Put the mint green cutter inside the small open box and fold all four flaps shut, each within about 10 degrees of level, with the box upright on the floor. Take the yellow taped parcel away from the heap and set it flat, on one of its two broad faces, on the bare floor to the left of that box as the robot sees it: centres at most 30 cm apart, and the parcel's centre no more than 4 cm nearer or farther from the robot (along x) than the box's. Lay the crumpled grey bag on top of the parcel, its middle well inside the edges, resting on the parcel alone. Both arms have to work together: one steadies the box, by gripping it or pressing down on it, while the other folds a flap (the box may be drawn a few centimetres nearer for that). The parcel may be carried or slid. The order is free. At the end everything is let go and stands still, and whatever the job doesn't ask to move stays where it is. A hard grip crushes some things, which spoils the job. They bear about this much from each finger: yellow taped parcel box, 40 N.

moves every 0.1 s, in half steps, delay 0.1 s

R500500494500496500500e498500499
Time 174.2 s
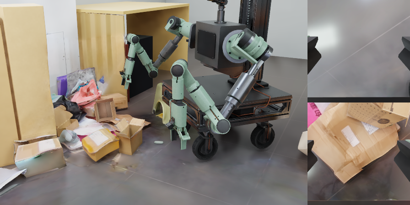C521 R449680778477597491467500594077e498661816 L530678562504600498461503592077e574654564

R501502481502486501500e495500496 L497498497
R499498457504470506500e491498490 L497498497
R500496436505456508500e485496484 L497498497
R505494417507444511500e480494480
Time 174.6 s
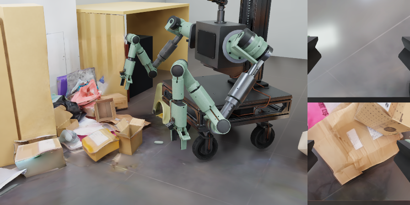C521 R449679767474596488443495582077e495660814 L530678562503600498461503592077e574654564

R512492400508432514500e475490476
R522492389509422516500e471488474
R534494380512414519500e468486471
R546498381514408520500e464482470
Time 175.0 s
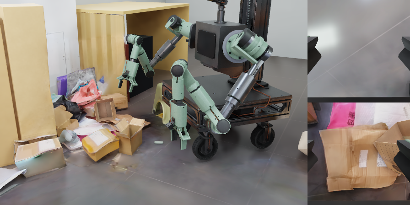C521 R454677746471594480411481541077e490658809 L530678562503600498461503592077e574654564

R561504382518402521500e461478468
R571510394520402522500e461476468
R580518406520400522500e459472468
R587526421522398521500e458470469
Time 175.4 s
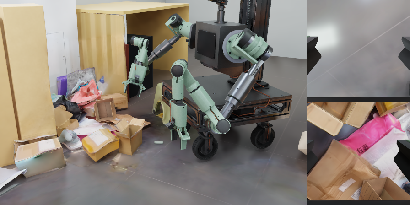C521 R472679721475592471417464457077e480652801 L530678562503600498461503592077e574654564

R590536442525400520500e458466469
R587544462525404518500e457464471
R581550483525408518500e458462474
R573554504527414514500e462462477
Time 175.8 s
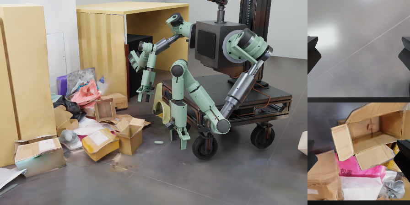C521 R489687714482594472467468411077e473645796 L530678562503600498461503592077e574654564

R562554517527420512500e464460476
R547552528526430510500e467462479
R537550537524438509500e470462483
R526544539523446506500e476466485
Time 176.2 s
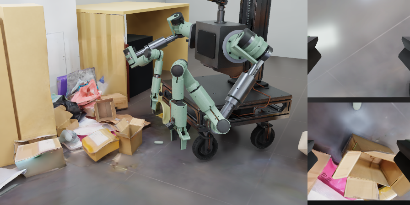C521 R500698720486598483522486404077e466637792 L530678562503600498461503592077e574654564

R518538539522454504500e479470488
R511530534516466502500e484476492
R505522525510476502500e489482496
R501512515506488500500e494492498
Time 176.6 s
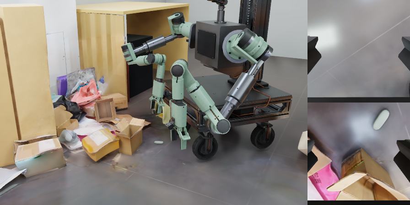C521 R503704727488599491549499413077e462632789 L530678562503600498461503592077e574654564

R499506504e499498497
hold
hold
hold
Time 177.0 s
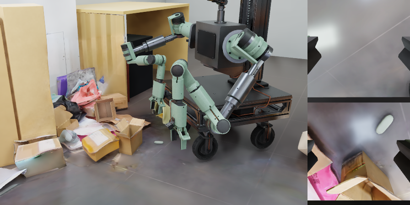C521 R503704728488599492551499414077e461631789 L530678562503600498461503592077e574654564

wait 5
R504508495501504498500e503504497
R511526481501512492500e510512491
R521552461503524486500e519524484
R523576449505536481500e528534476
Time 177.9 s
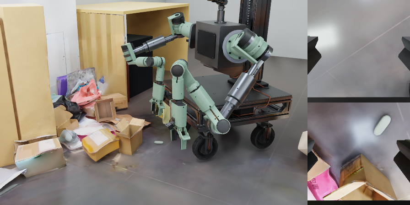C521 R505710723493600495542498409077e464633787 L530678562503600498461503592077e574654564

R523592444505540481500e534538476
R519604447504544482500e539542476
R515604454506542485500e539540476
R507596464506538489500e536534479
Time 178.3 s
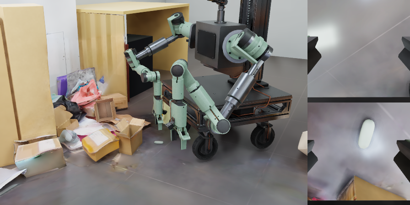C521 R509733711506600499507498400077e471641782 L530678562503600498461503592077e574654564

R503578475505530493500e530526483
R502548488501516496500e518516492
R501518496501506498500e507506498
hold
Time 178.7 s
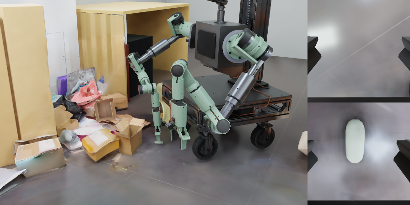C521 R509742708509600499496499400077e475645780 L530678562503600498461503592077e574654564

hold
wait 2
R500502500500500500495
R500504500500500500495
R500504500500500500495e525526513
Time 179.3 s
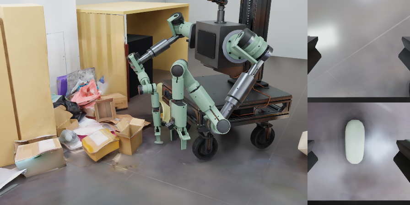C521 R509742708509600499496499400072e476647781 L530678562503600498461503592077e574654564

R499504502500500500492e532534516
R503506503500502500492
R502506501500500500492
R500506500500500500492e528526510
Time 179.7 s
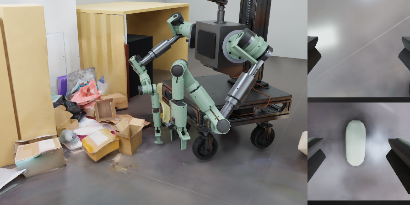C521 R509743709509600499496500400062e480651783 L530678562503600498461503592077e574654564

R499506502500500500492e536532513
R503506503501500498495
R501506503500500500492
R499506502500500500492e531524509
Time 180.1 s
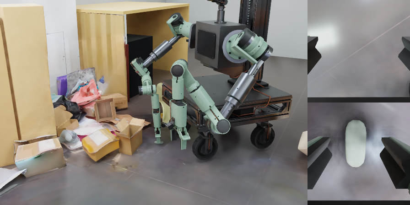C521 R509744709509600499496499400053e485655784 L530678562503600498461503592077e574654564

R500504500500500500495e539530510
R504506501500502500493
R501506503500500500495
R499506502
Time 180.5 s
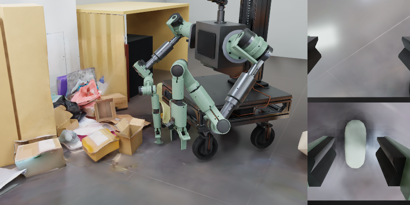C521 R509745709508600499496499400041e489658785 L530678562503600498461503592077e574654564

R500506500e525516503
R500506500e528518504
R504506501
R502504501
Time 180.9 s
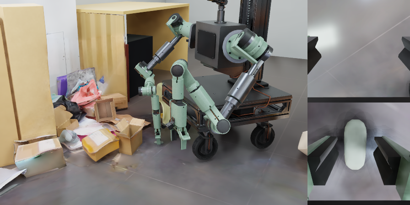C521 R509746709508600499496499400039e492660786 L530678562503600498461503592077e574654564

R502504501
R500506500
Re515508501
R500504500e517510500
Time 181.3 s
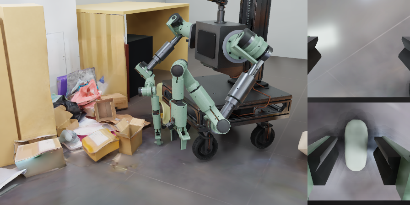C521 R509747708508600499496499400039e493660786 L530678562503600498461503592077e574654564

R502504501
R502504501
R500506500
R500506500
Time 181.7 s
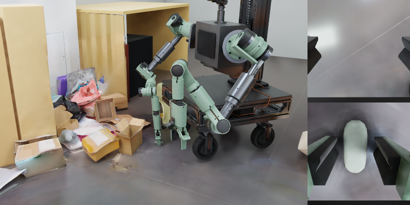C521 R509748709509600499496499400039e495661786 L530678562503600498461503592077e574654564

R500504500
R500500500
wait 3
R500498500500500500495
R500496500500500500495
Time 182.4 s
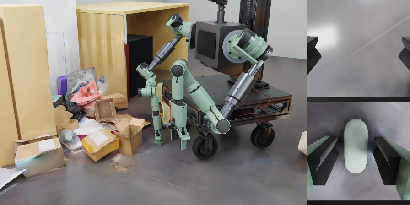C521 R509748709509600499496500400039e495661786 L530678562503600498461503592077e574654564

R500496500500500500492
R500498500500500500492
R500500500500500500492
R500500500500500500492
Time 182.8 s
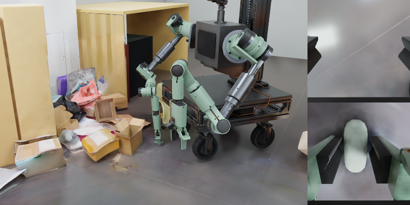C521 R509747709509600499496499400026e495661786 L530678562503600498461503592077e574654564

R500500500500500500492
R500500500500500500492
R496452500500500500493
R491404501500500500495
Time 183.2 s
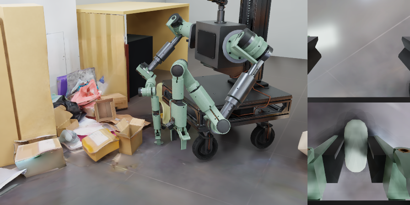C521 R509744710509600500496500400023e493660785 L530678562503600498461503592077e574654564

R487388500500500500506
R489388500
R488388498
R487388500
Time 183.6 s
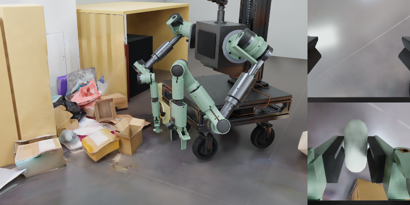C521 R507717709509600500496500400023e486654781 L530678562503600498461503592077e574654564

R492386499
R496390499
R499434497
R501482498
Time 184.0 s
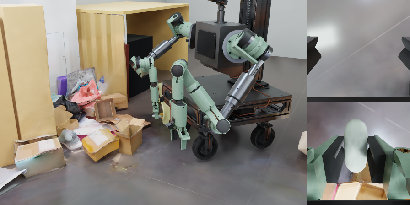C521 R505699709508600499496499400023e482650777 L530678562503600498461503592077e574654564

hold
hold
R494502498e494496500
R479508488503502497500e480482497
R456512475505508493500e460462492
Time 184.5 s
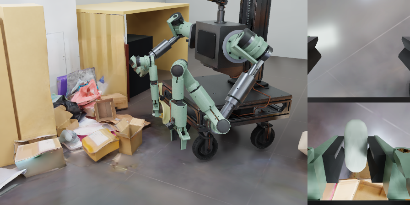C521 R504701708510600500495501400023e479646776 L530678562503600498461503592077e574654564

R432514464503514492500e448446491
R409510458503518492500e440434490
R390502453500524494500e440426489
R378492450497530497500e443424492
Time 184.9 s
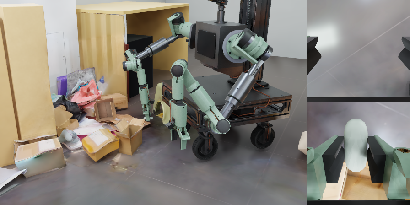C521 R487703699516599500482503402023e469635774 L530678562503600498461503592077e574654564

R377486457494530498500e453430495
R394482465494524500500e465444498
R431484479496516500500e479466499
R474492490497506501500e492486499
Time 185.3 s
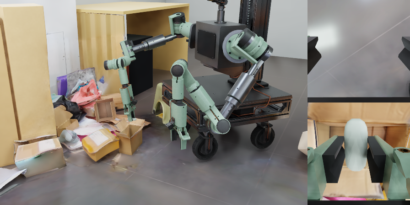C521 R465700692516599494464500407023e461624773 L530678562503600498461503592077e574654564

R496498499
hold
hold
hold
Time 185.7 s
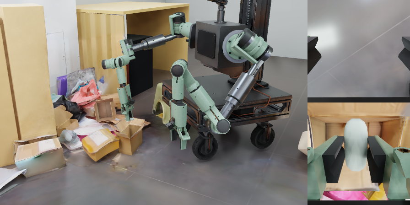C521 R465700692516599493464499407023e461623773 L530678562503600498461503592077e574654564

R501512498
R500524500
R500528500
R500528500e528540493
R500522500e533544493
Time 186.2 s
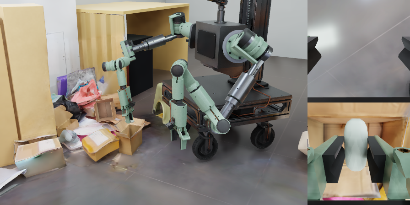C521 R465705691515599493465499406023e462626773 L530678562503600498461503592077e574654564

R504526501
R500528500
R500528500
R500528500e524528494
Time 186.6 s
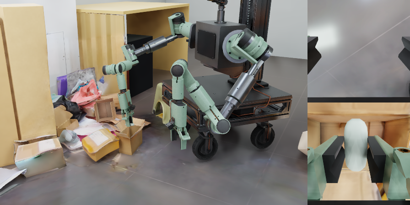C521 R465710691516598493464499407023e467632772 L530678562503600498461503592077e574654564

R500528500e528532493
R504530501
R502530501
R500522500
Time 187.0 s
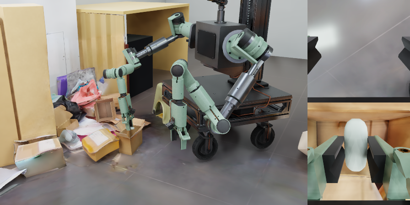C521 R465717691516598493464499407023e471637771 L530678562503600498461503592077e574654564

R500522500
R500526500e522522493
R500528500e524524492
R504530501
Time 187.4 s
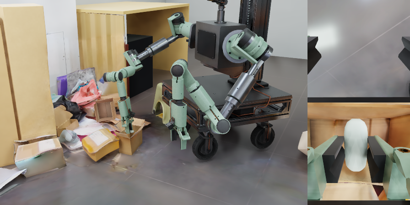C521 R465721691516599493465499406023e473639771 L530678562503600498461503592077e574654564

R502528501
R500528500
R500530500
R500522500
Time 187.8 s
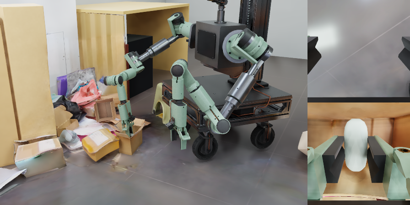C521 R465727691516598493464499407023e476642770 L530678562503600498461503592077e574654564

R500522500e518514492
R500526500e520516492
R504530501
R502528501
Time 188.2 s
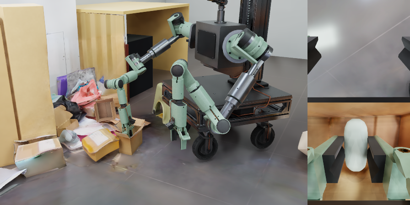C521 R465733691516598493464499407023e479644768 L530678562503600498461503592077e574654564

R500528500
R500528500
R500528500
R500522500
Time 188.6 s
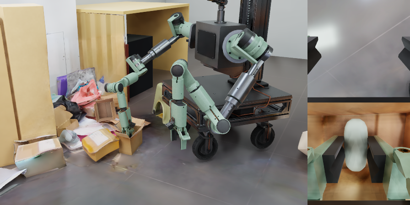C521 R465738691516598493464499407023e480645767 L530678562503600498461503592077e574654564

R500512500500500500514
R500506500500500500511
R500504500500500500510e512506496
Re510506495
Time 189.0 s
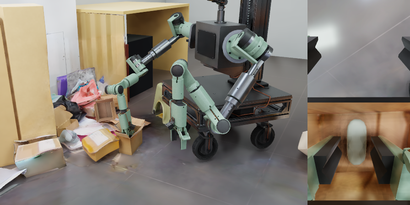C521 R464740691515599493464499407033e481645767 L530678562503600498461503592077e574654564

hold
hold
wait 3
R500468500
R500436500
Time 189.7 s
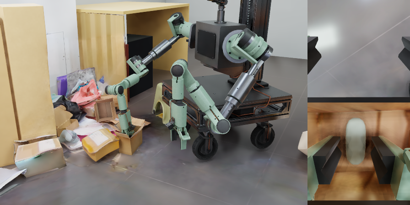C521 R465737692516599494464500407033e481645767 L530678562503600498461503592077e574654564

R498412499
R498400499
R496394500
R497396501
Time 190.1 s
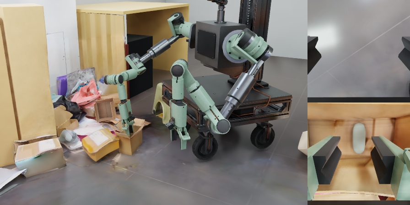C521 R465719692516599494464500407033e477642769 L530678562503600498461503592077e574654564

R498414499e488482493
R498432499e495488490
R500464500
R500490500
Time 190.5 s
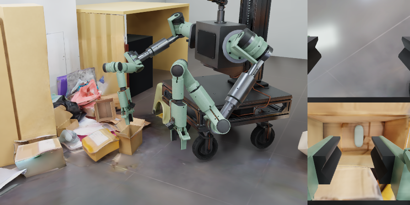C521 R465704692516598494465500406033e474639769 L530678562503600498461503592077e574654564

hold
hold
R499500497500504500500e501500498
R492498493501512503500e505502493
R485496484501524503500e509502486
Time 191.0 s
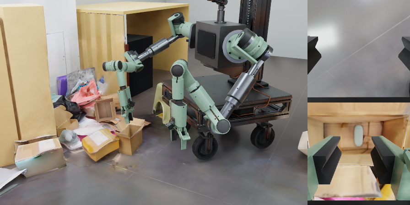C521 R464703691514599493458500409033e475639767 L530678562503600498461503592077e574654564

R479496477500536504500e516504480
R474496473502544505500e520506475
R472496472502552505500e524506470
R471494474502558505500e526506469
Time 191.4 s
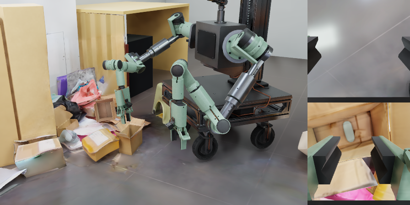C521 R458702686508599491433499426033e478639763 L530678562503600498461503592077e574654564

R470496476501564503500e530506466
R471500481501566503500e531506467
R475504487504568501500e532504465
R481506493504566500500e530502466
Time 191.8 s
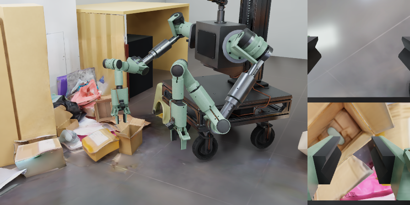C521 R451702682501599490403498474033e485641755 L530678562503600498461503592077e574654564

R484508496504564500500e531502467
R489510502504558500500e530500471
R494512504505554498500e527500474
R495514507505546498500e524498477
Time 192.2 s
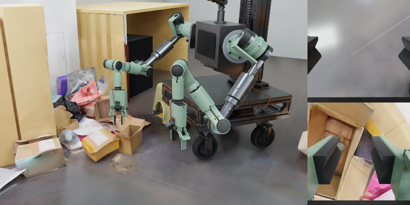C521 R449704682498600494401499517033e491641750 L530678562503600498461503592077e574654564

R498512506504536500500e520498482
R502510505504528500500e516500487
R500506504503516499500e507498492
Re503500497
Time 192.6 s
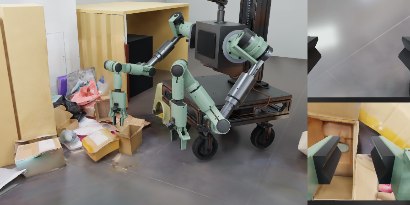C521 R449706683498600496406499533033e494641747 L530678562503600498461503592077e574654564

hold
hold
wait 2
L493502506500502500500e497500501
L472504524501510503500e489498507
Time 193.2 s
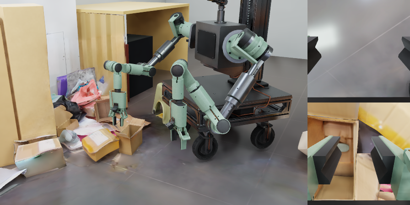C521 R449706683498600496406500534033e494641747 L529679563504600498461503592077e573653565

L444506552504522508500e478494513
L418508583507532511500e467492520
L401508613508540512500e455486528
L390508643510548514500e446482536
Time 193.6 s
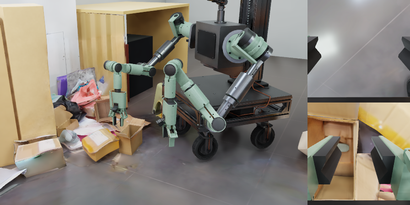C521 R449706683498600496406500534033e494641747 L513680579497600503482497598077e567651569

L389508674511554517500e442478542
L397508698511558517500e438474547
L411508717513558518500e436470551
L430510734513560516500e435464559
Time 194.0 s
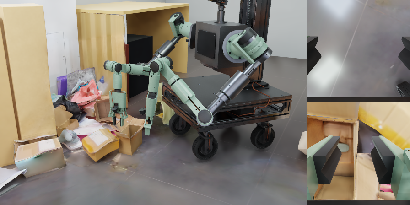C521 R449706683498600496406500534033e494641747 L492683620488598515525489596077e555646579

L452514740514560514500e436460564
L473516740512558513500e438456569
L493520732512556515500e442454570
L507524716510552514500e448452570
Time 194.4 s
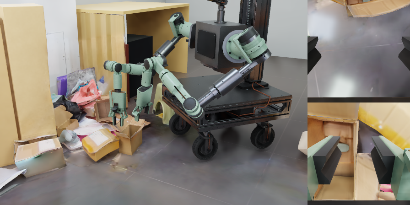C521 R449706683498600496406500534033e494641747 L485687671488595530565485574077e542637592

L518530694508546514500e452450572
L525534674506542513500e459450570
L524536648506538513500e466452568
L522536625504534512500e474456565
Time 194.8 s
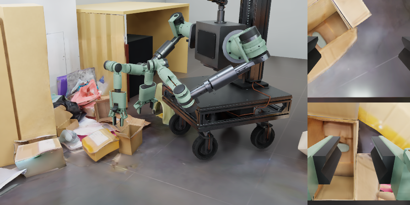C521 R449706683498600496406500534033e494641747 L490694708490592539587489549077e533628607

L516536602503528514500e480460561
L509534580501522513500e485464552
L504528563502518511500e487468546
L501520549501514509500e491474537
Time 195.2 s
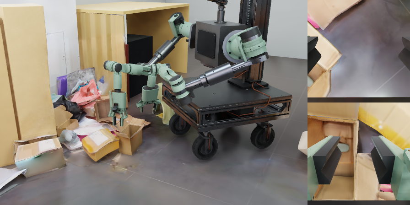C521 R449706683498600496406500534033e494641747 L492702727489590542595497532077e529620618

L498514533499510508500e496482528
L499508519500506504500e497490514
L500504506e499496504
hold
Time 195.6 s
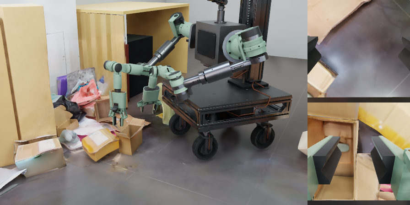C521 R449706683498600496406500534033e494641747 L492704731488589543596499528077e529617622

hold
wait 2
R501510498500500500495 L500510500500500500495
R503522499500500500495 L500520500501500503495
R503528499500500500495 L500524500501500503495
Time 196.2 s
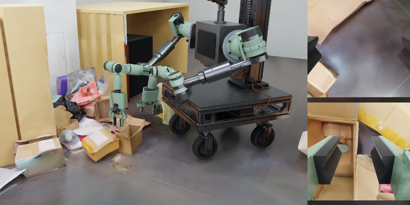C521 R449709683498600496406500534029e495641747 L492706731487589543596500528072e529618623

R503528499500500500493 L500526500500500500493
R503518499500500500493 L500516500500500500493e496492505
R500518500500500500493 L502508501500500500493e495486502
R498524499 L498506499500500500493
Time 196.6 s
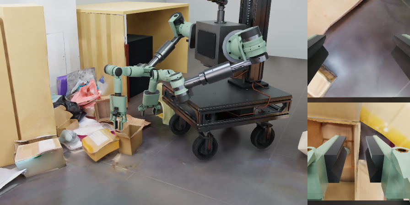C521 R449712682498600496406500534020e495642747 L493710731487589543596501527064e529619623

R500528500 L500510500500500500493
R500528500e492502510 L500512500500500500493
R501528498e490502509 L500512500500500500493
R498528499 L500510500500500500493
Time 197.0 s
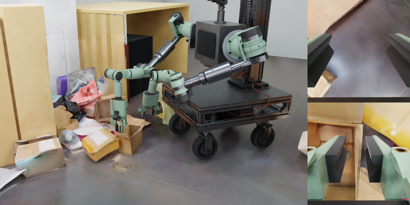C521 R449720682498600496406500534020e495643748 L492712731487589543596500528053e529618623

R500516500 L500506500500500500493e495490502
R502504501500500500495 L500514500500500500493e496492505
R500500500500500500495 L500524500500500500493
R500500500500500500493 L500522500500500500493
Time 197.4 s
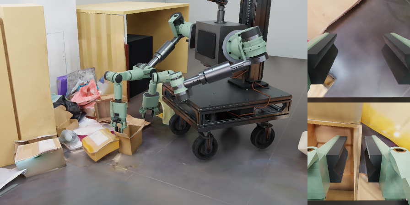C521 R449721682498600496406500534015e495643749 L492714731487589543596501528043e530619624

R500500500500500500494 L502522501500500500493
R500500500500500500495 L502526501501500498493
R500500500500500500495 L502524501501500498493
R500500500500500500495 L502512501500498500493
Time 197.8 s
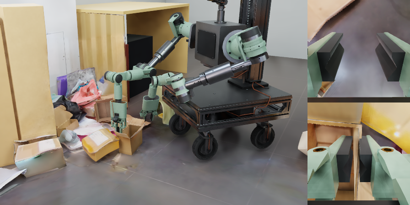C521 R449721682498600496406500534006e495643749 L492719731487589544596500528034e531621625

R500500500500500500495 L500502500500500500493e497492503
R507500505 L500500500500500500493e495488502
R514500507 L500498500500500500493
R521502512 L500500500500500500493
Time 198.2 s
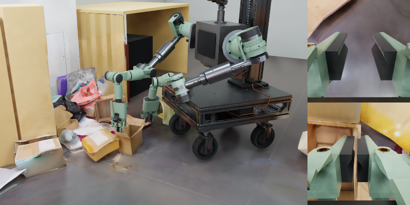C521 R450720683498600496406499535003e496645750 L492720731487589544596500528022e531620626

R524502515500500500506e505520521 L498500499500500500493
R517504511e497512518 L500500500500500500493
R507504505 L497492490500500500493
L494486483500500500493
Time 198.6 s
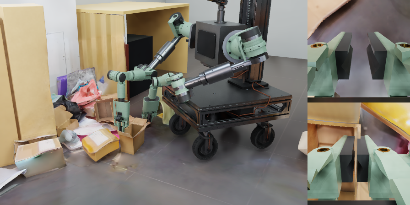C521 R453720684497600495406499535003e496647752 L492720730488589544596500527012e530620625

L489484479500500500495
L489482477500500500495e486478480
L489482477500500500495e486476480
L489482477
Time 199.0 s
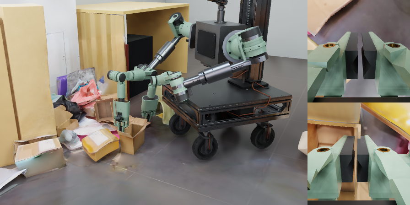C521 R453720684497600495406499535003e496647753 L490715725488589544596500528000e528616620

L491484479
L493488485
Re488496504 L491492479
Re488496504 L488496474
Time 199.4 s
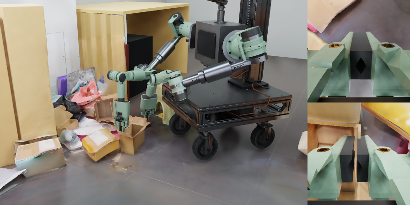C521 R453720684497600495406499535003e496647753 L489712723488589545596499527000e527615616

L487498472
L488498470
L488500468
L485504465
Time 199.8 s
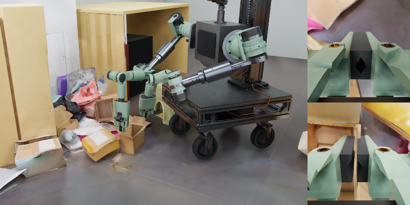C521 R453721684498600495406499535003e495647754 L486712716487589544596500528000e526614612

L488498474
L492498480
L492502482
L493506485e496494492
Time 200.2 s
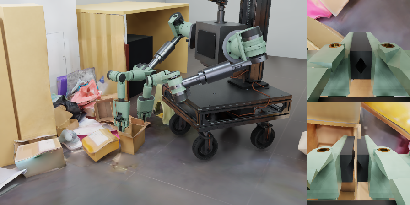C521 R453721684498600495406500535003e495647754 L484713711487589544596500528000e526613608

L494508487
L494508487
Re490496503 L494506487
Re488496504 L496506488
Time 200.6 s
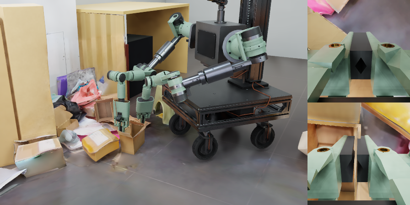C521 R453721684497600495406499534003e495647754 L483713709488589544596500527000e526613607

L497506490
L496506492
L496504492
L496504492
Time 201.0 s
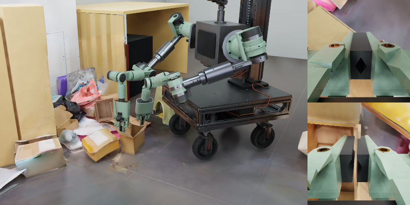C521 R453721684498600495406499534003e494647754 L482715707488589544596500527000e526614605

L496504492
L498504495
L498502495
L498502495
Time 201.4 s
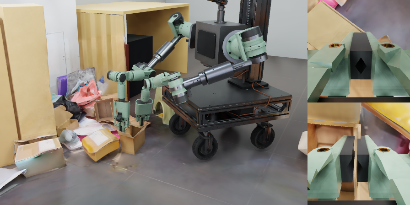C521 R453721684498600495406499534003e494647754 L482715706488589544596500528000e526614605

L498502495
L499502497
L499502497
L498502495
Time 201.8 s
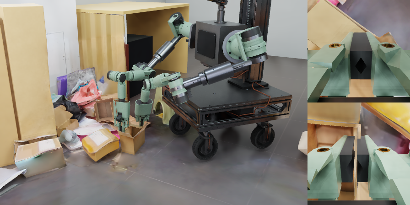C521 R453721684498600495406499534003e494647754 L482716705488589544596500527000e526614604

L498504495
L498504495
L500502496
L499502497
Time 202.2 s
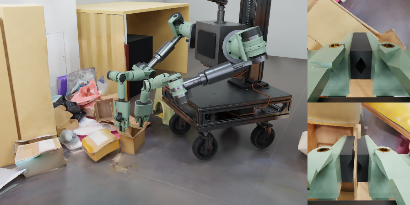C521 R453721684498600495406499534003e494647754 L481716704488589544596500528000e526614604

L497502497
hold
Re490496503
Re490496503
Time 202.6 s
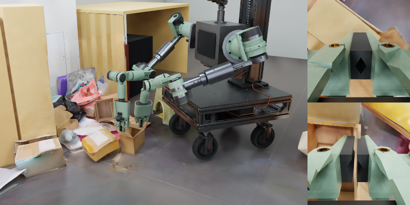C521 R453721684498600495406499535003e493647754 L481717704488589544596500527000e526615603

hold
hold
hold
L501502498
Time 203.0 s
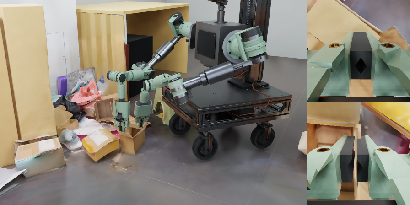C521 R453721684498600495406500534003e493647755 L481717704488589544596500528000e526615603

L500504500
L500506500
L500504500
L500504500
L500506500
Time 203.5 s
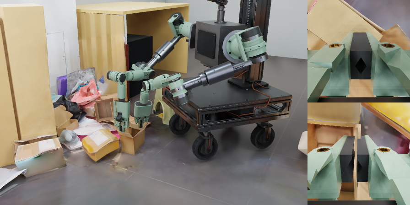C521 R453721684498600495406499534003e493647755 L481717704487589544596500528000e527615603

L500500500
L500500500
hold
L501500498
L501498498
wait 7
R500500500500500500517
R500500500500500500517
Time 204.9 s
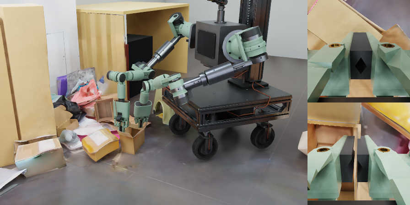C521 R453721684498600496406499534011e493647755 L480717704487589544596500528000e527615604

R500500500500500500514
hold
hold
hold
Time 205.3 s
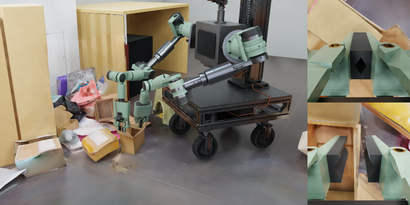C521 R453721684498600496406499534019e492646755 L480717704487589544596500528000e527615604

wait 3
R499452502
R500404504
R498412476491500495496
R497440452485502488500
R495468456487502489495
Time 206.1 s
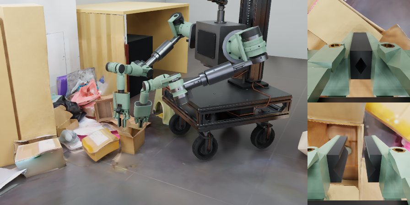C521 R454705681502600491406505535015e489643753 L480717704487589544596500528000e527615604

R498488465488500491494
R498496471489500494494
R498496471491500495500
R498496471492500493500
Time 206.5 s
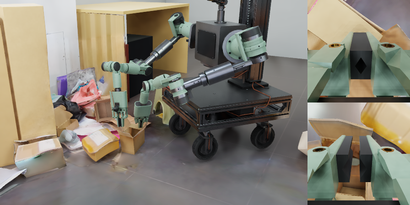C521 R453704674508598484407513534006e487639751 L480717704487589544596500528000e527615604

R498494470490500492500
R498494476491500495500
R498498476491500495495
R498500471491500495495
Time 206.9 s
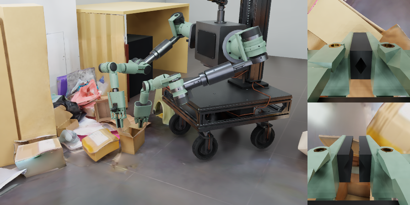C521 R453703669512597478408520533003e486637749 L480717704487589544596500528000e527615604

R498500470492502493500
R498498471490502492500
R498498471489500494500
R497500473491500495500
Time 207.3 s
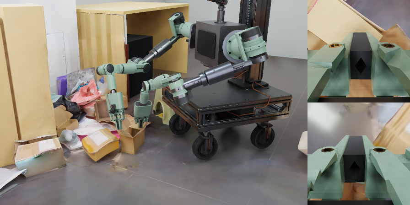C521 R452703663517594471409526532000e485634748 L480717704487589544596500528000e527615604

R499512485
R500522494
R501526498
R501528498
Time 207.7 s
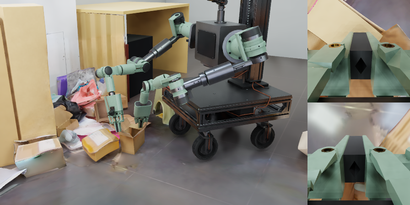C521 R452706661518593469409528532000e485633747 L480717704487589544596500528000e527615604

R501528498
R501528498
R500528500
R500522500
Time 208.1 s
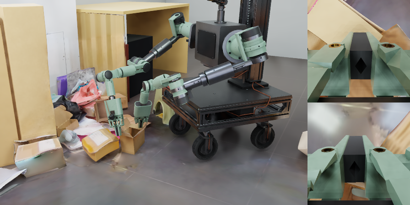C521 R452713660518593469409528532000e486634747 L480717704487589544596500528000e527615604

R503506510
R508494520
R510492525
R510494525
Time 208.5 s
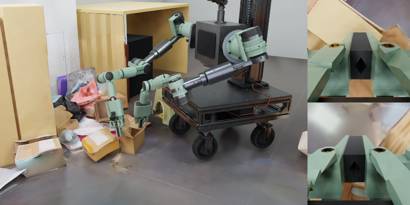C521 R453713663519593469409529531000e487637750 L480717704487589544596500528000e527615604

R507494526
R507494526
R507496528
R506498530
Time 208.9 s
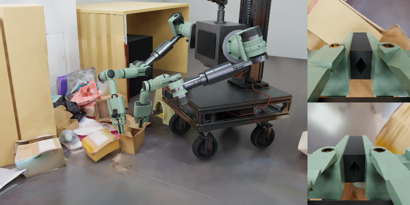C521 R455711668519593468410529531000e488642754 L480717704487589544596500528000e527615604

R504496529
R505496527
R507496528
R505496525
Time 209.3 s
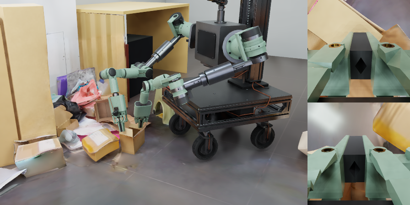C521 R456710674519593469409529531000e489646759 L480717704487589544596500528000e527615604

R504506523
R504512523
R505516525
R504516525
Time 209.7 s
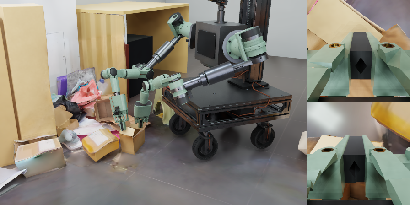C521 R457712680519593469410529532000e491650763 L480717704487589544596500528000e527615604

R504516523
R504516525
R504514523
R503466514
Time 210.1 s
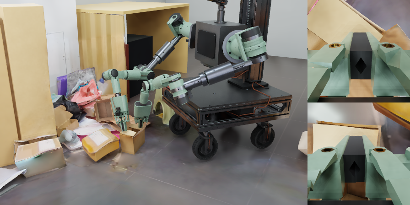C521 R458714685519593469410529532000e491652766 L480717704487589544596500528000e527615604

R500418504
R493436508
R490476520e499500504
R489490524e503504510
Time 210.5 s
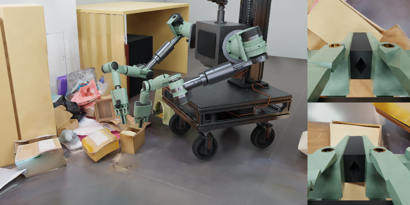C521 R457704688519593469410529531000e490651767 L480717704487589544596500528000e527615604

R491492524
R489490524
R491494518
R491498518498500499500
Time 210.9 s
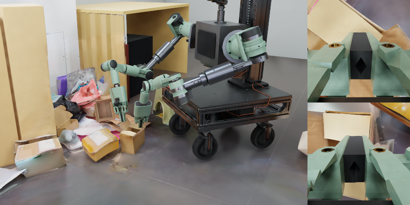C521 R455702692518593469410528532000e490652770 L480717704487589544596500528000e527615604

R491500524
R488502526
R488502526
R488500526
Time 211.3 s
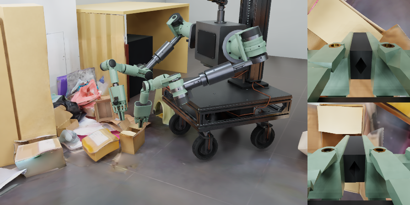C521 R453703697519593468410529531000e489652774 L480717704487589544596500528000e527615604

R488502527
R488502527499500502500
R494500517
R494502517
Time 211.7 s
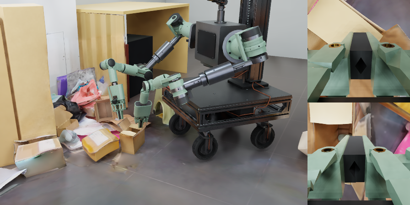C521 R451703702518593468409528531000e488653777 L480717704487589544596500528000e527615604

R490502522
R488502526
R488502526
R488504526
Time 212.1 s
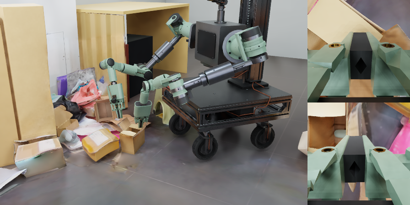C521 R448703707518593468409528531000e487654780 L480717704487589544596500528000e527615604

R488504526
R489502524
R494512515
R497524508
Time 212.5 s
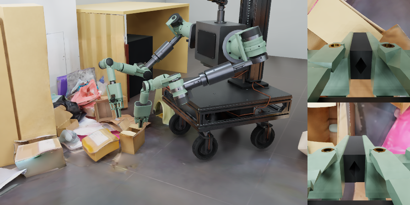C521 R447704711518593468409528531000e487654783 L480717704487589544596500528000e527615604

R498528506499502502500
R499528504
R499528504
R499528504
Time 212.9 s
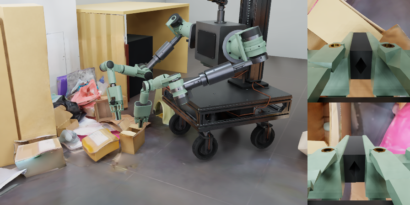C521 R446710712517593467409528532000e489656785 L480717704487589544596500528000e527615604

R499520504
R506518500
R512520496
R515524495
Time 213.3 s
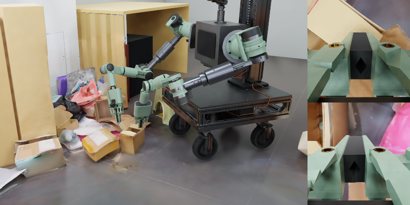C521 R447714711517593467409528532000e491657786 L480717704487589544596500528000e527615604

R511520493
R540488485
R567456474
R553472479
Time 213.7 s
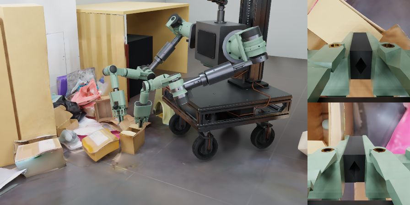C521 R455712708517593467410528533000e494659785 L481717704487589544596500528000e527615604

R525498490
R514506497
R512504496
R510504495
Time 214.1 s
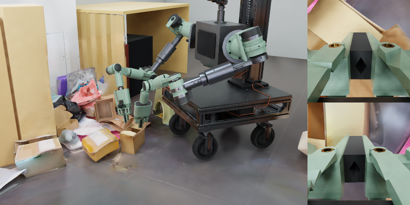C521 R460712707518593467409528532000e498661784 L481717704487589544596500528000e527615604

R510504497
R508502496
R508502496
R508502496
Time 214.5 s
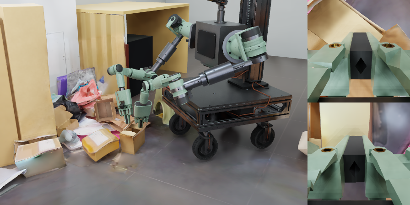C521 R461713706518593467409528532000e499662784 L481717704487589544596500528000e527615604

R507502498
R505502498
R505502498
R505502498
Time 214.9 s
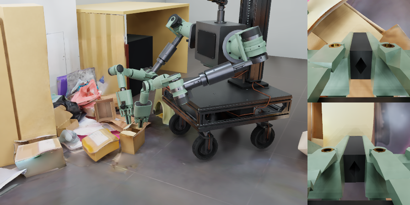C521 R463713706518593467409528532000e500662784 L481717704487589544596500528000e527615604

R503502497
R503500499
R504500500
R505502498
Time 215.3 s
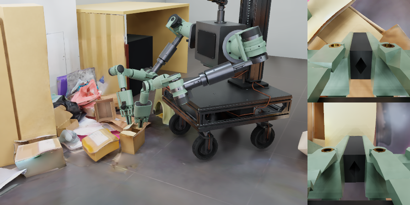C521 R463713705517593467409528532000e500662783 L481717704487589544596500528000e527615604

R503502497
R503502499
R504502500
R505502498
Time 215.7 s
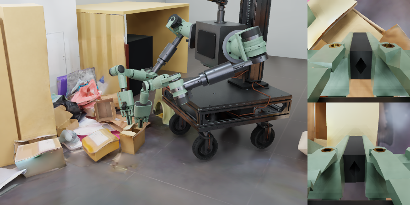C521 R464714705518593467409528532000e501663783 L481717704487589544596500528000e527615604

R505500498
hold
hold
hold
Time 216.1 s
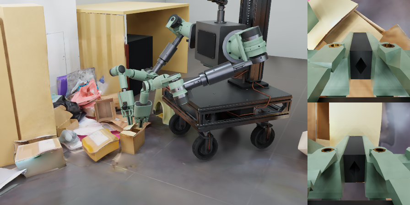C521 R465714705517593467409528532000e502663783 L481717704487589544596500528000e527615604

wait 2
R500502500
R500504500
R500506500
R500506500
R500506500
R500506500
hold
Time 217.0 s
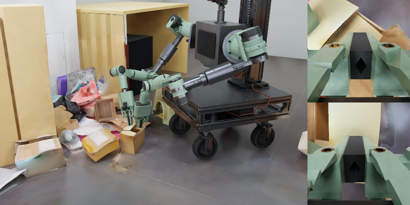C521 R465715705517593467409528532000e502663784 L480717704487589544596500528000e527615604

R500502500
R500504500
R500506500
R500506500
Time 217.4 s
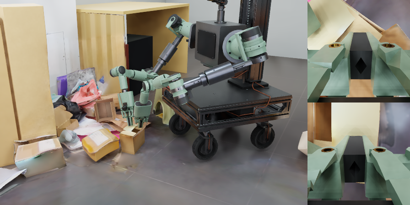C521 R465715705517593467409528532000e502663784 L480717704487589544596500528000e527615604

R498504499
R500506500
R500500500
R500500500
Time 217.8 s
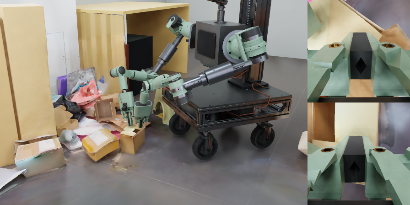C521 R465716705517593467409528532000e502663784 L480717704487589544596500528000e527615604

R502502501
R501498503
R499496502
hold
R500500500
R502502501
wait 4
R496502500
R490502503
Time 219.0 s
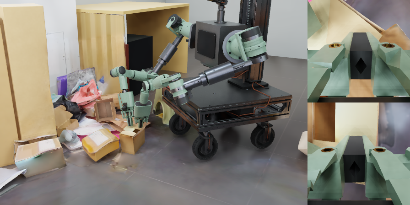C521 R465716705517593467409528532000e502663784 L480717704487589544596500528000e527615603

R495502502 L500488500
L500476500
L500472500
L500472500
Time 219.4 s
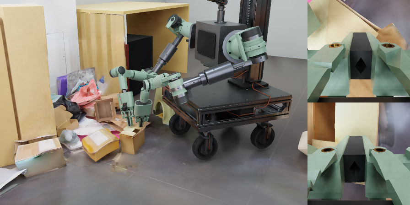C521 R465716705517593467409528531000e502663784 L481714704488589543596500527000e526613602

L500470500
L498470499
L498472499
L500476500
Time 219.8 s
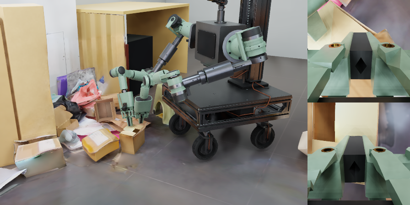C521 R465716705517593467409528531000e502663784 L481708704488589543596500527000e525610600

L502486488502498501500
L506492477502496501500
L508494473502496501500
L508494473502496501500
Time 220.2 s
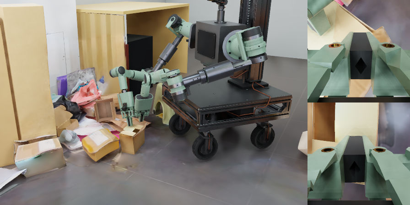C521 R465716705517593467409528531000e502663784 L483706700487589544596500530000e525608595

L508494473502494501500
L508494473
L505498481
L505500481502496501500
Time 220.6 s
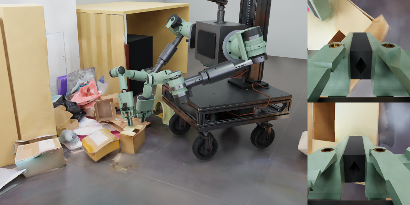C521 R465716705517593467409528531000e502663784 L484705695485588544595500532000e526608588

L509500476502494501500
L508502473
L508502473502496501500
L508500473502494501500
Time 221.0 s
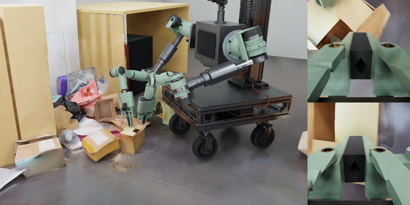C521 R465716705517593467409528531000e502663784 L486705690483588545593500536000e528609583

L508502473501496503500
L508502473501496503500
L507502475502496501500
L506502477502496501500
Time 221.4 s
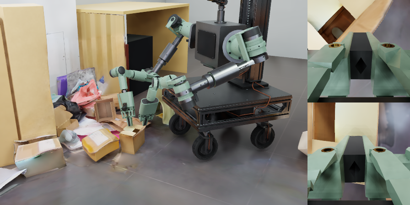C521 R465716705517593467409528531000e502663784 L488705684481587545592500539000e531611576

L507502475502496501500
L510502474502496501500
L510502474502494501500
L508502473
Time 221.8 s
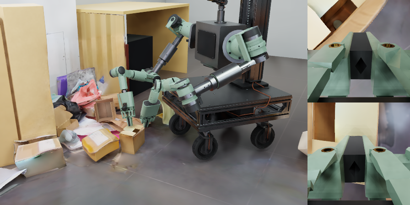C521 R465716705517593467409528531000e502663784 L490706678479586546591500542000e535613569

L509504471502496501500
L509504471502494501500
L508504479
L503512491
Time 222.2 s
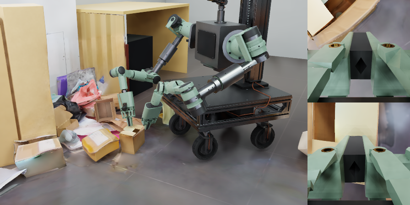C521 R465716705517593467409528531000e502663784 L491707674477586546589500545000e538615565

L502522494
L501528496
L501528496
L501528496502498501500
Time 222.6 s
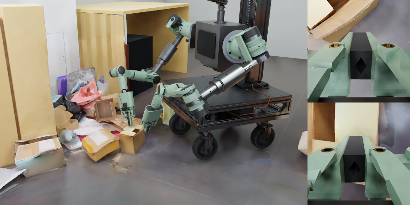C521 R465716705517593467409528531000e502663784 L491711673477586546589500545000e540617564

L501528496
L503526497
L493520502
L480516508
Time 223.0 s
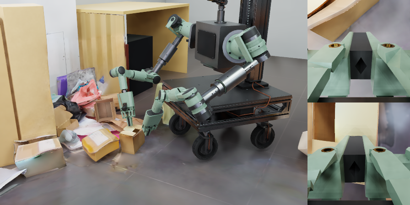C521 R465716705517593467409528531000e502663784 L490717672476585547589500546000e541620566

L477514511
L482510508
L482498508
L478488509
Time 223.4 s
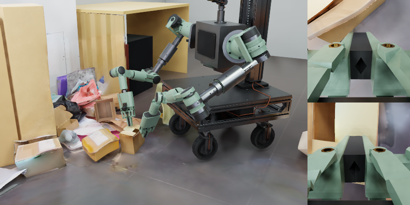C521 R465716705517593467409528531000e502663784 L486718674476585547589500546000e539620569

L475486510
L475486510
L476486508
L476486508
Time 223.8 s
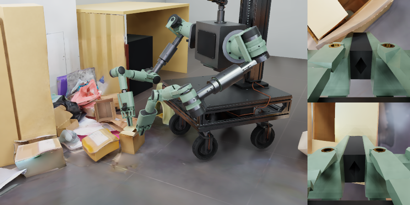C521 R465716705517593467409528531000e502663784 L481715676476585547589500546000e536617572

L478486509
L479486509
L482494508
L483502506
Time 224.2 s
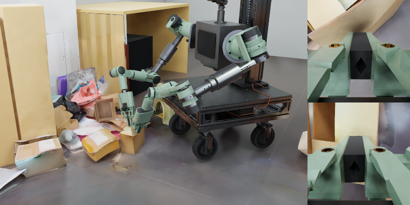C521 R464716705517593467409528531000e502663784 L477714677476585547589500546000e534615574

L485504507
L486502508
L487502506
L488502504
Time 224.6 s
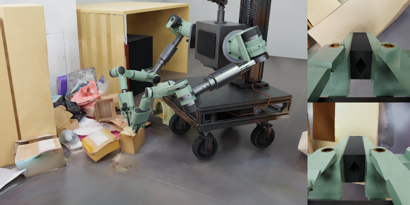C521 R464716705517593467409528531000e502663784 L474715678476585547589500546000e532615577

L490502505
L490502505
L492502505
L492502504
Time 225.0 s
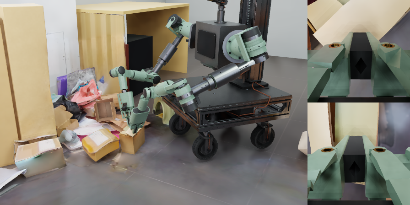C521 R464716705517593467409528531000e502663784 L472715679476585547589500546000e532615579

L493502502
L495500502
L494500504
L494502504
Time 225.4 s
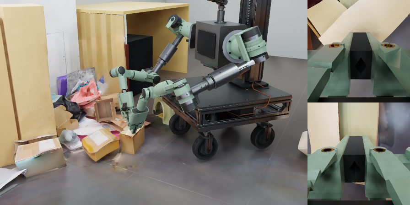C521 R464716705517593467409528531000e502663784 L471715680476585547589500546000e531615580

L495500502
L496500500
L495500502
L495500502
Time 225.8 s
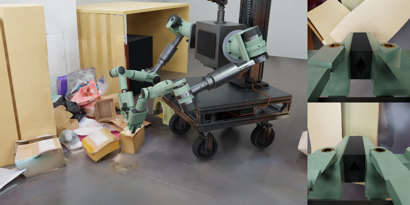C521 R464716705517593467409528531000e502663784 L470716680476585547589500546000e531615581

L497500503
L495502502
L495502502
L496500500
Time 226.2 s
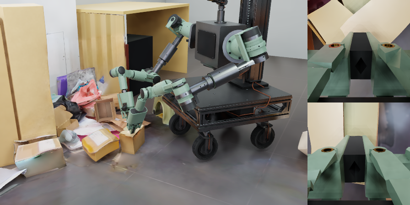C521 R464716705517593467409528531000e502663784 L469716680476585547589500546000e530615582

L497500503
L497500503
hold
hold
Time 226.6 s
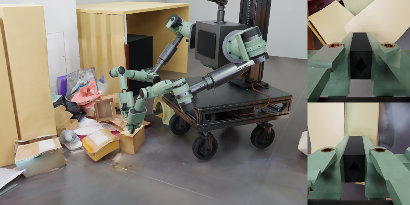C521 R464716705517593467409528531000e502663784 L469716681476585547589500546000e530615583

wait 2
L500502500
L500504500
L500506500
L500506500
L500504500
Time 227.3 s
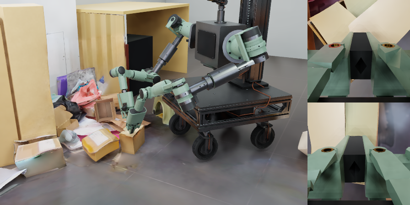C521 R464716705517593467409528531000e502663784 L468716681476585547589500546000e530615583

L500504500
hold
L500500500
L500500500
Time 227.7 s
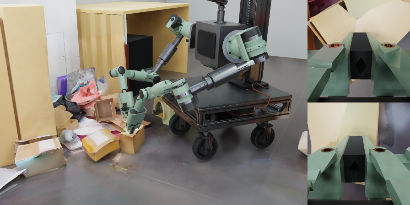C521 R464716705517593467409528531000e502663784 L468716681476585547589500546000e530614582

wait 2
L500480500
L500460500
L498472499
L498492499
hold
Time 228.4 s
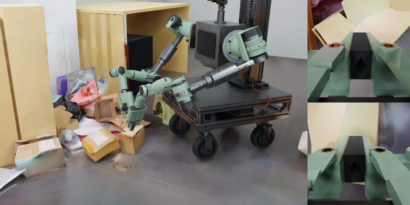C521 R464716705517593467409528531000e502663784 L468712681476585547589500545000e529612581

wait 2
R497472501 L500474496500500500506
R497446501 L498450493500500500506
R476424506500500500518 L494430470500500500520
R456410509500500500518 L493420449500500500520
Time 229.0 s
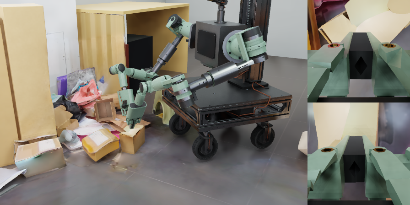C521 R463708706518593468409528532001e498661782 L469704678477585547589499545005e529608577

R458422510500500500528 L494432453500500500524
R465440508499500502516 L492448459499498502513
R481468506500500500509 L497470480500500500508
R496492500 L500492496
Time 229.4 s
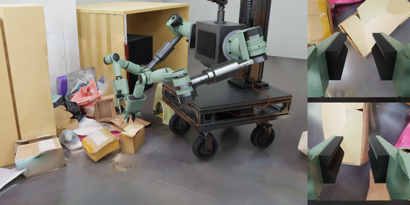C521 R455694708517593468409527532029e490656781 L468693670476585547589500545028e530601570

hold
hold
hold
R494498498500504500500e500500500
R477496492498514499500e500498494
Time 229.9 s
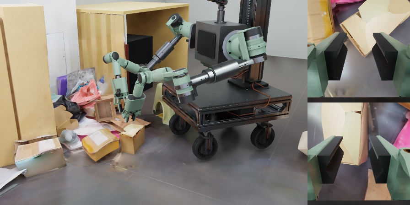C521 R455694708517593468410528533029e489655780 L468693670477585547589500545028e530600569

R457492484498528499500e499494485
R437490479499540497500e499490474
R424488476497550497500e499488468
R413486476496560494500e499484463
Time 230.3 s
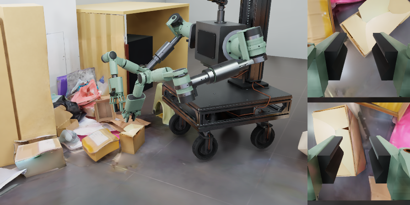C521 R443692704509592462424530557029e489653775 L468693670477585547589500545028e530600569

R407490480495566490500e499480457
R406494484494570487500e498478454
R407500487495572485500e498474452
R415508492496572482500e499472451
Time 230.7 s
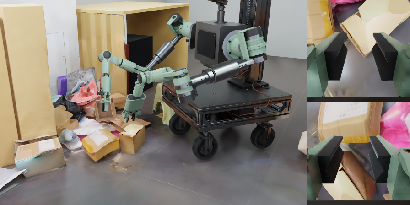C521 R420691701495590457474540588029e489648765 L468693670477585547589500545028e530600569

R424514497497574480500e499470451
R436522495497572480500e501470451
R451530495497566480500e502470454
R464534493498562478500e502468454
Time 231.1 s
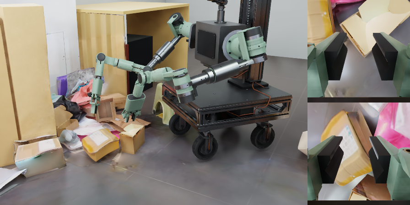C521 R407697700487591460529542586029e489642755 L468693670477585547589500545028e530600569

R476536491498556478500e503468458
R488536487499550480500e503470463
R497536486501544481500e504474467
R503534482500538483500e503474469
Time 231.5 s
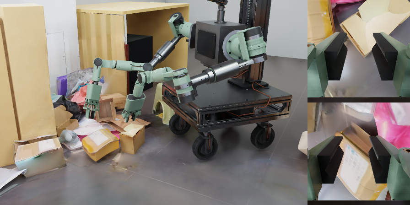C521 R404704699487592464562536570029e490637748 L468693670477585547589500545028e530600569

R505526481500530487500e505480474
R509522482502522490500e506484479
R507516488500516494500e506490485
R505508491500510496500e505494491
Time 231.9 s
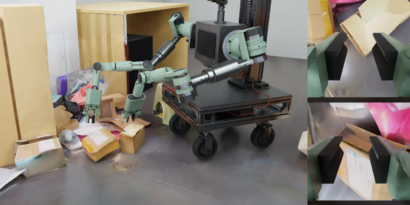C521 R405709695488594467577530556029e490633744 L468693670477585547589500545028e530600569

R503504497e501498496
hold
hold
hold
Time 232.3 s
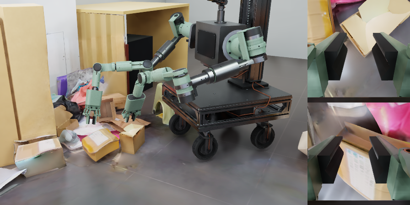C521 R405709695488594467578529556029e490632743 L467693670477585547589499546028e530601569

hold
L494498498500496500500e501502498
L480496497502490501500e502510501
L459490495504482501500e502520505
L440488489504472501500e505528508
L427486479506464500500e507536511
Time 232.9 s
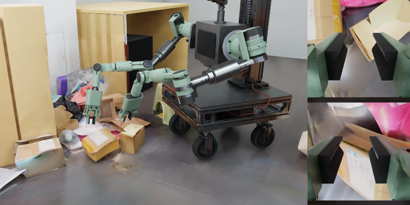C521 R405709695488594467578529556029e490632743 L457690668468584544580498560028e531605571

L418488468509458499500e508542514
L411490452510450497500e512548515
L412498438512442496500e513552518
L418508421513436494500e517556517
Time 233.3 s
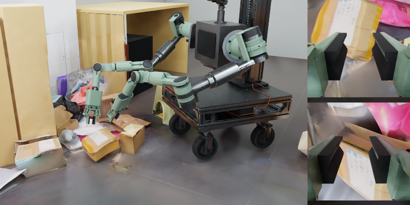C521 R405709695488594467578529556029e490632743 L438688657454581535549491587028e534615574

L428520405514434492500e520558520
L441532395514432492500e522558521
L460544385512434490500e523554519
L476556380512434490500e525554520
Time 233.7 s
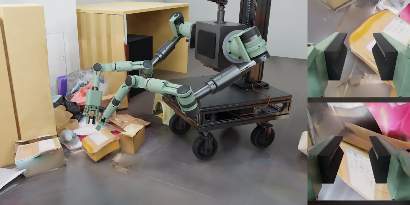C521 R405709695488594467578529556029e490632743 L426693637446582519505481598028e537625578

L493562386512438490500e525550520
L510568393509442488500e525546520
L520564407507450488500e519536518
L523556425505460491500e519530513
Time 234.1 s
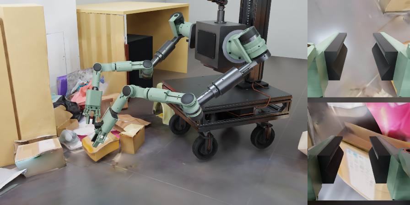C521 R405709695488594467578529556029e490632743 L427706614448586501461475589028e542634581

L521542444505470493500e515524510
L514526469501484496500e509514505
L506510489501494498500e504506501
hold
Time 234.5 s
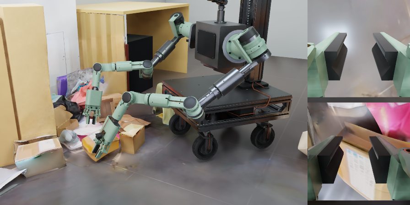C521 R405709695488594467578529556029e490632743 L430712606451587495447475581028e544637583

hold
hold
hold
R504510501500502500529
R507522505498504499529
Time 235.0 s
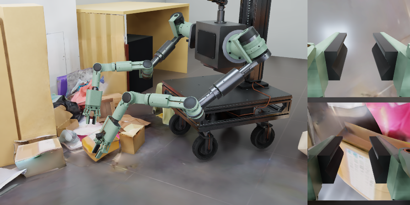C521 R405709695488593467578530555036e491633743 L430712606451587495447475581028e544637583

R511528506498506499522
R511528506498506499505e513530518
R507518505e507528522
R506518507498504499500
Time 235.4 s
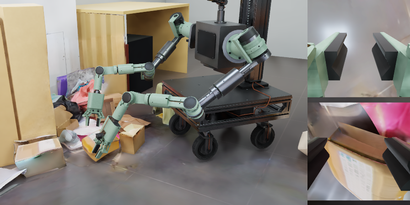C521 R407715696487593466580530552058e493637745 L430712606451587495447475581028e544637583

R508524507498506499500
R511528506498506499500
R511528506498508499500
R509520505e507522522
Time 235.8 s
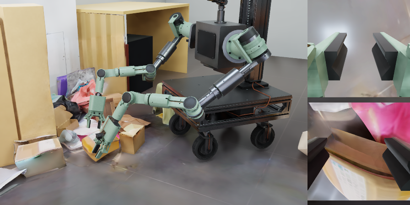C521 R409720697486593466582530548058e495640747 L430712606451587496447475581028e544637583

R504520500e497520525
R500526500
R500528500
R503528499
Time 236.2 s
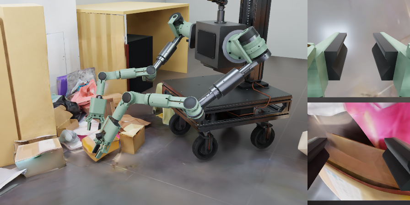C521 R409725697486593465583530547058e495643750 L430712606451587495447475581028e544637583

R503528497
R501528496
R501528498e490508520
R503524499e490510522
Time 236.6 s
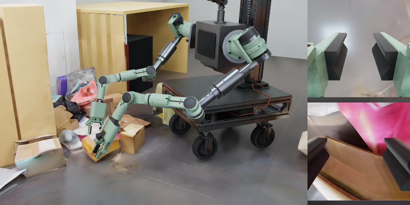C521 R410730696486593465583530547058e495644752 L430712606451587495447475581028e544637583

R505514491
R510506480
R512502474
R512502473
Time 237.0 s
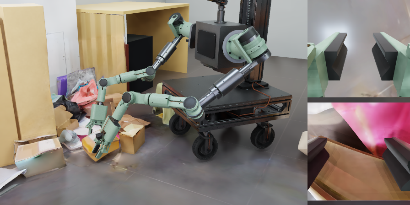C521 R411733693486593465583530547058e494644753 L430712606451587495447475581028e544637583

R512502474
R510502474
R508502473
R508502473e490496503
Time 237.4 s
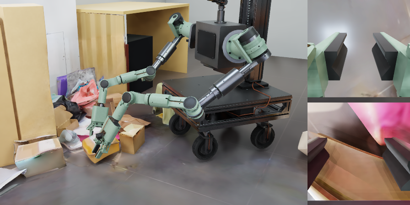C521 R413733688486593465583530546058e494643751 L430712606451587495447475581028e544637583

R508502473498500499500e490496505
R507504475
R508502473
R509502471498498499500
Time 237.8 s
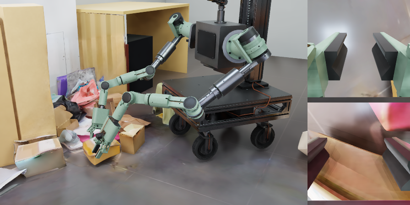C521 R415734682486592464583530546058e493642751 L430712606451587495447475581028e544637583

R504502482
R503502486
R506506479
R508506473498500499500
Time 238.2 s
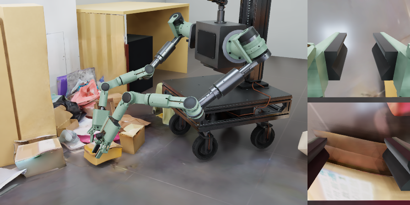C521 R416735678487592464583530547058e491640750 L430712606451587495447475581028e544637583

R508506473496498499500
R508506473
R507506475497500501500
R508506473e489492500
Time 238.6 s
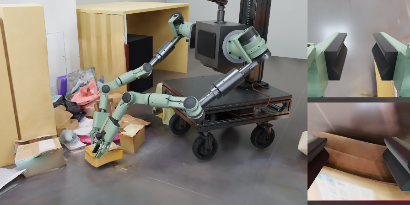C521 R418736672487591462583531547058e489637749 L430712606451587495447475581028e544637583

R508506477498500499500
R508502477496498500500
R509502476495500502500
R511504476495502502500
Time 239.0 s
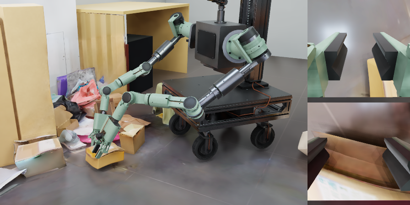C521 R419737667486590460582533547058e488636749 L430712606451587495447475581028e544637583

R514504473
R513504475495500502500
R511502476494500504500e517510494
R518506475
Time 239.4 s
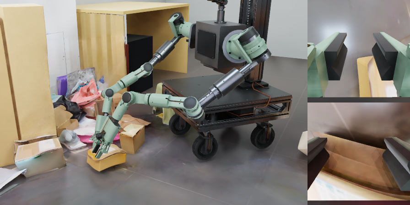C521 R423738662485589456582536545058e490637748 L430712606451587495447475581028e544637583

R515504478497500501500
R513500481496500500500
R518500481496502499500
R521500478497502497500
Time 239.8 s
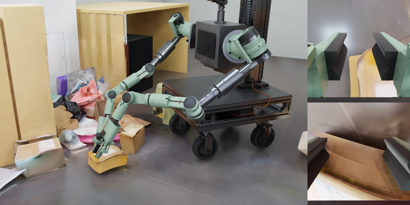C521 R426739657484588454582537543058e493638746 L430712606451587495447475581028e544637583

R521500478497502497500
R518500479496504499500
R521500478494504498500
R523502479495502496500
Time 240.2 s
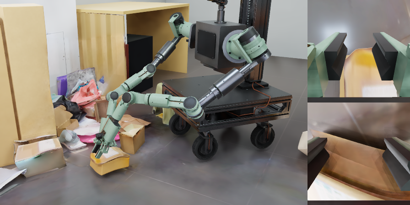C521 R431739652485586452584537540058e495638745 L430712606451587495447475581028e544637583

R520500482497502497500
R518500481
R519500477498502499500
R517498478
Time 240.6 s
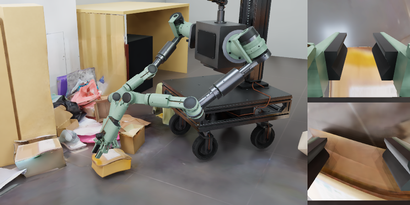C521 R433738649485585450585537538058e497638743 L430712606451587495447475581028e544637583

R519500477497502501500
R519500477e515508495
R521500478498502499500
R518500481
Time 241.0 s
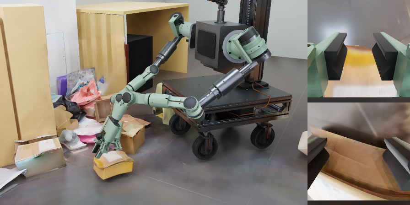C521 R438738644484585449586537536058e499638741 L430712606451587495447475581028e544637583

R516498480497500501500
R501484498506502496500
R488472515516506491500
R478440526522504491500
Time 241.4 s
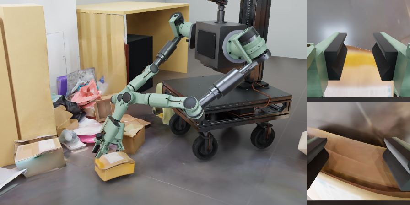C521 R439734644487589456588530536058e497633739 L430712606451587495447475581028e544637583

R478416530526504493500
R481404534524504494517
R482398536522502493517
R487402546512502496514
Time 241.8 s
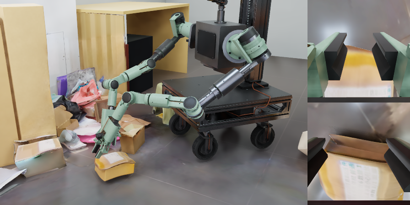C521 R435714652491595471591520537072e495628735 L430712606451587495447475581028e544637583

R487400553504500500505
R502452535e514524509
R502490507e495506507
hold
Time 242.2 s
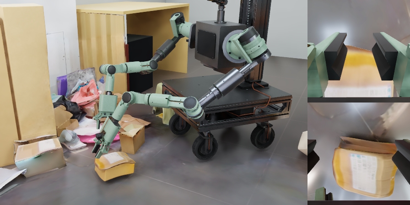C521 R434704657491596472590520538074e497629735 L430712606451587495447475581028e544637583

hold
hold
hold
L491510501501504503528
L483518505500508504528
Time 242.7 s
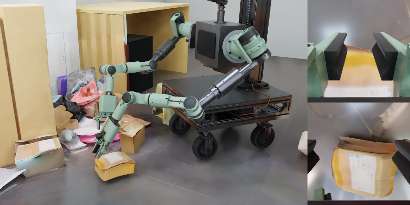C521 R434704657491596472591519538074e496629735 L428713605450587496449474582044e544638584

L482520504500508504520
L482520504501508503500
L486518503501506503500
L483516506501506503500
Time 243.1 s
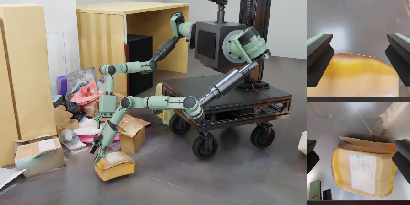C521 R434704657491596472591519538074e496629735 L425717606448586499454473584055e543637585

L481518506499508502500
L481518506500508504500
L482518504500508504500
L484518503501506503500
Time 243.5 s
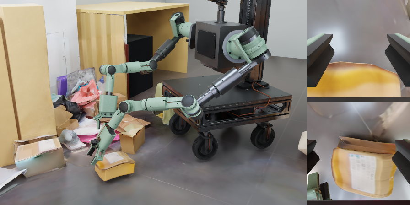C521 R434704657491596472591519538074e496629735 L422722607447584503460472587055e542637588

L490520505
L495524502
L496526499
L496528499
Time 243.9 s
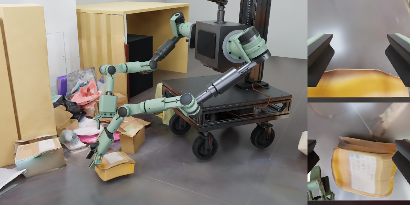C521 R434704657491596472591519538074e496629735 L420727607446584504461471587055e540636593

L497526501
L497526501
L496526500
L497518503
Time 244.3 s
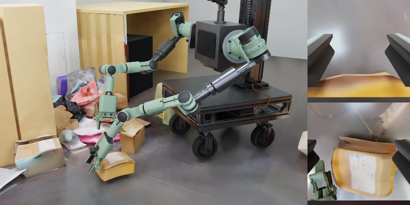C521 R434704657491596472591519538074e496629735 L419733606446584503461472588055e539636597

L509512505498500499500
L518512509
L515512506
L517506506496500499500
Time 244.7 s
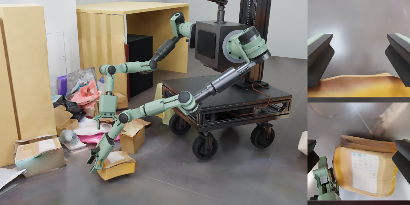C521 R434704657491596472591519538074e496629735 L421734609446584503462472588055e540637598

L522502510
L527504508497500497500
L528504510e514510473
L519502507e508504479
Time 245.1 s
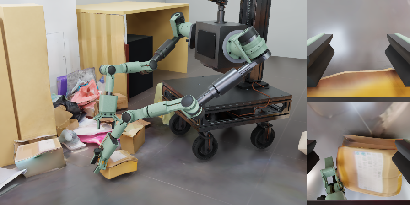C521 R434704657491596472591519538074e496629735 L426734611447585502461474588055e543640594

L517502506499502497500
L523502508
L526500512499500497500
L527502512
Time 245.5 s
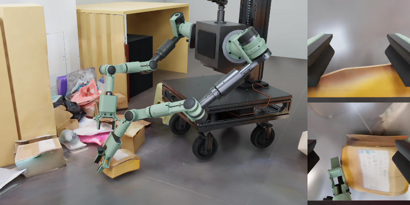C521 R434704657491596472591519538074e496629735 L430735613449586501461475589055e546642590

L527502512499500497500
L526504510
L523502508499500497500
L524502511
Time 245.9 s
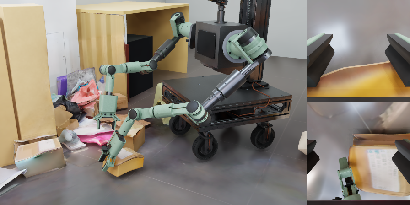C521 R434704657491596472591519538074e496629735 L436735616450587501460476589055e549644588

L526502512499500497500
L528504510498500495500
L526502512
L525500513
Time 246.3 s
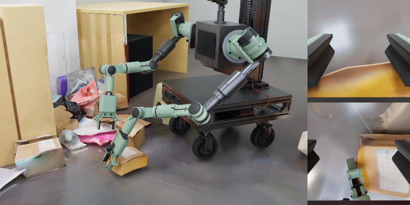C521 R434704657491596472591519538074e496629735 L441735619452588500460478589055e552646587

L527502512499500497500
L527502512
L517502506
L517502506499500497500
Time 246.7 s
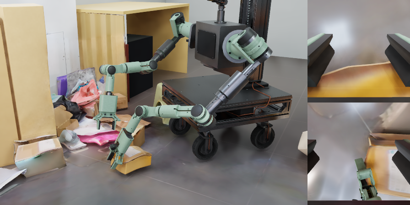C521 R434704657491596472591519538074e496629735 L446735621453588500460479589055e554648586

L524500511
L527500514499500497500
L527502512
L526502512499500497500
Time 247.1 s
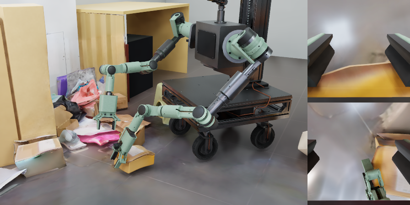C521 R434704657491596472591519538074e496629735 L451735623455589499459481589055e556650585

L526502512
L526502512499500497500
L518502509
L520500510
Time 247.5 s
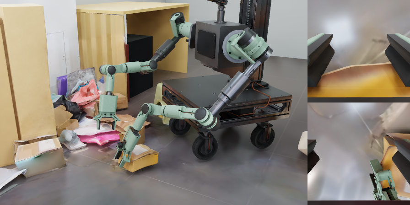C521 R434704657491596472591519538074e496629735 L455735625456590498459482589055e558651585

L524500511499500497500
L526502512
L526502512
L527502512498500499500
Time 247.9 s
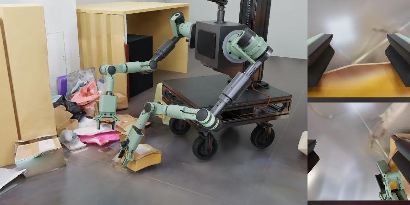C521 R434704657491596472591519538074e496629735 L461735628457590497459483589055e561653585

L527502512
L526502512496500499500
L518502509
L517500511
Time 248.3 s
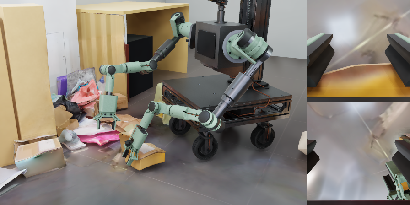C521 R434704657491596472591519538074e496629735 L466735630457590495458485590055e563655586

L524500511
L527500512
L526500512499500497500
L527502512
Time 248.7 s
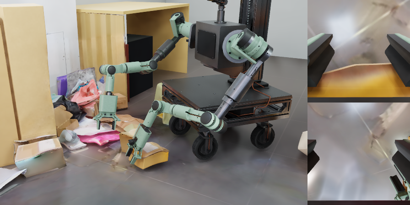C521 R434704657491596472591519538074e496629735 L471735633458591495458486590055e566657586

L525500513
L524502511498500499500
L524502511
L525502513
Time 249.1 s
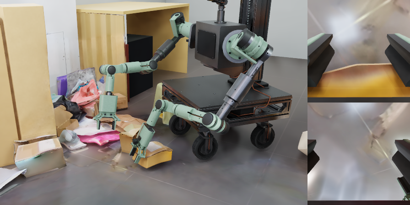C521 R434704657491596472591519538074e496629735 L475735635458591494458486590055e568658587

L525500513
L526500512
L518502509500498500500
L498496499
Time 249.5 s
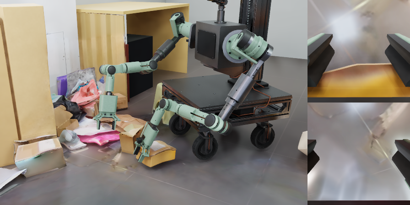C521 R434704657491596472591519538074e496629735 L480735637459591494457486589055e569659587

L484488492
L481486489
L484450492
L486410493
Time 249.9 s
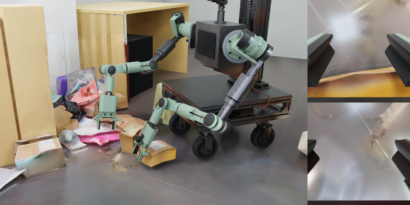C521 R434704657491596472591519538074e496629735 L478731636460591494457487589055e567657586

L489392490
L496394488
L493400472500500500495
L489408460500500500495
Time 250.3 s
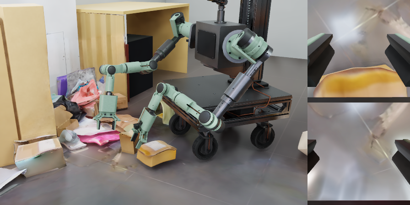C521 R434704657491596472591519538074e496629735 L476706631459591494457487590053e561653583

L493450474500500500495
L498488495499500502493
L502500501500500500493
L500502500500500500493
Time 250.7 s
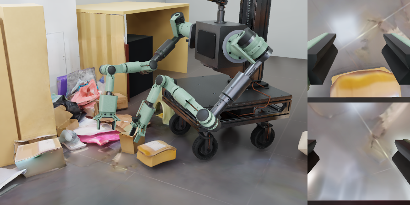C521 R434704657491596472591519538074e496629735 L475702629459591494457487589043e559650580

L498500499500500500493
L500500500500500500495
L500500500500500500495
hold
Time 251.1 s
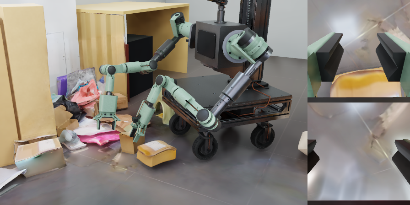C521 R434704657491596472591519538074e496629735 L475702629459591494457487589036e559650580

hold
R499500502e500502500
R495502502499496502500e499504502
R486502503498492506500e500506506
R480506508499488508500e499510508
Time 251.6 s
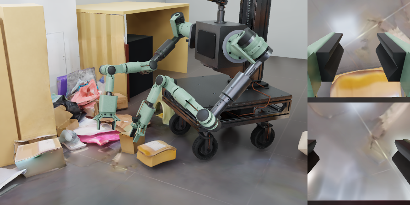C521 R433705658491596472589520541074e496630736 L475702629459591494457487589036e559650580

R473508509498484510500e498512510
R468506512498482512500e500516513
R464508517498480516500e500520517
R459508519499478519500e501522520
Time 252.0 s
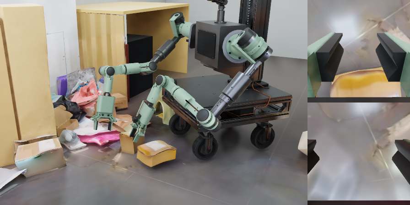C521 R425706661484594469578531554074e496633739 L475702629459591494457487589036e559650580

R455510524499476519500e499522519
R450508526501472522500e501522522
R448508530502472524500e502524524
R448506532504472525500e501526526
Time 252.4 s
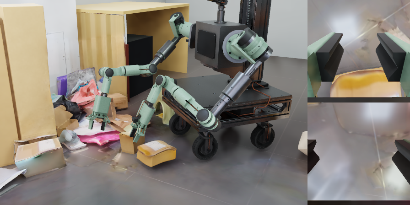C521 R414708666475591465558542570074e496638743 L475702629459591494457487589036e559650580

R446508537505470527500e502526529
R445504539506468530500e504528529
R447504544510468529500e504528529
R445502546512470530500e504526529
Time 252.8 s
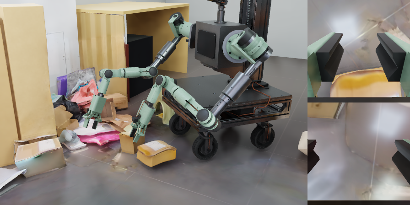C521 R403708674464586463528547583074e497644749 L475702629459591494457487589036e559650580

R447500546512470530500e506526530
R450498550514470531500e508528531
R452496550514472531500e508526531
R453494551516472532500e510526531
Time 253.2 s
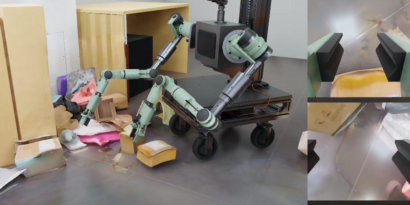C521 R392707684453580463497540591074e498649755 L475702629459591494457487589036e559650580

R458494550519474530500e509524529
R460492549519476528500e507520528
R463490548518478526500e507520528
R466490545518480526500e507518526
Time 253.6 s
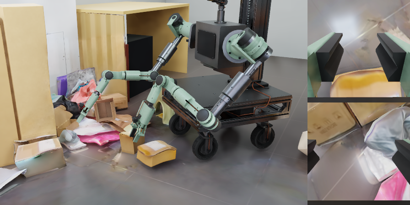C521 R384705693444575464475526593074e500653760 L475702629459591494457487589036e559650580

R472490541517482523500e508518524
R475490538516484521500e507514522
R479490535515486518500e506512519
R483492528513488516500e505510515
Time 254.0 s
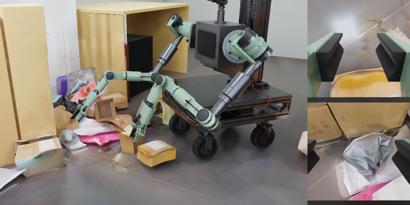C521 R378703702436569465459507591074e501656765 L475702629459591494457487589036e559650580

R487494523510490512500e504508512
R492496516508494507500e503506510
R497498509505496504500e500502504
R499498504e501502503
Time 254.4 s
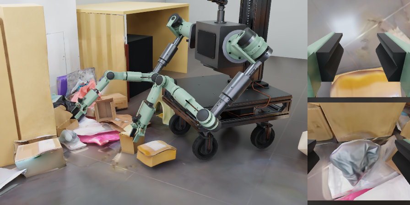C521 R377702704434567466454500589074e502657767 L475702629459591494457487589036e559650580

hold
hold
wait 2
R490508498501500498495
R481514495501500498495
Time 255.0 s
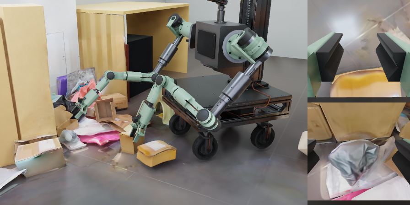C521 R376702704434567466454500589074e500657767 L475702629459591494457487589036e559650580

R477514492501500498495
R477514492503500499493
R477514494503498499493
R477514494501498498493
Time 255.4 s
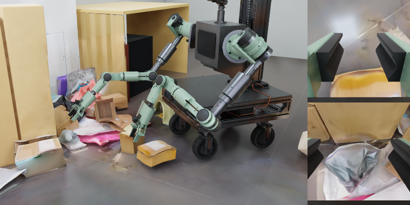C521 R371706702436569466453500589062e495653766 L475702629459591494457487589036e559650580

R479512494501500498493
R481512493501500498493
R479514494501500498495
R477514494503500499493
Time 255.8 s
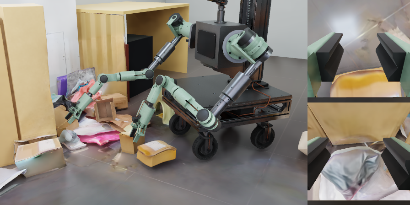C521 R367709701437570466453501588053e490649766 L475702629459591494457487589036e559650580

R477512494503498499493
R477512494501498498495
R475514493501500496493
R479512492501500498493
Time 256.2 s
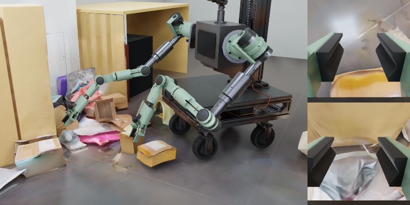C521 R363713700439572467453500588046e484644765 L475702629459591494457487589036e559650580

R486514497499500502495
R494524498499500504493
R496528499498500506493
R497526497495500507493
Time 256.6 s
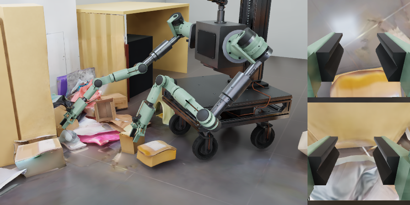C521 R360717699436569466453499588032e480641765 L475702629459591494457487589036e559650580

R499522497496500505493
R500512500499500502494
R499504502500500500495
R511504504502500494500
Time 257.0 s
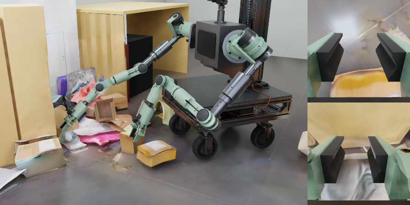C521 R360720699435568465453500588024e481641766 L475702629459591494457487589036e559650580

R524506505505500491500
R526504503507500492500
R530508505506500489500
R526508505506498489500
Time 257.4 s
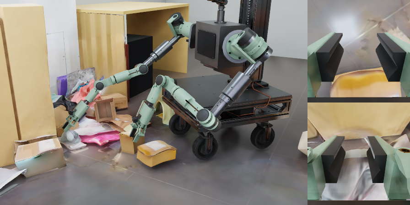C521 R365721700440573468453500588024e483643765 L475702629459591494457487589036e559650580

R525506501502502494500
R525506495499506497500
R531510492499506497500
R529508491499506497500
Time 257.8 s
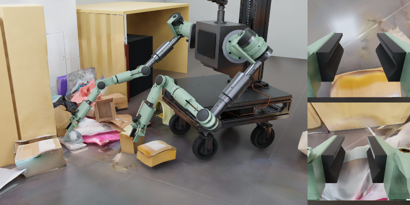C521 R371722699441575470456502590024e486645764 L475702629459591494457487589036e559650580

R531510492500506496500
R528508493497506497500
R525506495499504497500
R525508490498506495500
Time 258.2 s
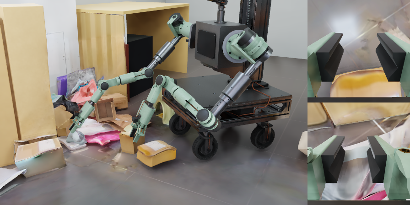C521 R376723698442576471461504592024e492648761 L475702629459591494457487589036e559650580

R523504483495508496500
R524504481497508497500
R523504483498508495500
R514502490499506497500
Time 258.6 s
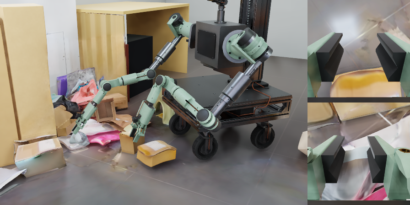C521 R381723694442577473467508594024e495649759 L475702629459591494457487589036e559650580

R515504488497506497500
R519504484497508497500e506502496
R521502482497508497500
R523504483498508495500
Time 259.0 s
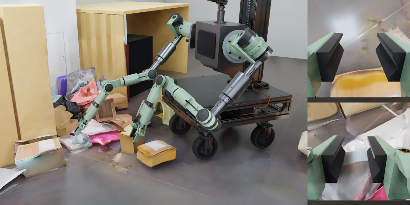C521 R384724692443578474472511595024e496649758 L475702629459591494457487589036e559650580

R514502490497504497500
R513502488497502497500
R517506483496506494500
R520506480496506494500
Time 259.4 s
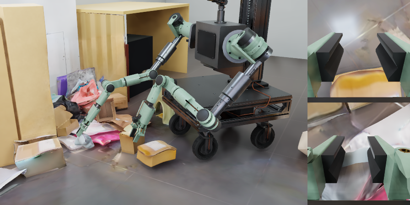C521 R387725689444579474476514596024e498649756 L475702629459591494457487589036e559650580

R521504478496506494500
R520504480496506494500
R520502480498506495500e497496497
R520504482498506495500e494496500
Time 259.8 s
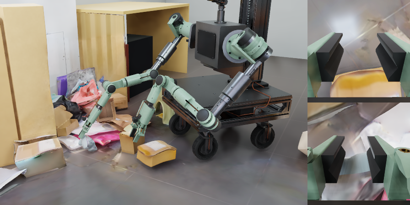C521 R392726684447581475482518597024e498648754 L475702629459591494457487589036e559650580

R518504479496504494500
R511502487
R510502489
R516502480499502497500
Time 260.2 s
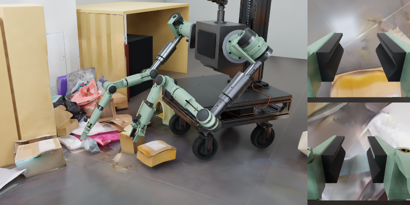C521 R395727681448582474484521597024e498647752 L475702629459591494457487589036e559650580

R519502477
R517500477499502497500
R519502477
R518500479e498500499
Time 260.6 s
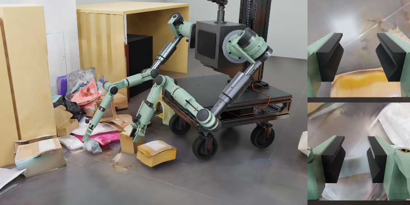C521 R399727676450582474487522597024e499646750 L475702629459591494457487589036e559650580

R519500477499500497500e498500499
R512500485
R512500485498502499500
R516502480498502499500
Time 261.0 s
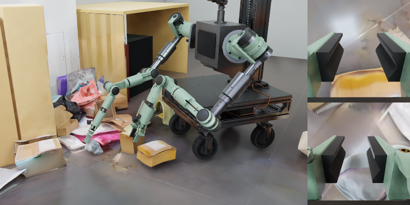C521 R402728673450583474488523596024e499645749 L475702629459591494457487589036e559650580

R519502477499500497500
R519500477499500497500
R519500477499502497500
R519502477
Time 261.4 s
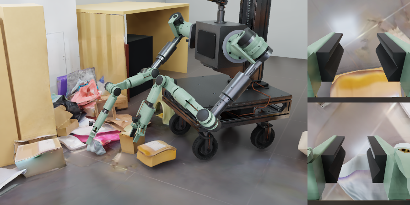C521 R406728668452584473489524596024e499644747 L475702629459591494457487589036e559650580

R517500477499500497500e494496498
R513500483e493498502
R512500485498500499500
R516502480498502499500
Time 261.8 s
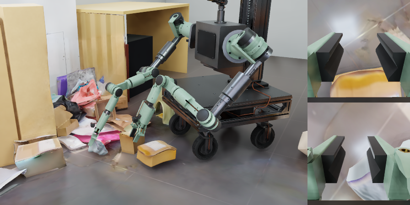C521 R409728664453584472490526596024e499643745 L475702629459591494457487589036e559650580

R519502477499502497500
R519500477
R517500478499500497500
R518502479497500497500
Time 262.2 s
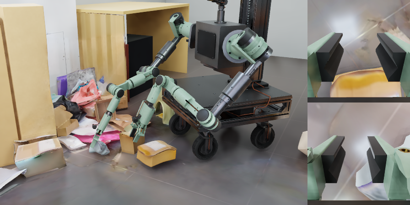C521 R414729660454585472491527596024e499641743 L475702629459591494457487589036e559650580

R517500477
R513500481
R494462500499502497500
R478430513499504497500
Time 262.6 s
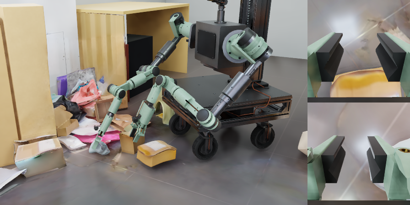C521 R417727657456586472492527596024e499640742 L475702629459591494457487589036e559650580

R486452520495514490508
R497478525492522482507e480500514
R502494518494516487506e482502515
R502496518496514488508
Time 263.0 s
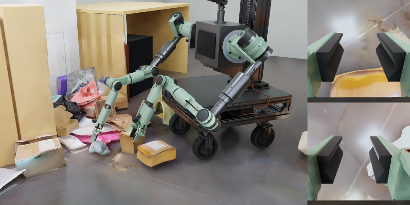C521 R414720662460588473506531595030e498640743 L475702629459591494457487589036e559650580

R500490523492522482508
R501492515493516489506
R500492517493514489509
R502492522492520482508
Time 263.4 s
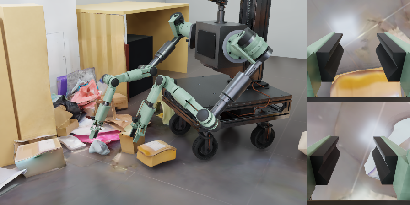C521 R415718664466590473520535591038e496640745 L475702629459591494457487589036e559650580

R500494517494516487506
R501492515494516487508
R503490520492520482508
R501492515495514490506e484502515
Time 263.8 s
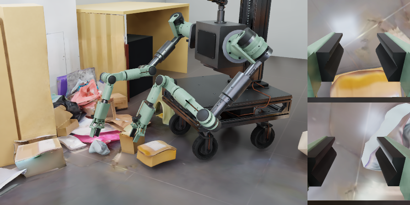C521 R415716669473592473538536585048e494640746 L475702629459591494457487589036e559650580

R501494515495514490509e483502517
R501494520493516485508
R500492517494516487506
R500492517495516490509
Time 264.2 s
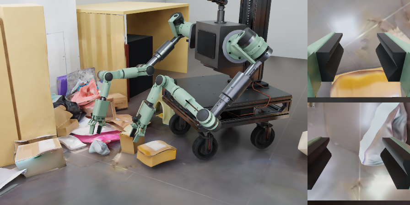C521 R414715673478593472550536579055e491640749 L475702629459591494457487589036e559650580

R503494516493514489508
R503496514494512487506
R500496513497512490500
R500494513496512492507
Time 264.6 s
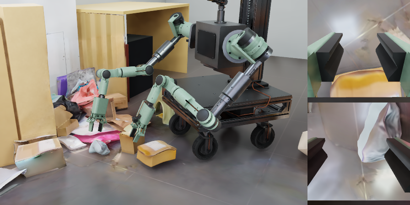C521 R415713676483594470561534571062e490640750 L475702629459591494457487589036e559650580

R501494509496510492507
R501496509496508492507
R501496509496508494500
R501496509498508495500
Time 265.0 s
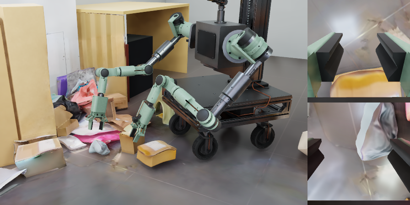C521 R415712677485594468567533567067e489640751 L475702629459591494457487589036e559650580

R502498507498506495500e489500513
R500498504498504495500e489500513
R498498506500504496508
R500498506499504497508
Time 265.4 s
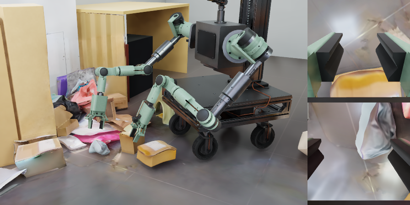C521 R415712678487594467571532563070e488640753 L475702629459591494457487589036e559650580

R500498506497504497506
R500500504498504495500
R500498504499504497500
R500496504499506497500
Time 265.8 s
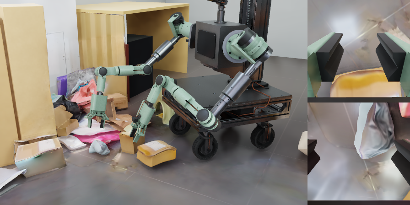C521 R415711680489594467574530560073e487640753 L475702629459591494457487589036e559650580

R500498504500504496500
R500498504499504497500
R499498504499504497500
R500500504498504495500
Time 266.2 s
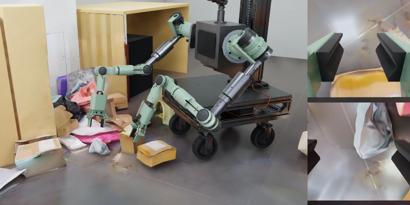C521 R415711680490593466576529558073e487640754 L475702629459591494457487589036e559650580

R500498504497504497500
R500498504499504497500
R502502505
hold
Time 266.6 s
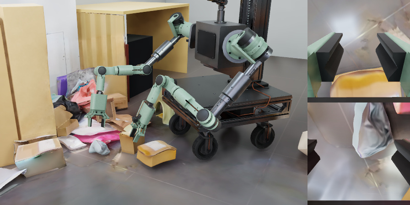C521 R416711681491593465578528556073e487640754 L475702629459591494457487589036e559650580

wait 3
L499500502e500500500
L499500508500506500500e497498501
L497500518497512501500e495496502
L495502526496516500500e489494507
L494502534494522500500e486492508
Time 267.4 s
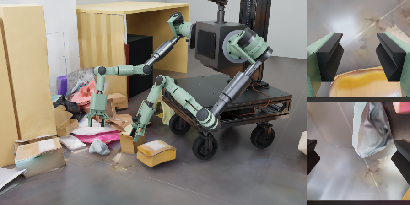C521 R416711681491593465578528556073e487640754 L474702632458591495464488593036e558650581

L493502542491528501500e484490509
L493504548491532501500e481488510
L492506555489536502500e479486511
L493506559487542501500e476484512
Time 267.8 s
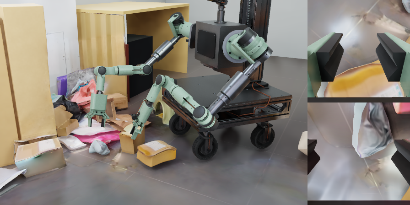C521 R416711681491593465578528556073e487640754 L473703643457590499492497600036e554647583

L495508564487546501500e475482514
L497508567486548503500e473480516
L500512570483550505500e472478517
L501514571482554504500e471476521
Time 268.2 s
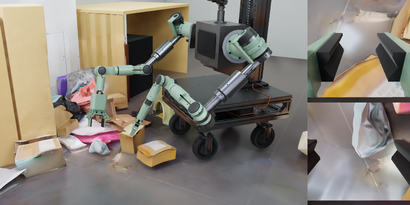C521 R416711681491593465578528556073e487640754 L473706656456589505524507597036e549643586

L503516567480556503500e470474523
L504518563479556505500e470474523
L506520564479560505500e470472523
L509522563476562506500e469468525
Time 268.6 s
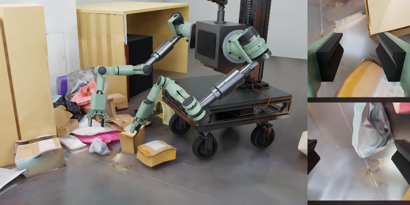C521 R416711681491593465578528556073e487640754 L474710670456589510563522574036e543638591

L509524557475562505500e469468527
L509528550475562505500e471466527
L507530545474562507500e471466526
L506530536474562507500e473466526
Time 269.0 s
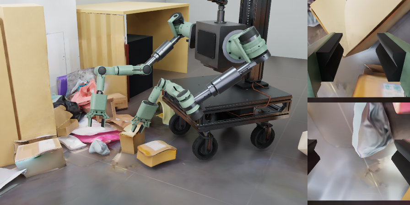C521 R416711681491593465578528556073e487640754 L476716681458590513588537530036e536631596

L505530532473564509500e473464526
L502530522471562509500e475464527
L499532515471562509500e476464531
L497532509471562509500e476462530
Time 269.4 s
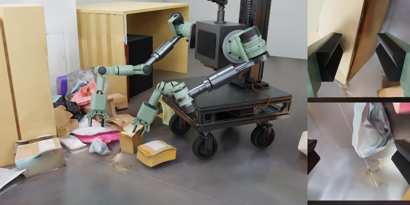C521 R416711681491593465578528556073e487640754 L475722686458590515587544478036e532625601

L492530504471560509500e480464531
L500500500500500500500
L500500500500500500500
L501494498502494501500
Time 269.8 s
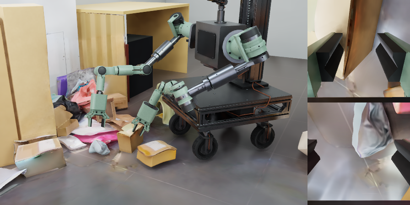C521 R416711681491593465578528556073e487640754 L476721685458590514588544482036e531624601

hold
hold
hold
L507456498
L512412496
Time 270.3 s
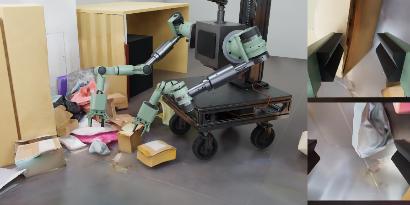C521 R416711681491593465578528556073e487640754 L478714686458590514588544483036e530622600

L488422485504490501500
L470454476508480501500
L468480477508480501500
L475494482508484501500
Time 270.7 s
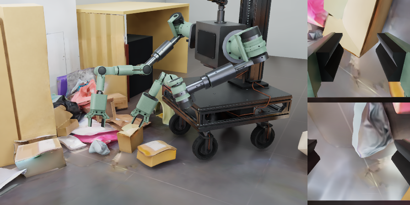C521 R416711681491593465578528556073e487640754 L474705682456589514589545495036e529619597

L478498485506486500500
L477500483506484502500
L481500487504488501500
L483500489504490500500
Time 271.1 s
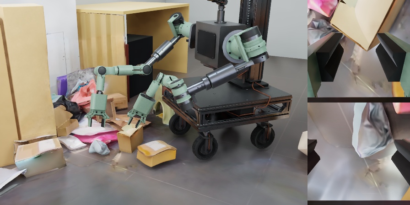C521 R416711681491593465578528556073e487640754 L469705679454588512589546507036e530620595

L477498487506486500500
L476498485506484502500
L476498485506486502500
L481500487504490500500
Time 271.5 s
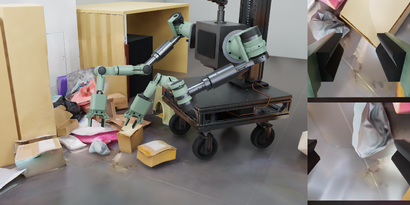C521 R416711681491593465578528556073e487640754 L465705676452587511587546517036e530621594

L481500487506488500500
L478498485506486502500
L476500485506486502500
L476498485506486500500
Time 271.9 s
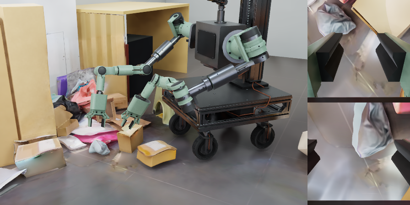C521 R416711681491593465578528556073e487640754 L460705673450586510585546528036e531622594

L483500489504488500500
L483500489504488501500
L478498485506486502500
L476498485506486500500
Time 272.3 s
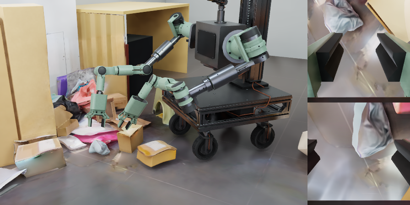C521 R416711681491593465578528556073e487640754 L455705670449585508580545539036e531623594

L476500485506486500500
L483498489506488502500
L483502489504488501500
L480506486504488500500
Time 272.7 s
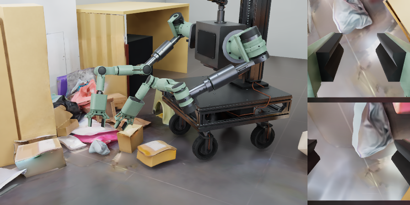C521 R416711681491593465578528556073e487640754 L451705667447585506576543549036e532623594

L477508487506486500500
L476508485506486502500
L483506489504490501500
L486512493504492501500
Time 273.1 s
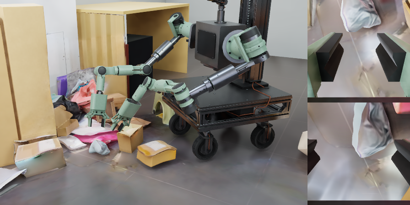C521 R416711681491593465578528556073e487640754 L446706664446584505571542557036e532625595

L486518493504492500500
L486522493504492500500
L484522492504492501500
L484522492502492501500
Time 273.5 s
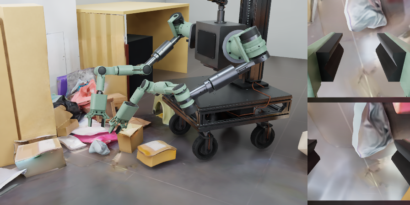C521 R416711681491593465578528556073e487640754 L443711663446584504567540562036e533627597

L486520493502492501500
L489516496504494501500
L491516495502496501500
L491516495503496499500
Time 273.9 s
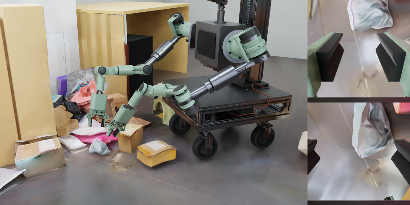C521 R416711681491593465578528556073e487640754 L440714661445584503564540566036e534628599

L492514497503496499500
L492514497502496501500
L492514497
L494514498500496500500
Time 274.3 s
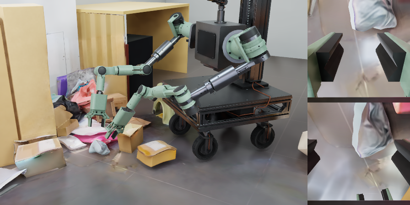C521 R416711681491593465578528556073e487640754 L439717661445584503562538568036e534629601

L494510498
L496508499502498501500
L494508498
L496510499502498501500
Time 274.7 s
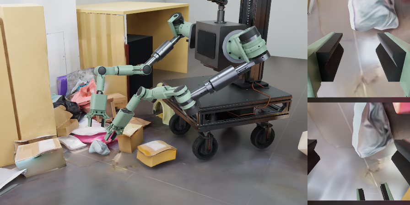C521 R416711681491593465578528556073e487640754 L437719660445583502560538570036e535630602

L497508497
L497506497e492490504
L496504499500498500500e492488505
L494502498
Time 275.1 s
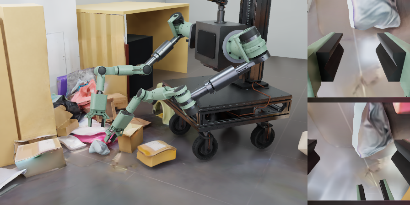C521 R416711681491593465578528556073e487640754 L437721660445583502560538571036e535630603

L496504499
L497504501
L498504499500498500500
L498504499
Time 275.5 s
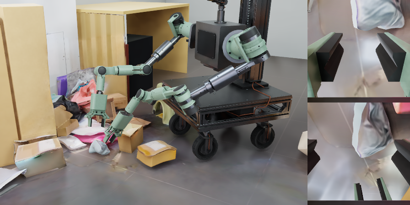C521 R416711681491593465578528556073e487640754 L436721660445583502559538571036e534629604

L498504499
L498504499
L498504499502498501500
L498504499
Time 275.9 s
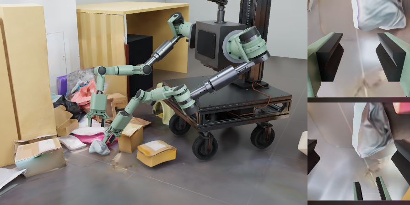C521 R416711681491593465578528556073e487640754 L436722660444583502558538572036e534629604

L498504499e493490502
L498504499e492488504
L496502499
hold
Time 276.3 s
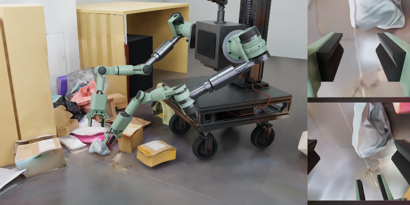C521 R416711681491593465578528556073e487640754 L436723659444583502558537572036e534629605

hold
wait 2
R493508502499498504495 L500510500504500500500
R485516505498494506495 L501520503506500500500
R483522506499492508495 L503524503506500502500
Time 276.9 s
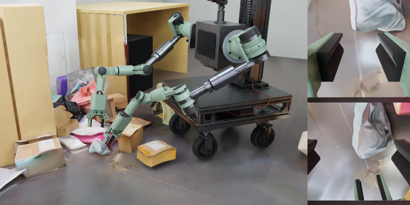C521 R413712682489593464575531558069e487641755 L436726660444583504558535573036e535630604

R481522506499492508493 L503524503506500502500
R485522507500492506493 L504524501506502502500
R484520509499492508493 L502524501
R483520506499492508493 L500524500
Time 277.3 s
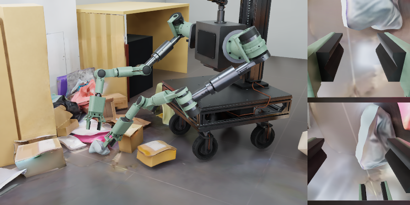C521 R410717683486592463570536562060e486642758 L436731660443582507558534574036e537633605

R483522506499492508493 L500524500
R483520506497492508495 L501524503
R485520507498492506493 L502524501
R484520509500494506493 L499522502
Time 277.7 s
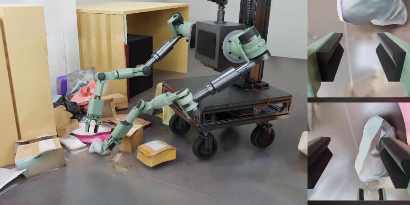C521 R406721684483590461563541566050e486643760 L435735660443582507558534574036e538634608

R482522508499494508495 L499522504e499500519
R483522506499492508493 L499522504e499498521
R483520506499492508493 L499522502
R483520506497492508495 L499520502
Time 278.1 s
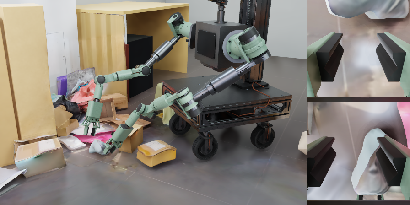C521 R402725686480589459556545569039e485644762 L435740660443582507558534574036e538635612

R492524504499496504493 L499516502
R500526500500500500493 L499510502
R503526499500500500493 L499506502
R503524499 L501506503
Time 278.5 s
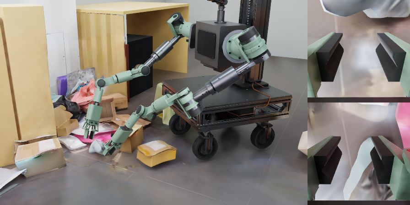C521 R402731686479589459555545570030e484643763 L435742661443582507558534574036e539636615

R501522498 L499506502
R501518498 L499504502
R501516498 L499504502e494492504
R501516498 L500504500e493492502
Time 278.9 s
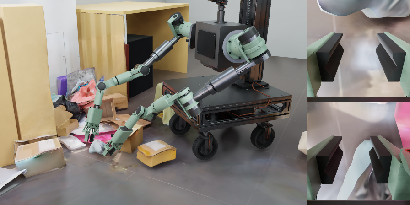C521 R403735686479589459555545570030e484643763 L436744661443582507558534574036e539636616

R500514500 L498502499
R500510500 L500502500
R501510498 L501502498
R503506499 L500502500
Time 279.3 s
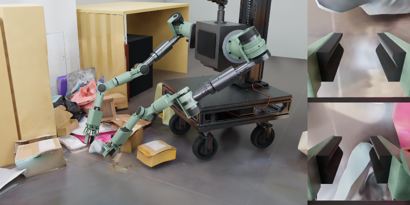C521 R403738686479589459555545570030e483642762 L435744661443582507558534574036e539635617

R503504499
R505506498 L499502502
R506506496
R504506495
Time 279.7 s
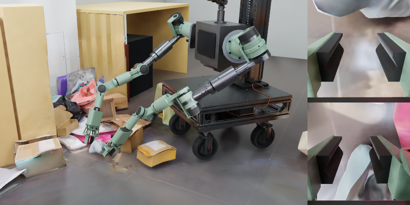C521 R403738685479589459555546570030e483642762 L435744661443582507558534574036e539635617

R503506497
R503504497 L500502500e492490504
R503504497 Le492490504
R503504497 L496498500
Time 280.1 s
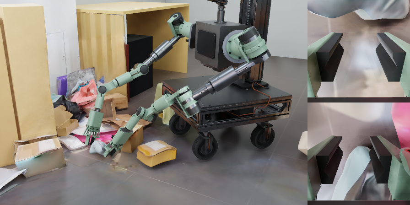C521 R404740685479589459555545570030e483642762 L435744661443582507558534574036e539635618

R503504497
R503502497
R503502499
R503504499
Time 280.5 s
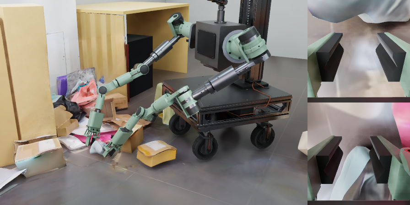C521 R404740685479589459555546570030e483642762 L435744661443582507558534574036e538635618

R503504497
R503504497 L500502500
R503504497
R503504497 L499500502
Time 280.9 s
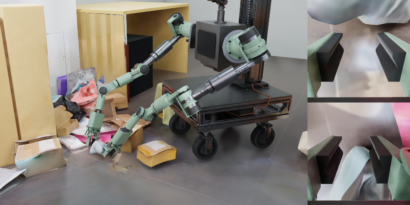C521 R405741684479589459555546570030e483642762 L435744661443582507558534574036e538634618

L499500502e494490504
Le493492502
hold
hold
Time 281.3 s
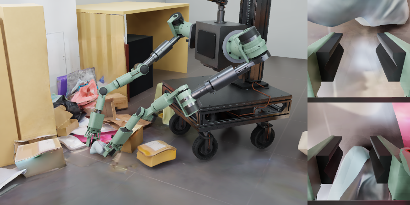C521 R405741684479589459555546570030e483641761 L435744662443582507558534574036e538634619

hold
hold
hold
hold
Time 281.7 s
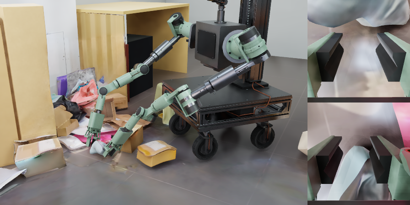C521 R405741684479589459555546570030e483641761 L435744662443582507558534574036e538634619

R503500499
hold
R503502497
R505502498
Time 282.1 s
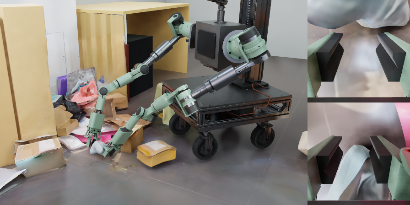C521 R405741683479589458555546570030e483642761 L435744662443582507558534574036e538633619

R505500498
R508502496
R503500497
R503500497
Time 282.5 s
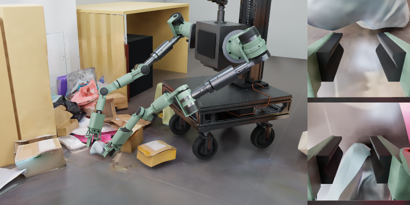C521 R406741682479588458556546569030e484642761 L435744662443582507558534574036e538633619

R503502497
R505502498
R505500498
R506502496
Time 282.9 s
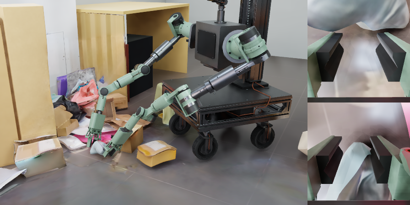C521 R407742682479588458555546569030e484642761 L435744662443582507558534574036e538633619

R506502496
R503500497
R503500497
R505500498
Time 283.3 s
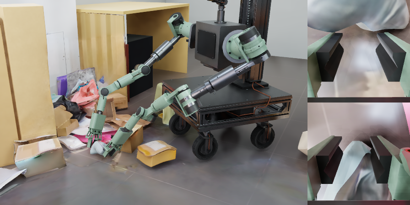C521 R407742682479589458555546570030e485643760 L435744661443582507558534574036e538633619

R506500496
R506500496
R506500496
R505500498
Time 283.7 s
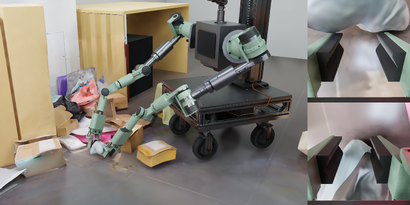C521 R408742681479589459555546570030e486643760 L435744661443582507558534574036e538633619

R503500497
R505500498
R505500498
R506500496
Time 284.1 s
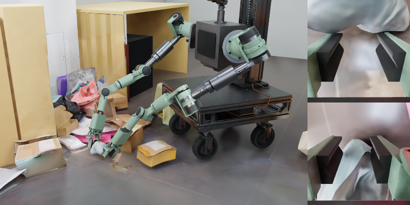C521 R408742681479589459555546570030e486643760 L435745661443582507557534575036e538633619

R507500494
R507500494
R500500500
hold
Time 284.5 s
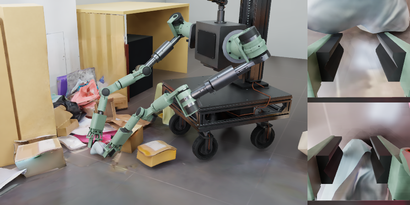C521 R408742681479588459555546570030e487644760 L435745660443582506557534575036e537633617

hold
hold
R503500497
R503500497
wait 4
R507462492 L501464496
R511426487 L505426493
R514414486 L500408487
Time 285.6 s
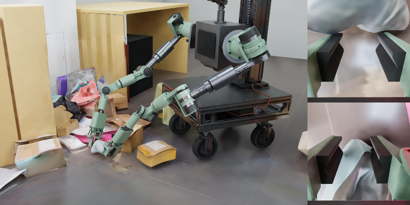C521 R409731680479589459555546570030e490646759 L436736659444582506557534575036e534628609

R513416488 L503408486
R515418488 L503410486
R516418487 L505414487502500501500
R527434480503500497500 L518430481505500498500
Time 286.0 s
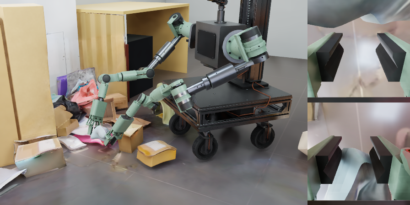C521 R411715678478588459555546569031e492647757 L438720657444583506557533575036e529619596

R538446473508498495500 L529442474507500494500
R536468473507498494500 L527468478507500494500
R527486480506500496500 L521486482506500496500
R525494486506500496500 L521496484506500496500
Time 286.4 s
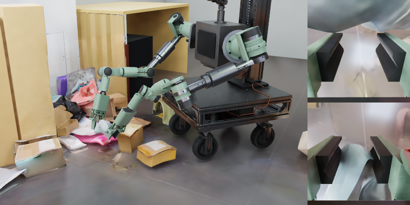C521 R418709673482591463557540572031e493644752 L444712654447584511559527576036e529613584

R527496484506498496500 L523496485506500496500
R525496484506500496500 L525496484506500496500
R520496486506500496500e491490495 L520498486
R520496486504500495500e489490496 L518500487505500498500
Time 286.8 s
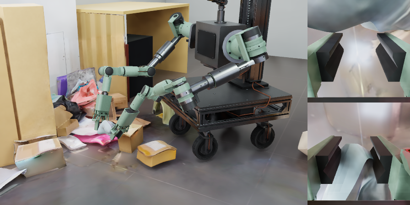C521 R423708670486594468558534574031e493641749 L449712651450585514560522577036e531613577

R522498487506500496500 L523502485506500496500
R525500484506500496500 L525500486507500494500
R525500484506498496500 L523500483507498494500
R525500486506500496500 L523500483506498496500
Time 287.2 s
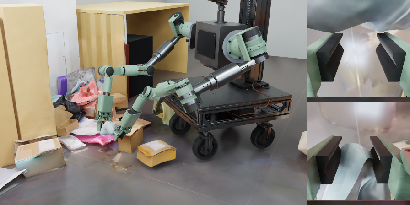C521 R428708667489595472559529575031e492638746 L454712648453586518561516578036e534612571

R525498486506500496500 L523502483506500496500
R517498489 L514500490
R517498489503500497500 L514500490503500497500
R521500489506500496500 L521500489506500496500
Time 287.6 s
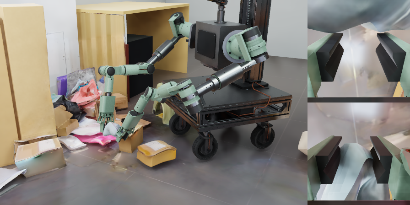C521 R432708665491596474560526576031e492635743 L458712646455587521561513578036e536612566

R525500486506500496500 L525502486506498496500e519508471
R527500484506500496500e493482489 L525502486506498496500e521508472
R525500484506500496500e492482488 L525502484506500496500
R523498485506498496500 L525502484507500494500
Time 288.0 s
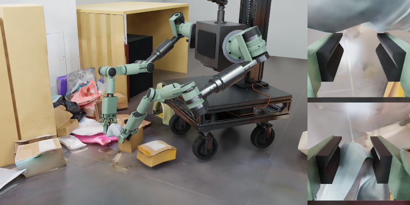C521 R438709662495598480561519577031e491631740 L464712643459587525561506579036e539613561

R514498490 L512500490
R517498494503500499500 L514500492503498497500
R524500494503500497500 L524500492505500498500
R528500489504500495500 L527500491506500496500
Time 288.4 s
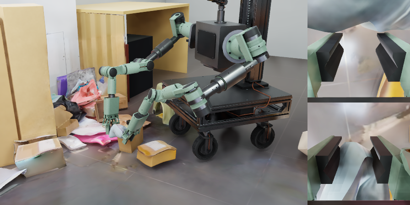C521 R442709660497598482561516578031e491628737 L468712641461588528561502579036e542612556

R528500489506500496500 L526502488504500495500
R527500491506500496500 L526502488506500496500
R527500491506500496500 L525502490505500498500
R526498493 L525500495503498497500
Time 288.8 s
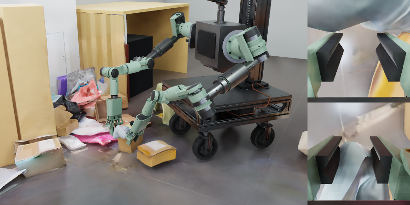C521 R447709659500599486562511578031e492625734 L473712640463587531562498579036e545612552

R527498495503500497500 L527500497504498495500
R529502498506500496500 L527502495506500496500
R529500496 L529502496
R529500496503500497500 L527500497503500497500
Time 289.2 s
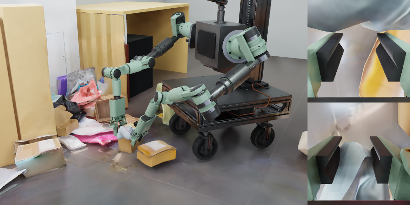C521 R454709658503599489562507578031e494624732 L480712639466587534561493579036e549613549

R530502498504500495500 L527502497504500495500
R529500498503500497500 L527502497
R528500500505498498500 L528500500503500497500
R530500500 L528500500505500498500
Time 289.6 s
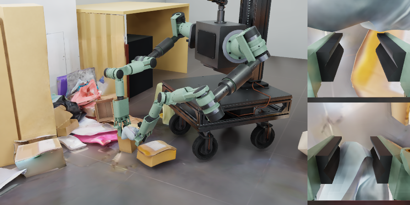C521 R459709658505600492562503578031e496624731 L485713639468588536561490579036e552613546

R528498500503500497500 L528502500505498498500e522512487
R532502501 L529502502503498497500
R530502500503500497500 L530502500503500497500
R519502501 L517500500
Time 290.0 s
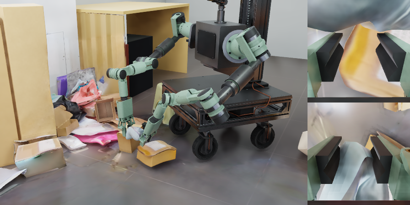C521 R466709658508600494562499578031e498625730 L492713639470587539561486578036e556615543

R517500500503500499500 L515500499503500499500
R525500501503500499500 L523500500503500497500
R530500500503500497500 L530502500
R530502500503500497500e503500497 L528502500503498497500
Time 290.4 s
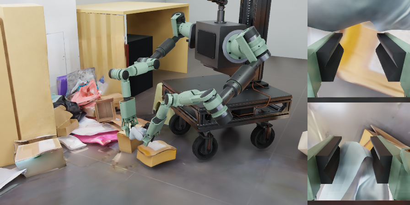C521 R471709658509600497562497578031e500625729 L497713640471587541561484578036e558615541

R530500500503500497500 L527500502505500498500
R530500500503498497500 L527500502503500497500
R517500500 L517502500
R517500500503500499500 L517502500503500497500
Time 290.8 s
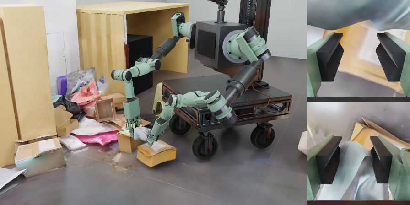C521 R476710659511599499562494578031e502626728 L502713640473586543560480577036e561616539

R525500501503500497500 L523500500
R530500500503500497500 L528500500503498497500
R527500502503500497500 L525502501
R523502500 L522502499503500497500
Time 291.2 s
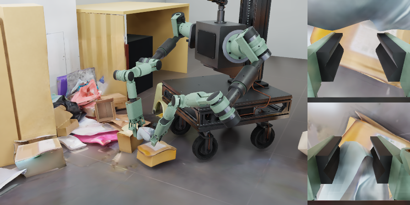C521 R480710659512599501562491578031e503626727 L506713640474586544560478577036e564616537

R522500499503500499500 L520500499
R519500501 L518500498503500499500e520510492
R515500501503500499500 L515500501e517512495
R511506500e497494497 L510506502
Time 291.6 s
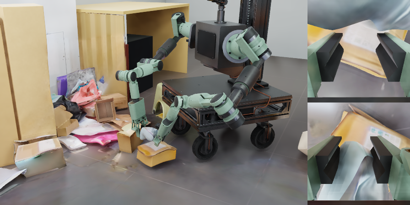C521 R484710659514599503562489578031e505626727 L510713641475585546560476576036e567617536

R509510499 L507512498501500498500
R509510499501498498500 L506510500
R506510500 L506510500
R506508500 L504510500
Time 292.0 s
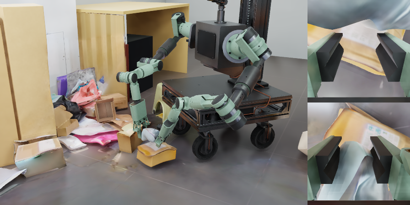C521 R486712659514599504561488578031e505626727 L512715641476585547560475576036e568619536

R504508500 L504508500503498499500
R504506500 L504506500
R504506500 L504506500
R504506500 L504506500
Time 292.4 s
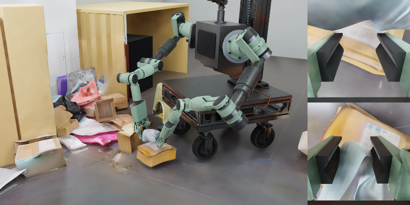C521 R486713659515599504561488578031e505626726 L513716641476585548559474576036e569620536

R504506500503500499500 L503506499
R504504500e495492496 L503504499
R503504499 L503504499
R503504499 L503506499
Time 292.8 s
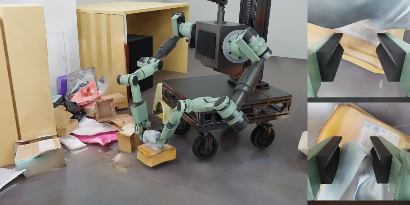C521 R487714659515599505561487578031e505625726 L513717641476585548559474576036e570620536

R503502499 L502504501
R504504500 L502504501
R503504499 L502504501
R503504499 L503504499
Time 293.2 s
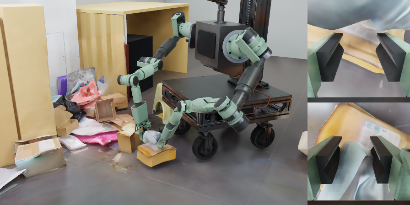C521 R488715659515599505561487578031e505625726 L514718641476585548559474576036e570621536

R503504499 L503504499
R503504499 L503504499501500498500e510512502
R503504499 L502504501e510512502
R502504501 L504504501
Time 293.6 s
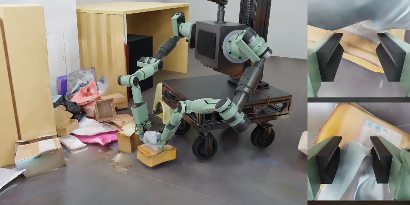C521 R488715659515599505561487578031e505626726 L514719641476585548559473576036e571622536

hold
hold
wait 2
R510500508 L508500507
R520500514 L518502515
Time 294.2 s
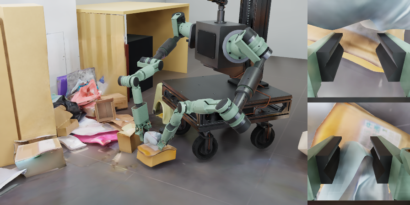C521 R489716660515599505561487578031e506627727 L515719641476585548559474576036e572623536

R520502514 L516502514
R507502509 L509500503
R496500505 L505500498
R494500504 L506500496
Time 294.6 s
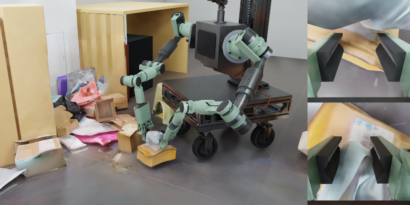C521 R491716662515599505561487578031e508632729 L517719643476585548559473576036e573625537

R491500507 L507500494
R485498512 L510500491
R481498512 L513498488
R477496511 L513496483
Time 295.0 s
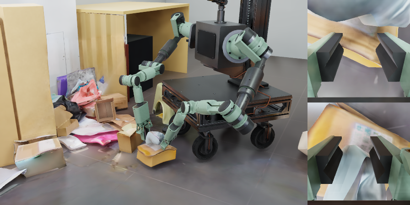C521 R488716664515599505561487578031e506632730 L519718641476584548559473576036e576623534

R477494511 L511494481
R464460510e466484506 L516460470
R452426510e454472502 L519428456e533450457
R441406510 L513410454e533440457
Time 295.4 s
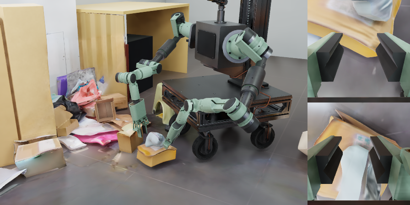C521 R482708666516599505561486578031e501630731 L522710635476584548559473576036e579617530

R442400513 L512404457
R445404510 L505406463
R450410507 L499410468
R473450503 L498448482
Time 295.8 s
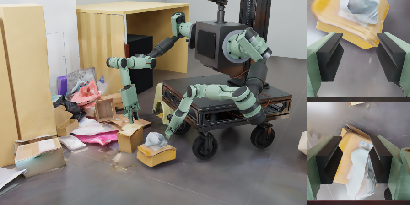C521 R469686668515599504561488578031e497622729 L523689627476584548559473576036e584606522

R497490501 L498486493e508498496
Le506510500
Re494502504
Re491504507
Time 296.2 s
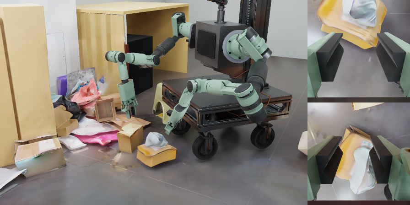C521 R469685668515599504561487578031e500619726 L523688627476584548559473576036e585603521

Re488504508
Re489504507
Re489504507
Re489504507
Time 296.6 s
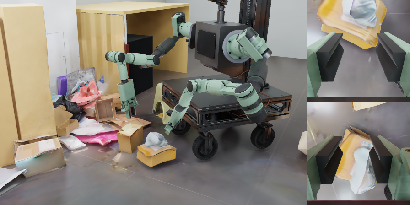C521 R469685668515599504561487578031e500619726 L523688627476584548559473576036e585603521

Re488504508
Re488504508
Re488504508
Re488504508
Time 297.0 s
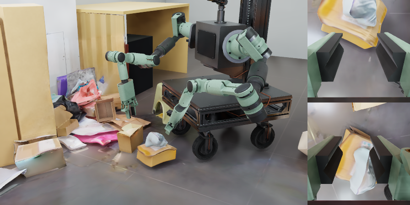C521 R469686668515599504561487578031e500619726 L523688627476584548559473576036e585603521

Re488504508
Re488504508
Re488504508
Re488504508
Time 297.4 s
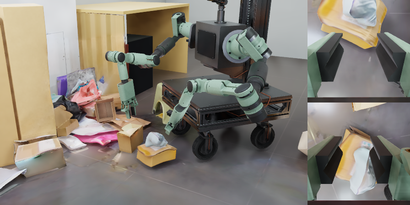C521 R469686668515599504561487578031e500619726 L523688627476584548559473576036e585603521

done
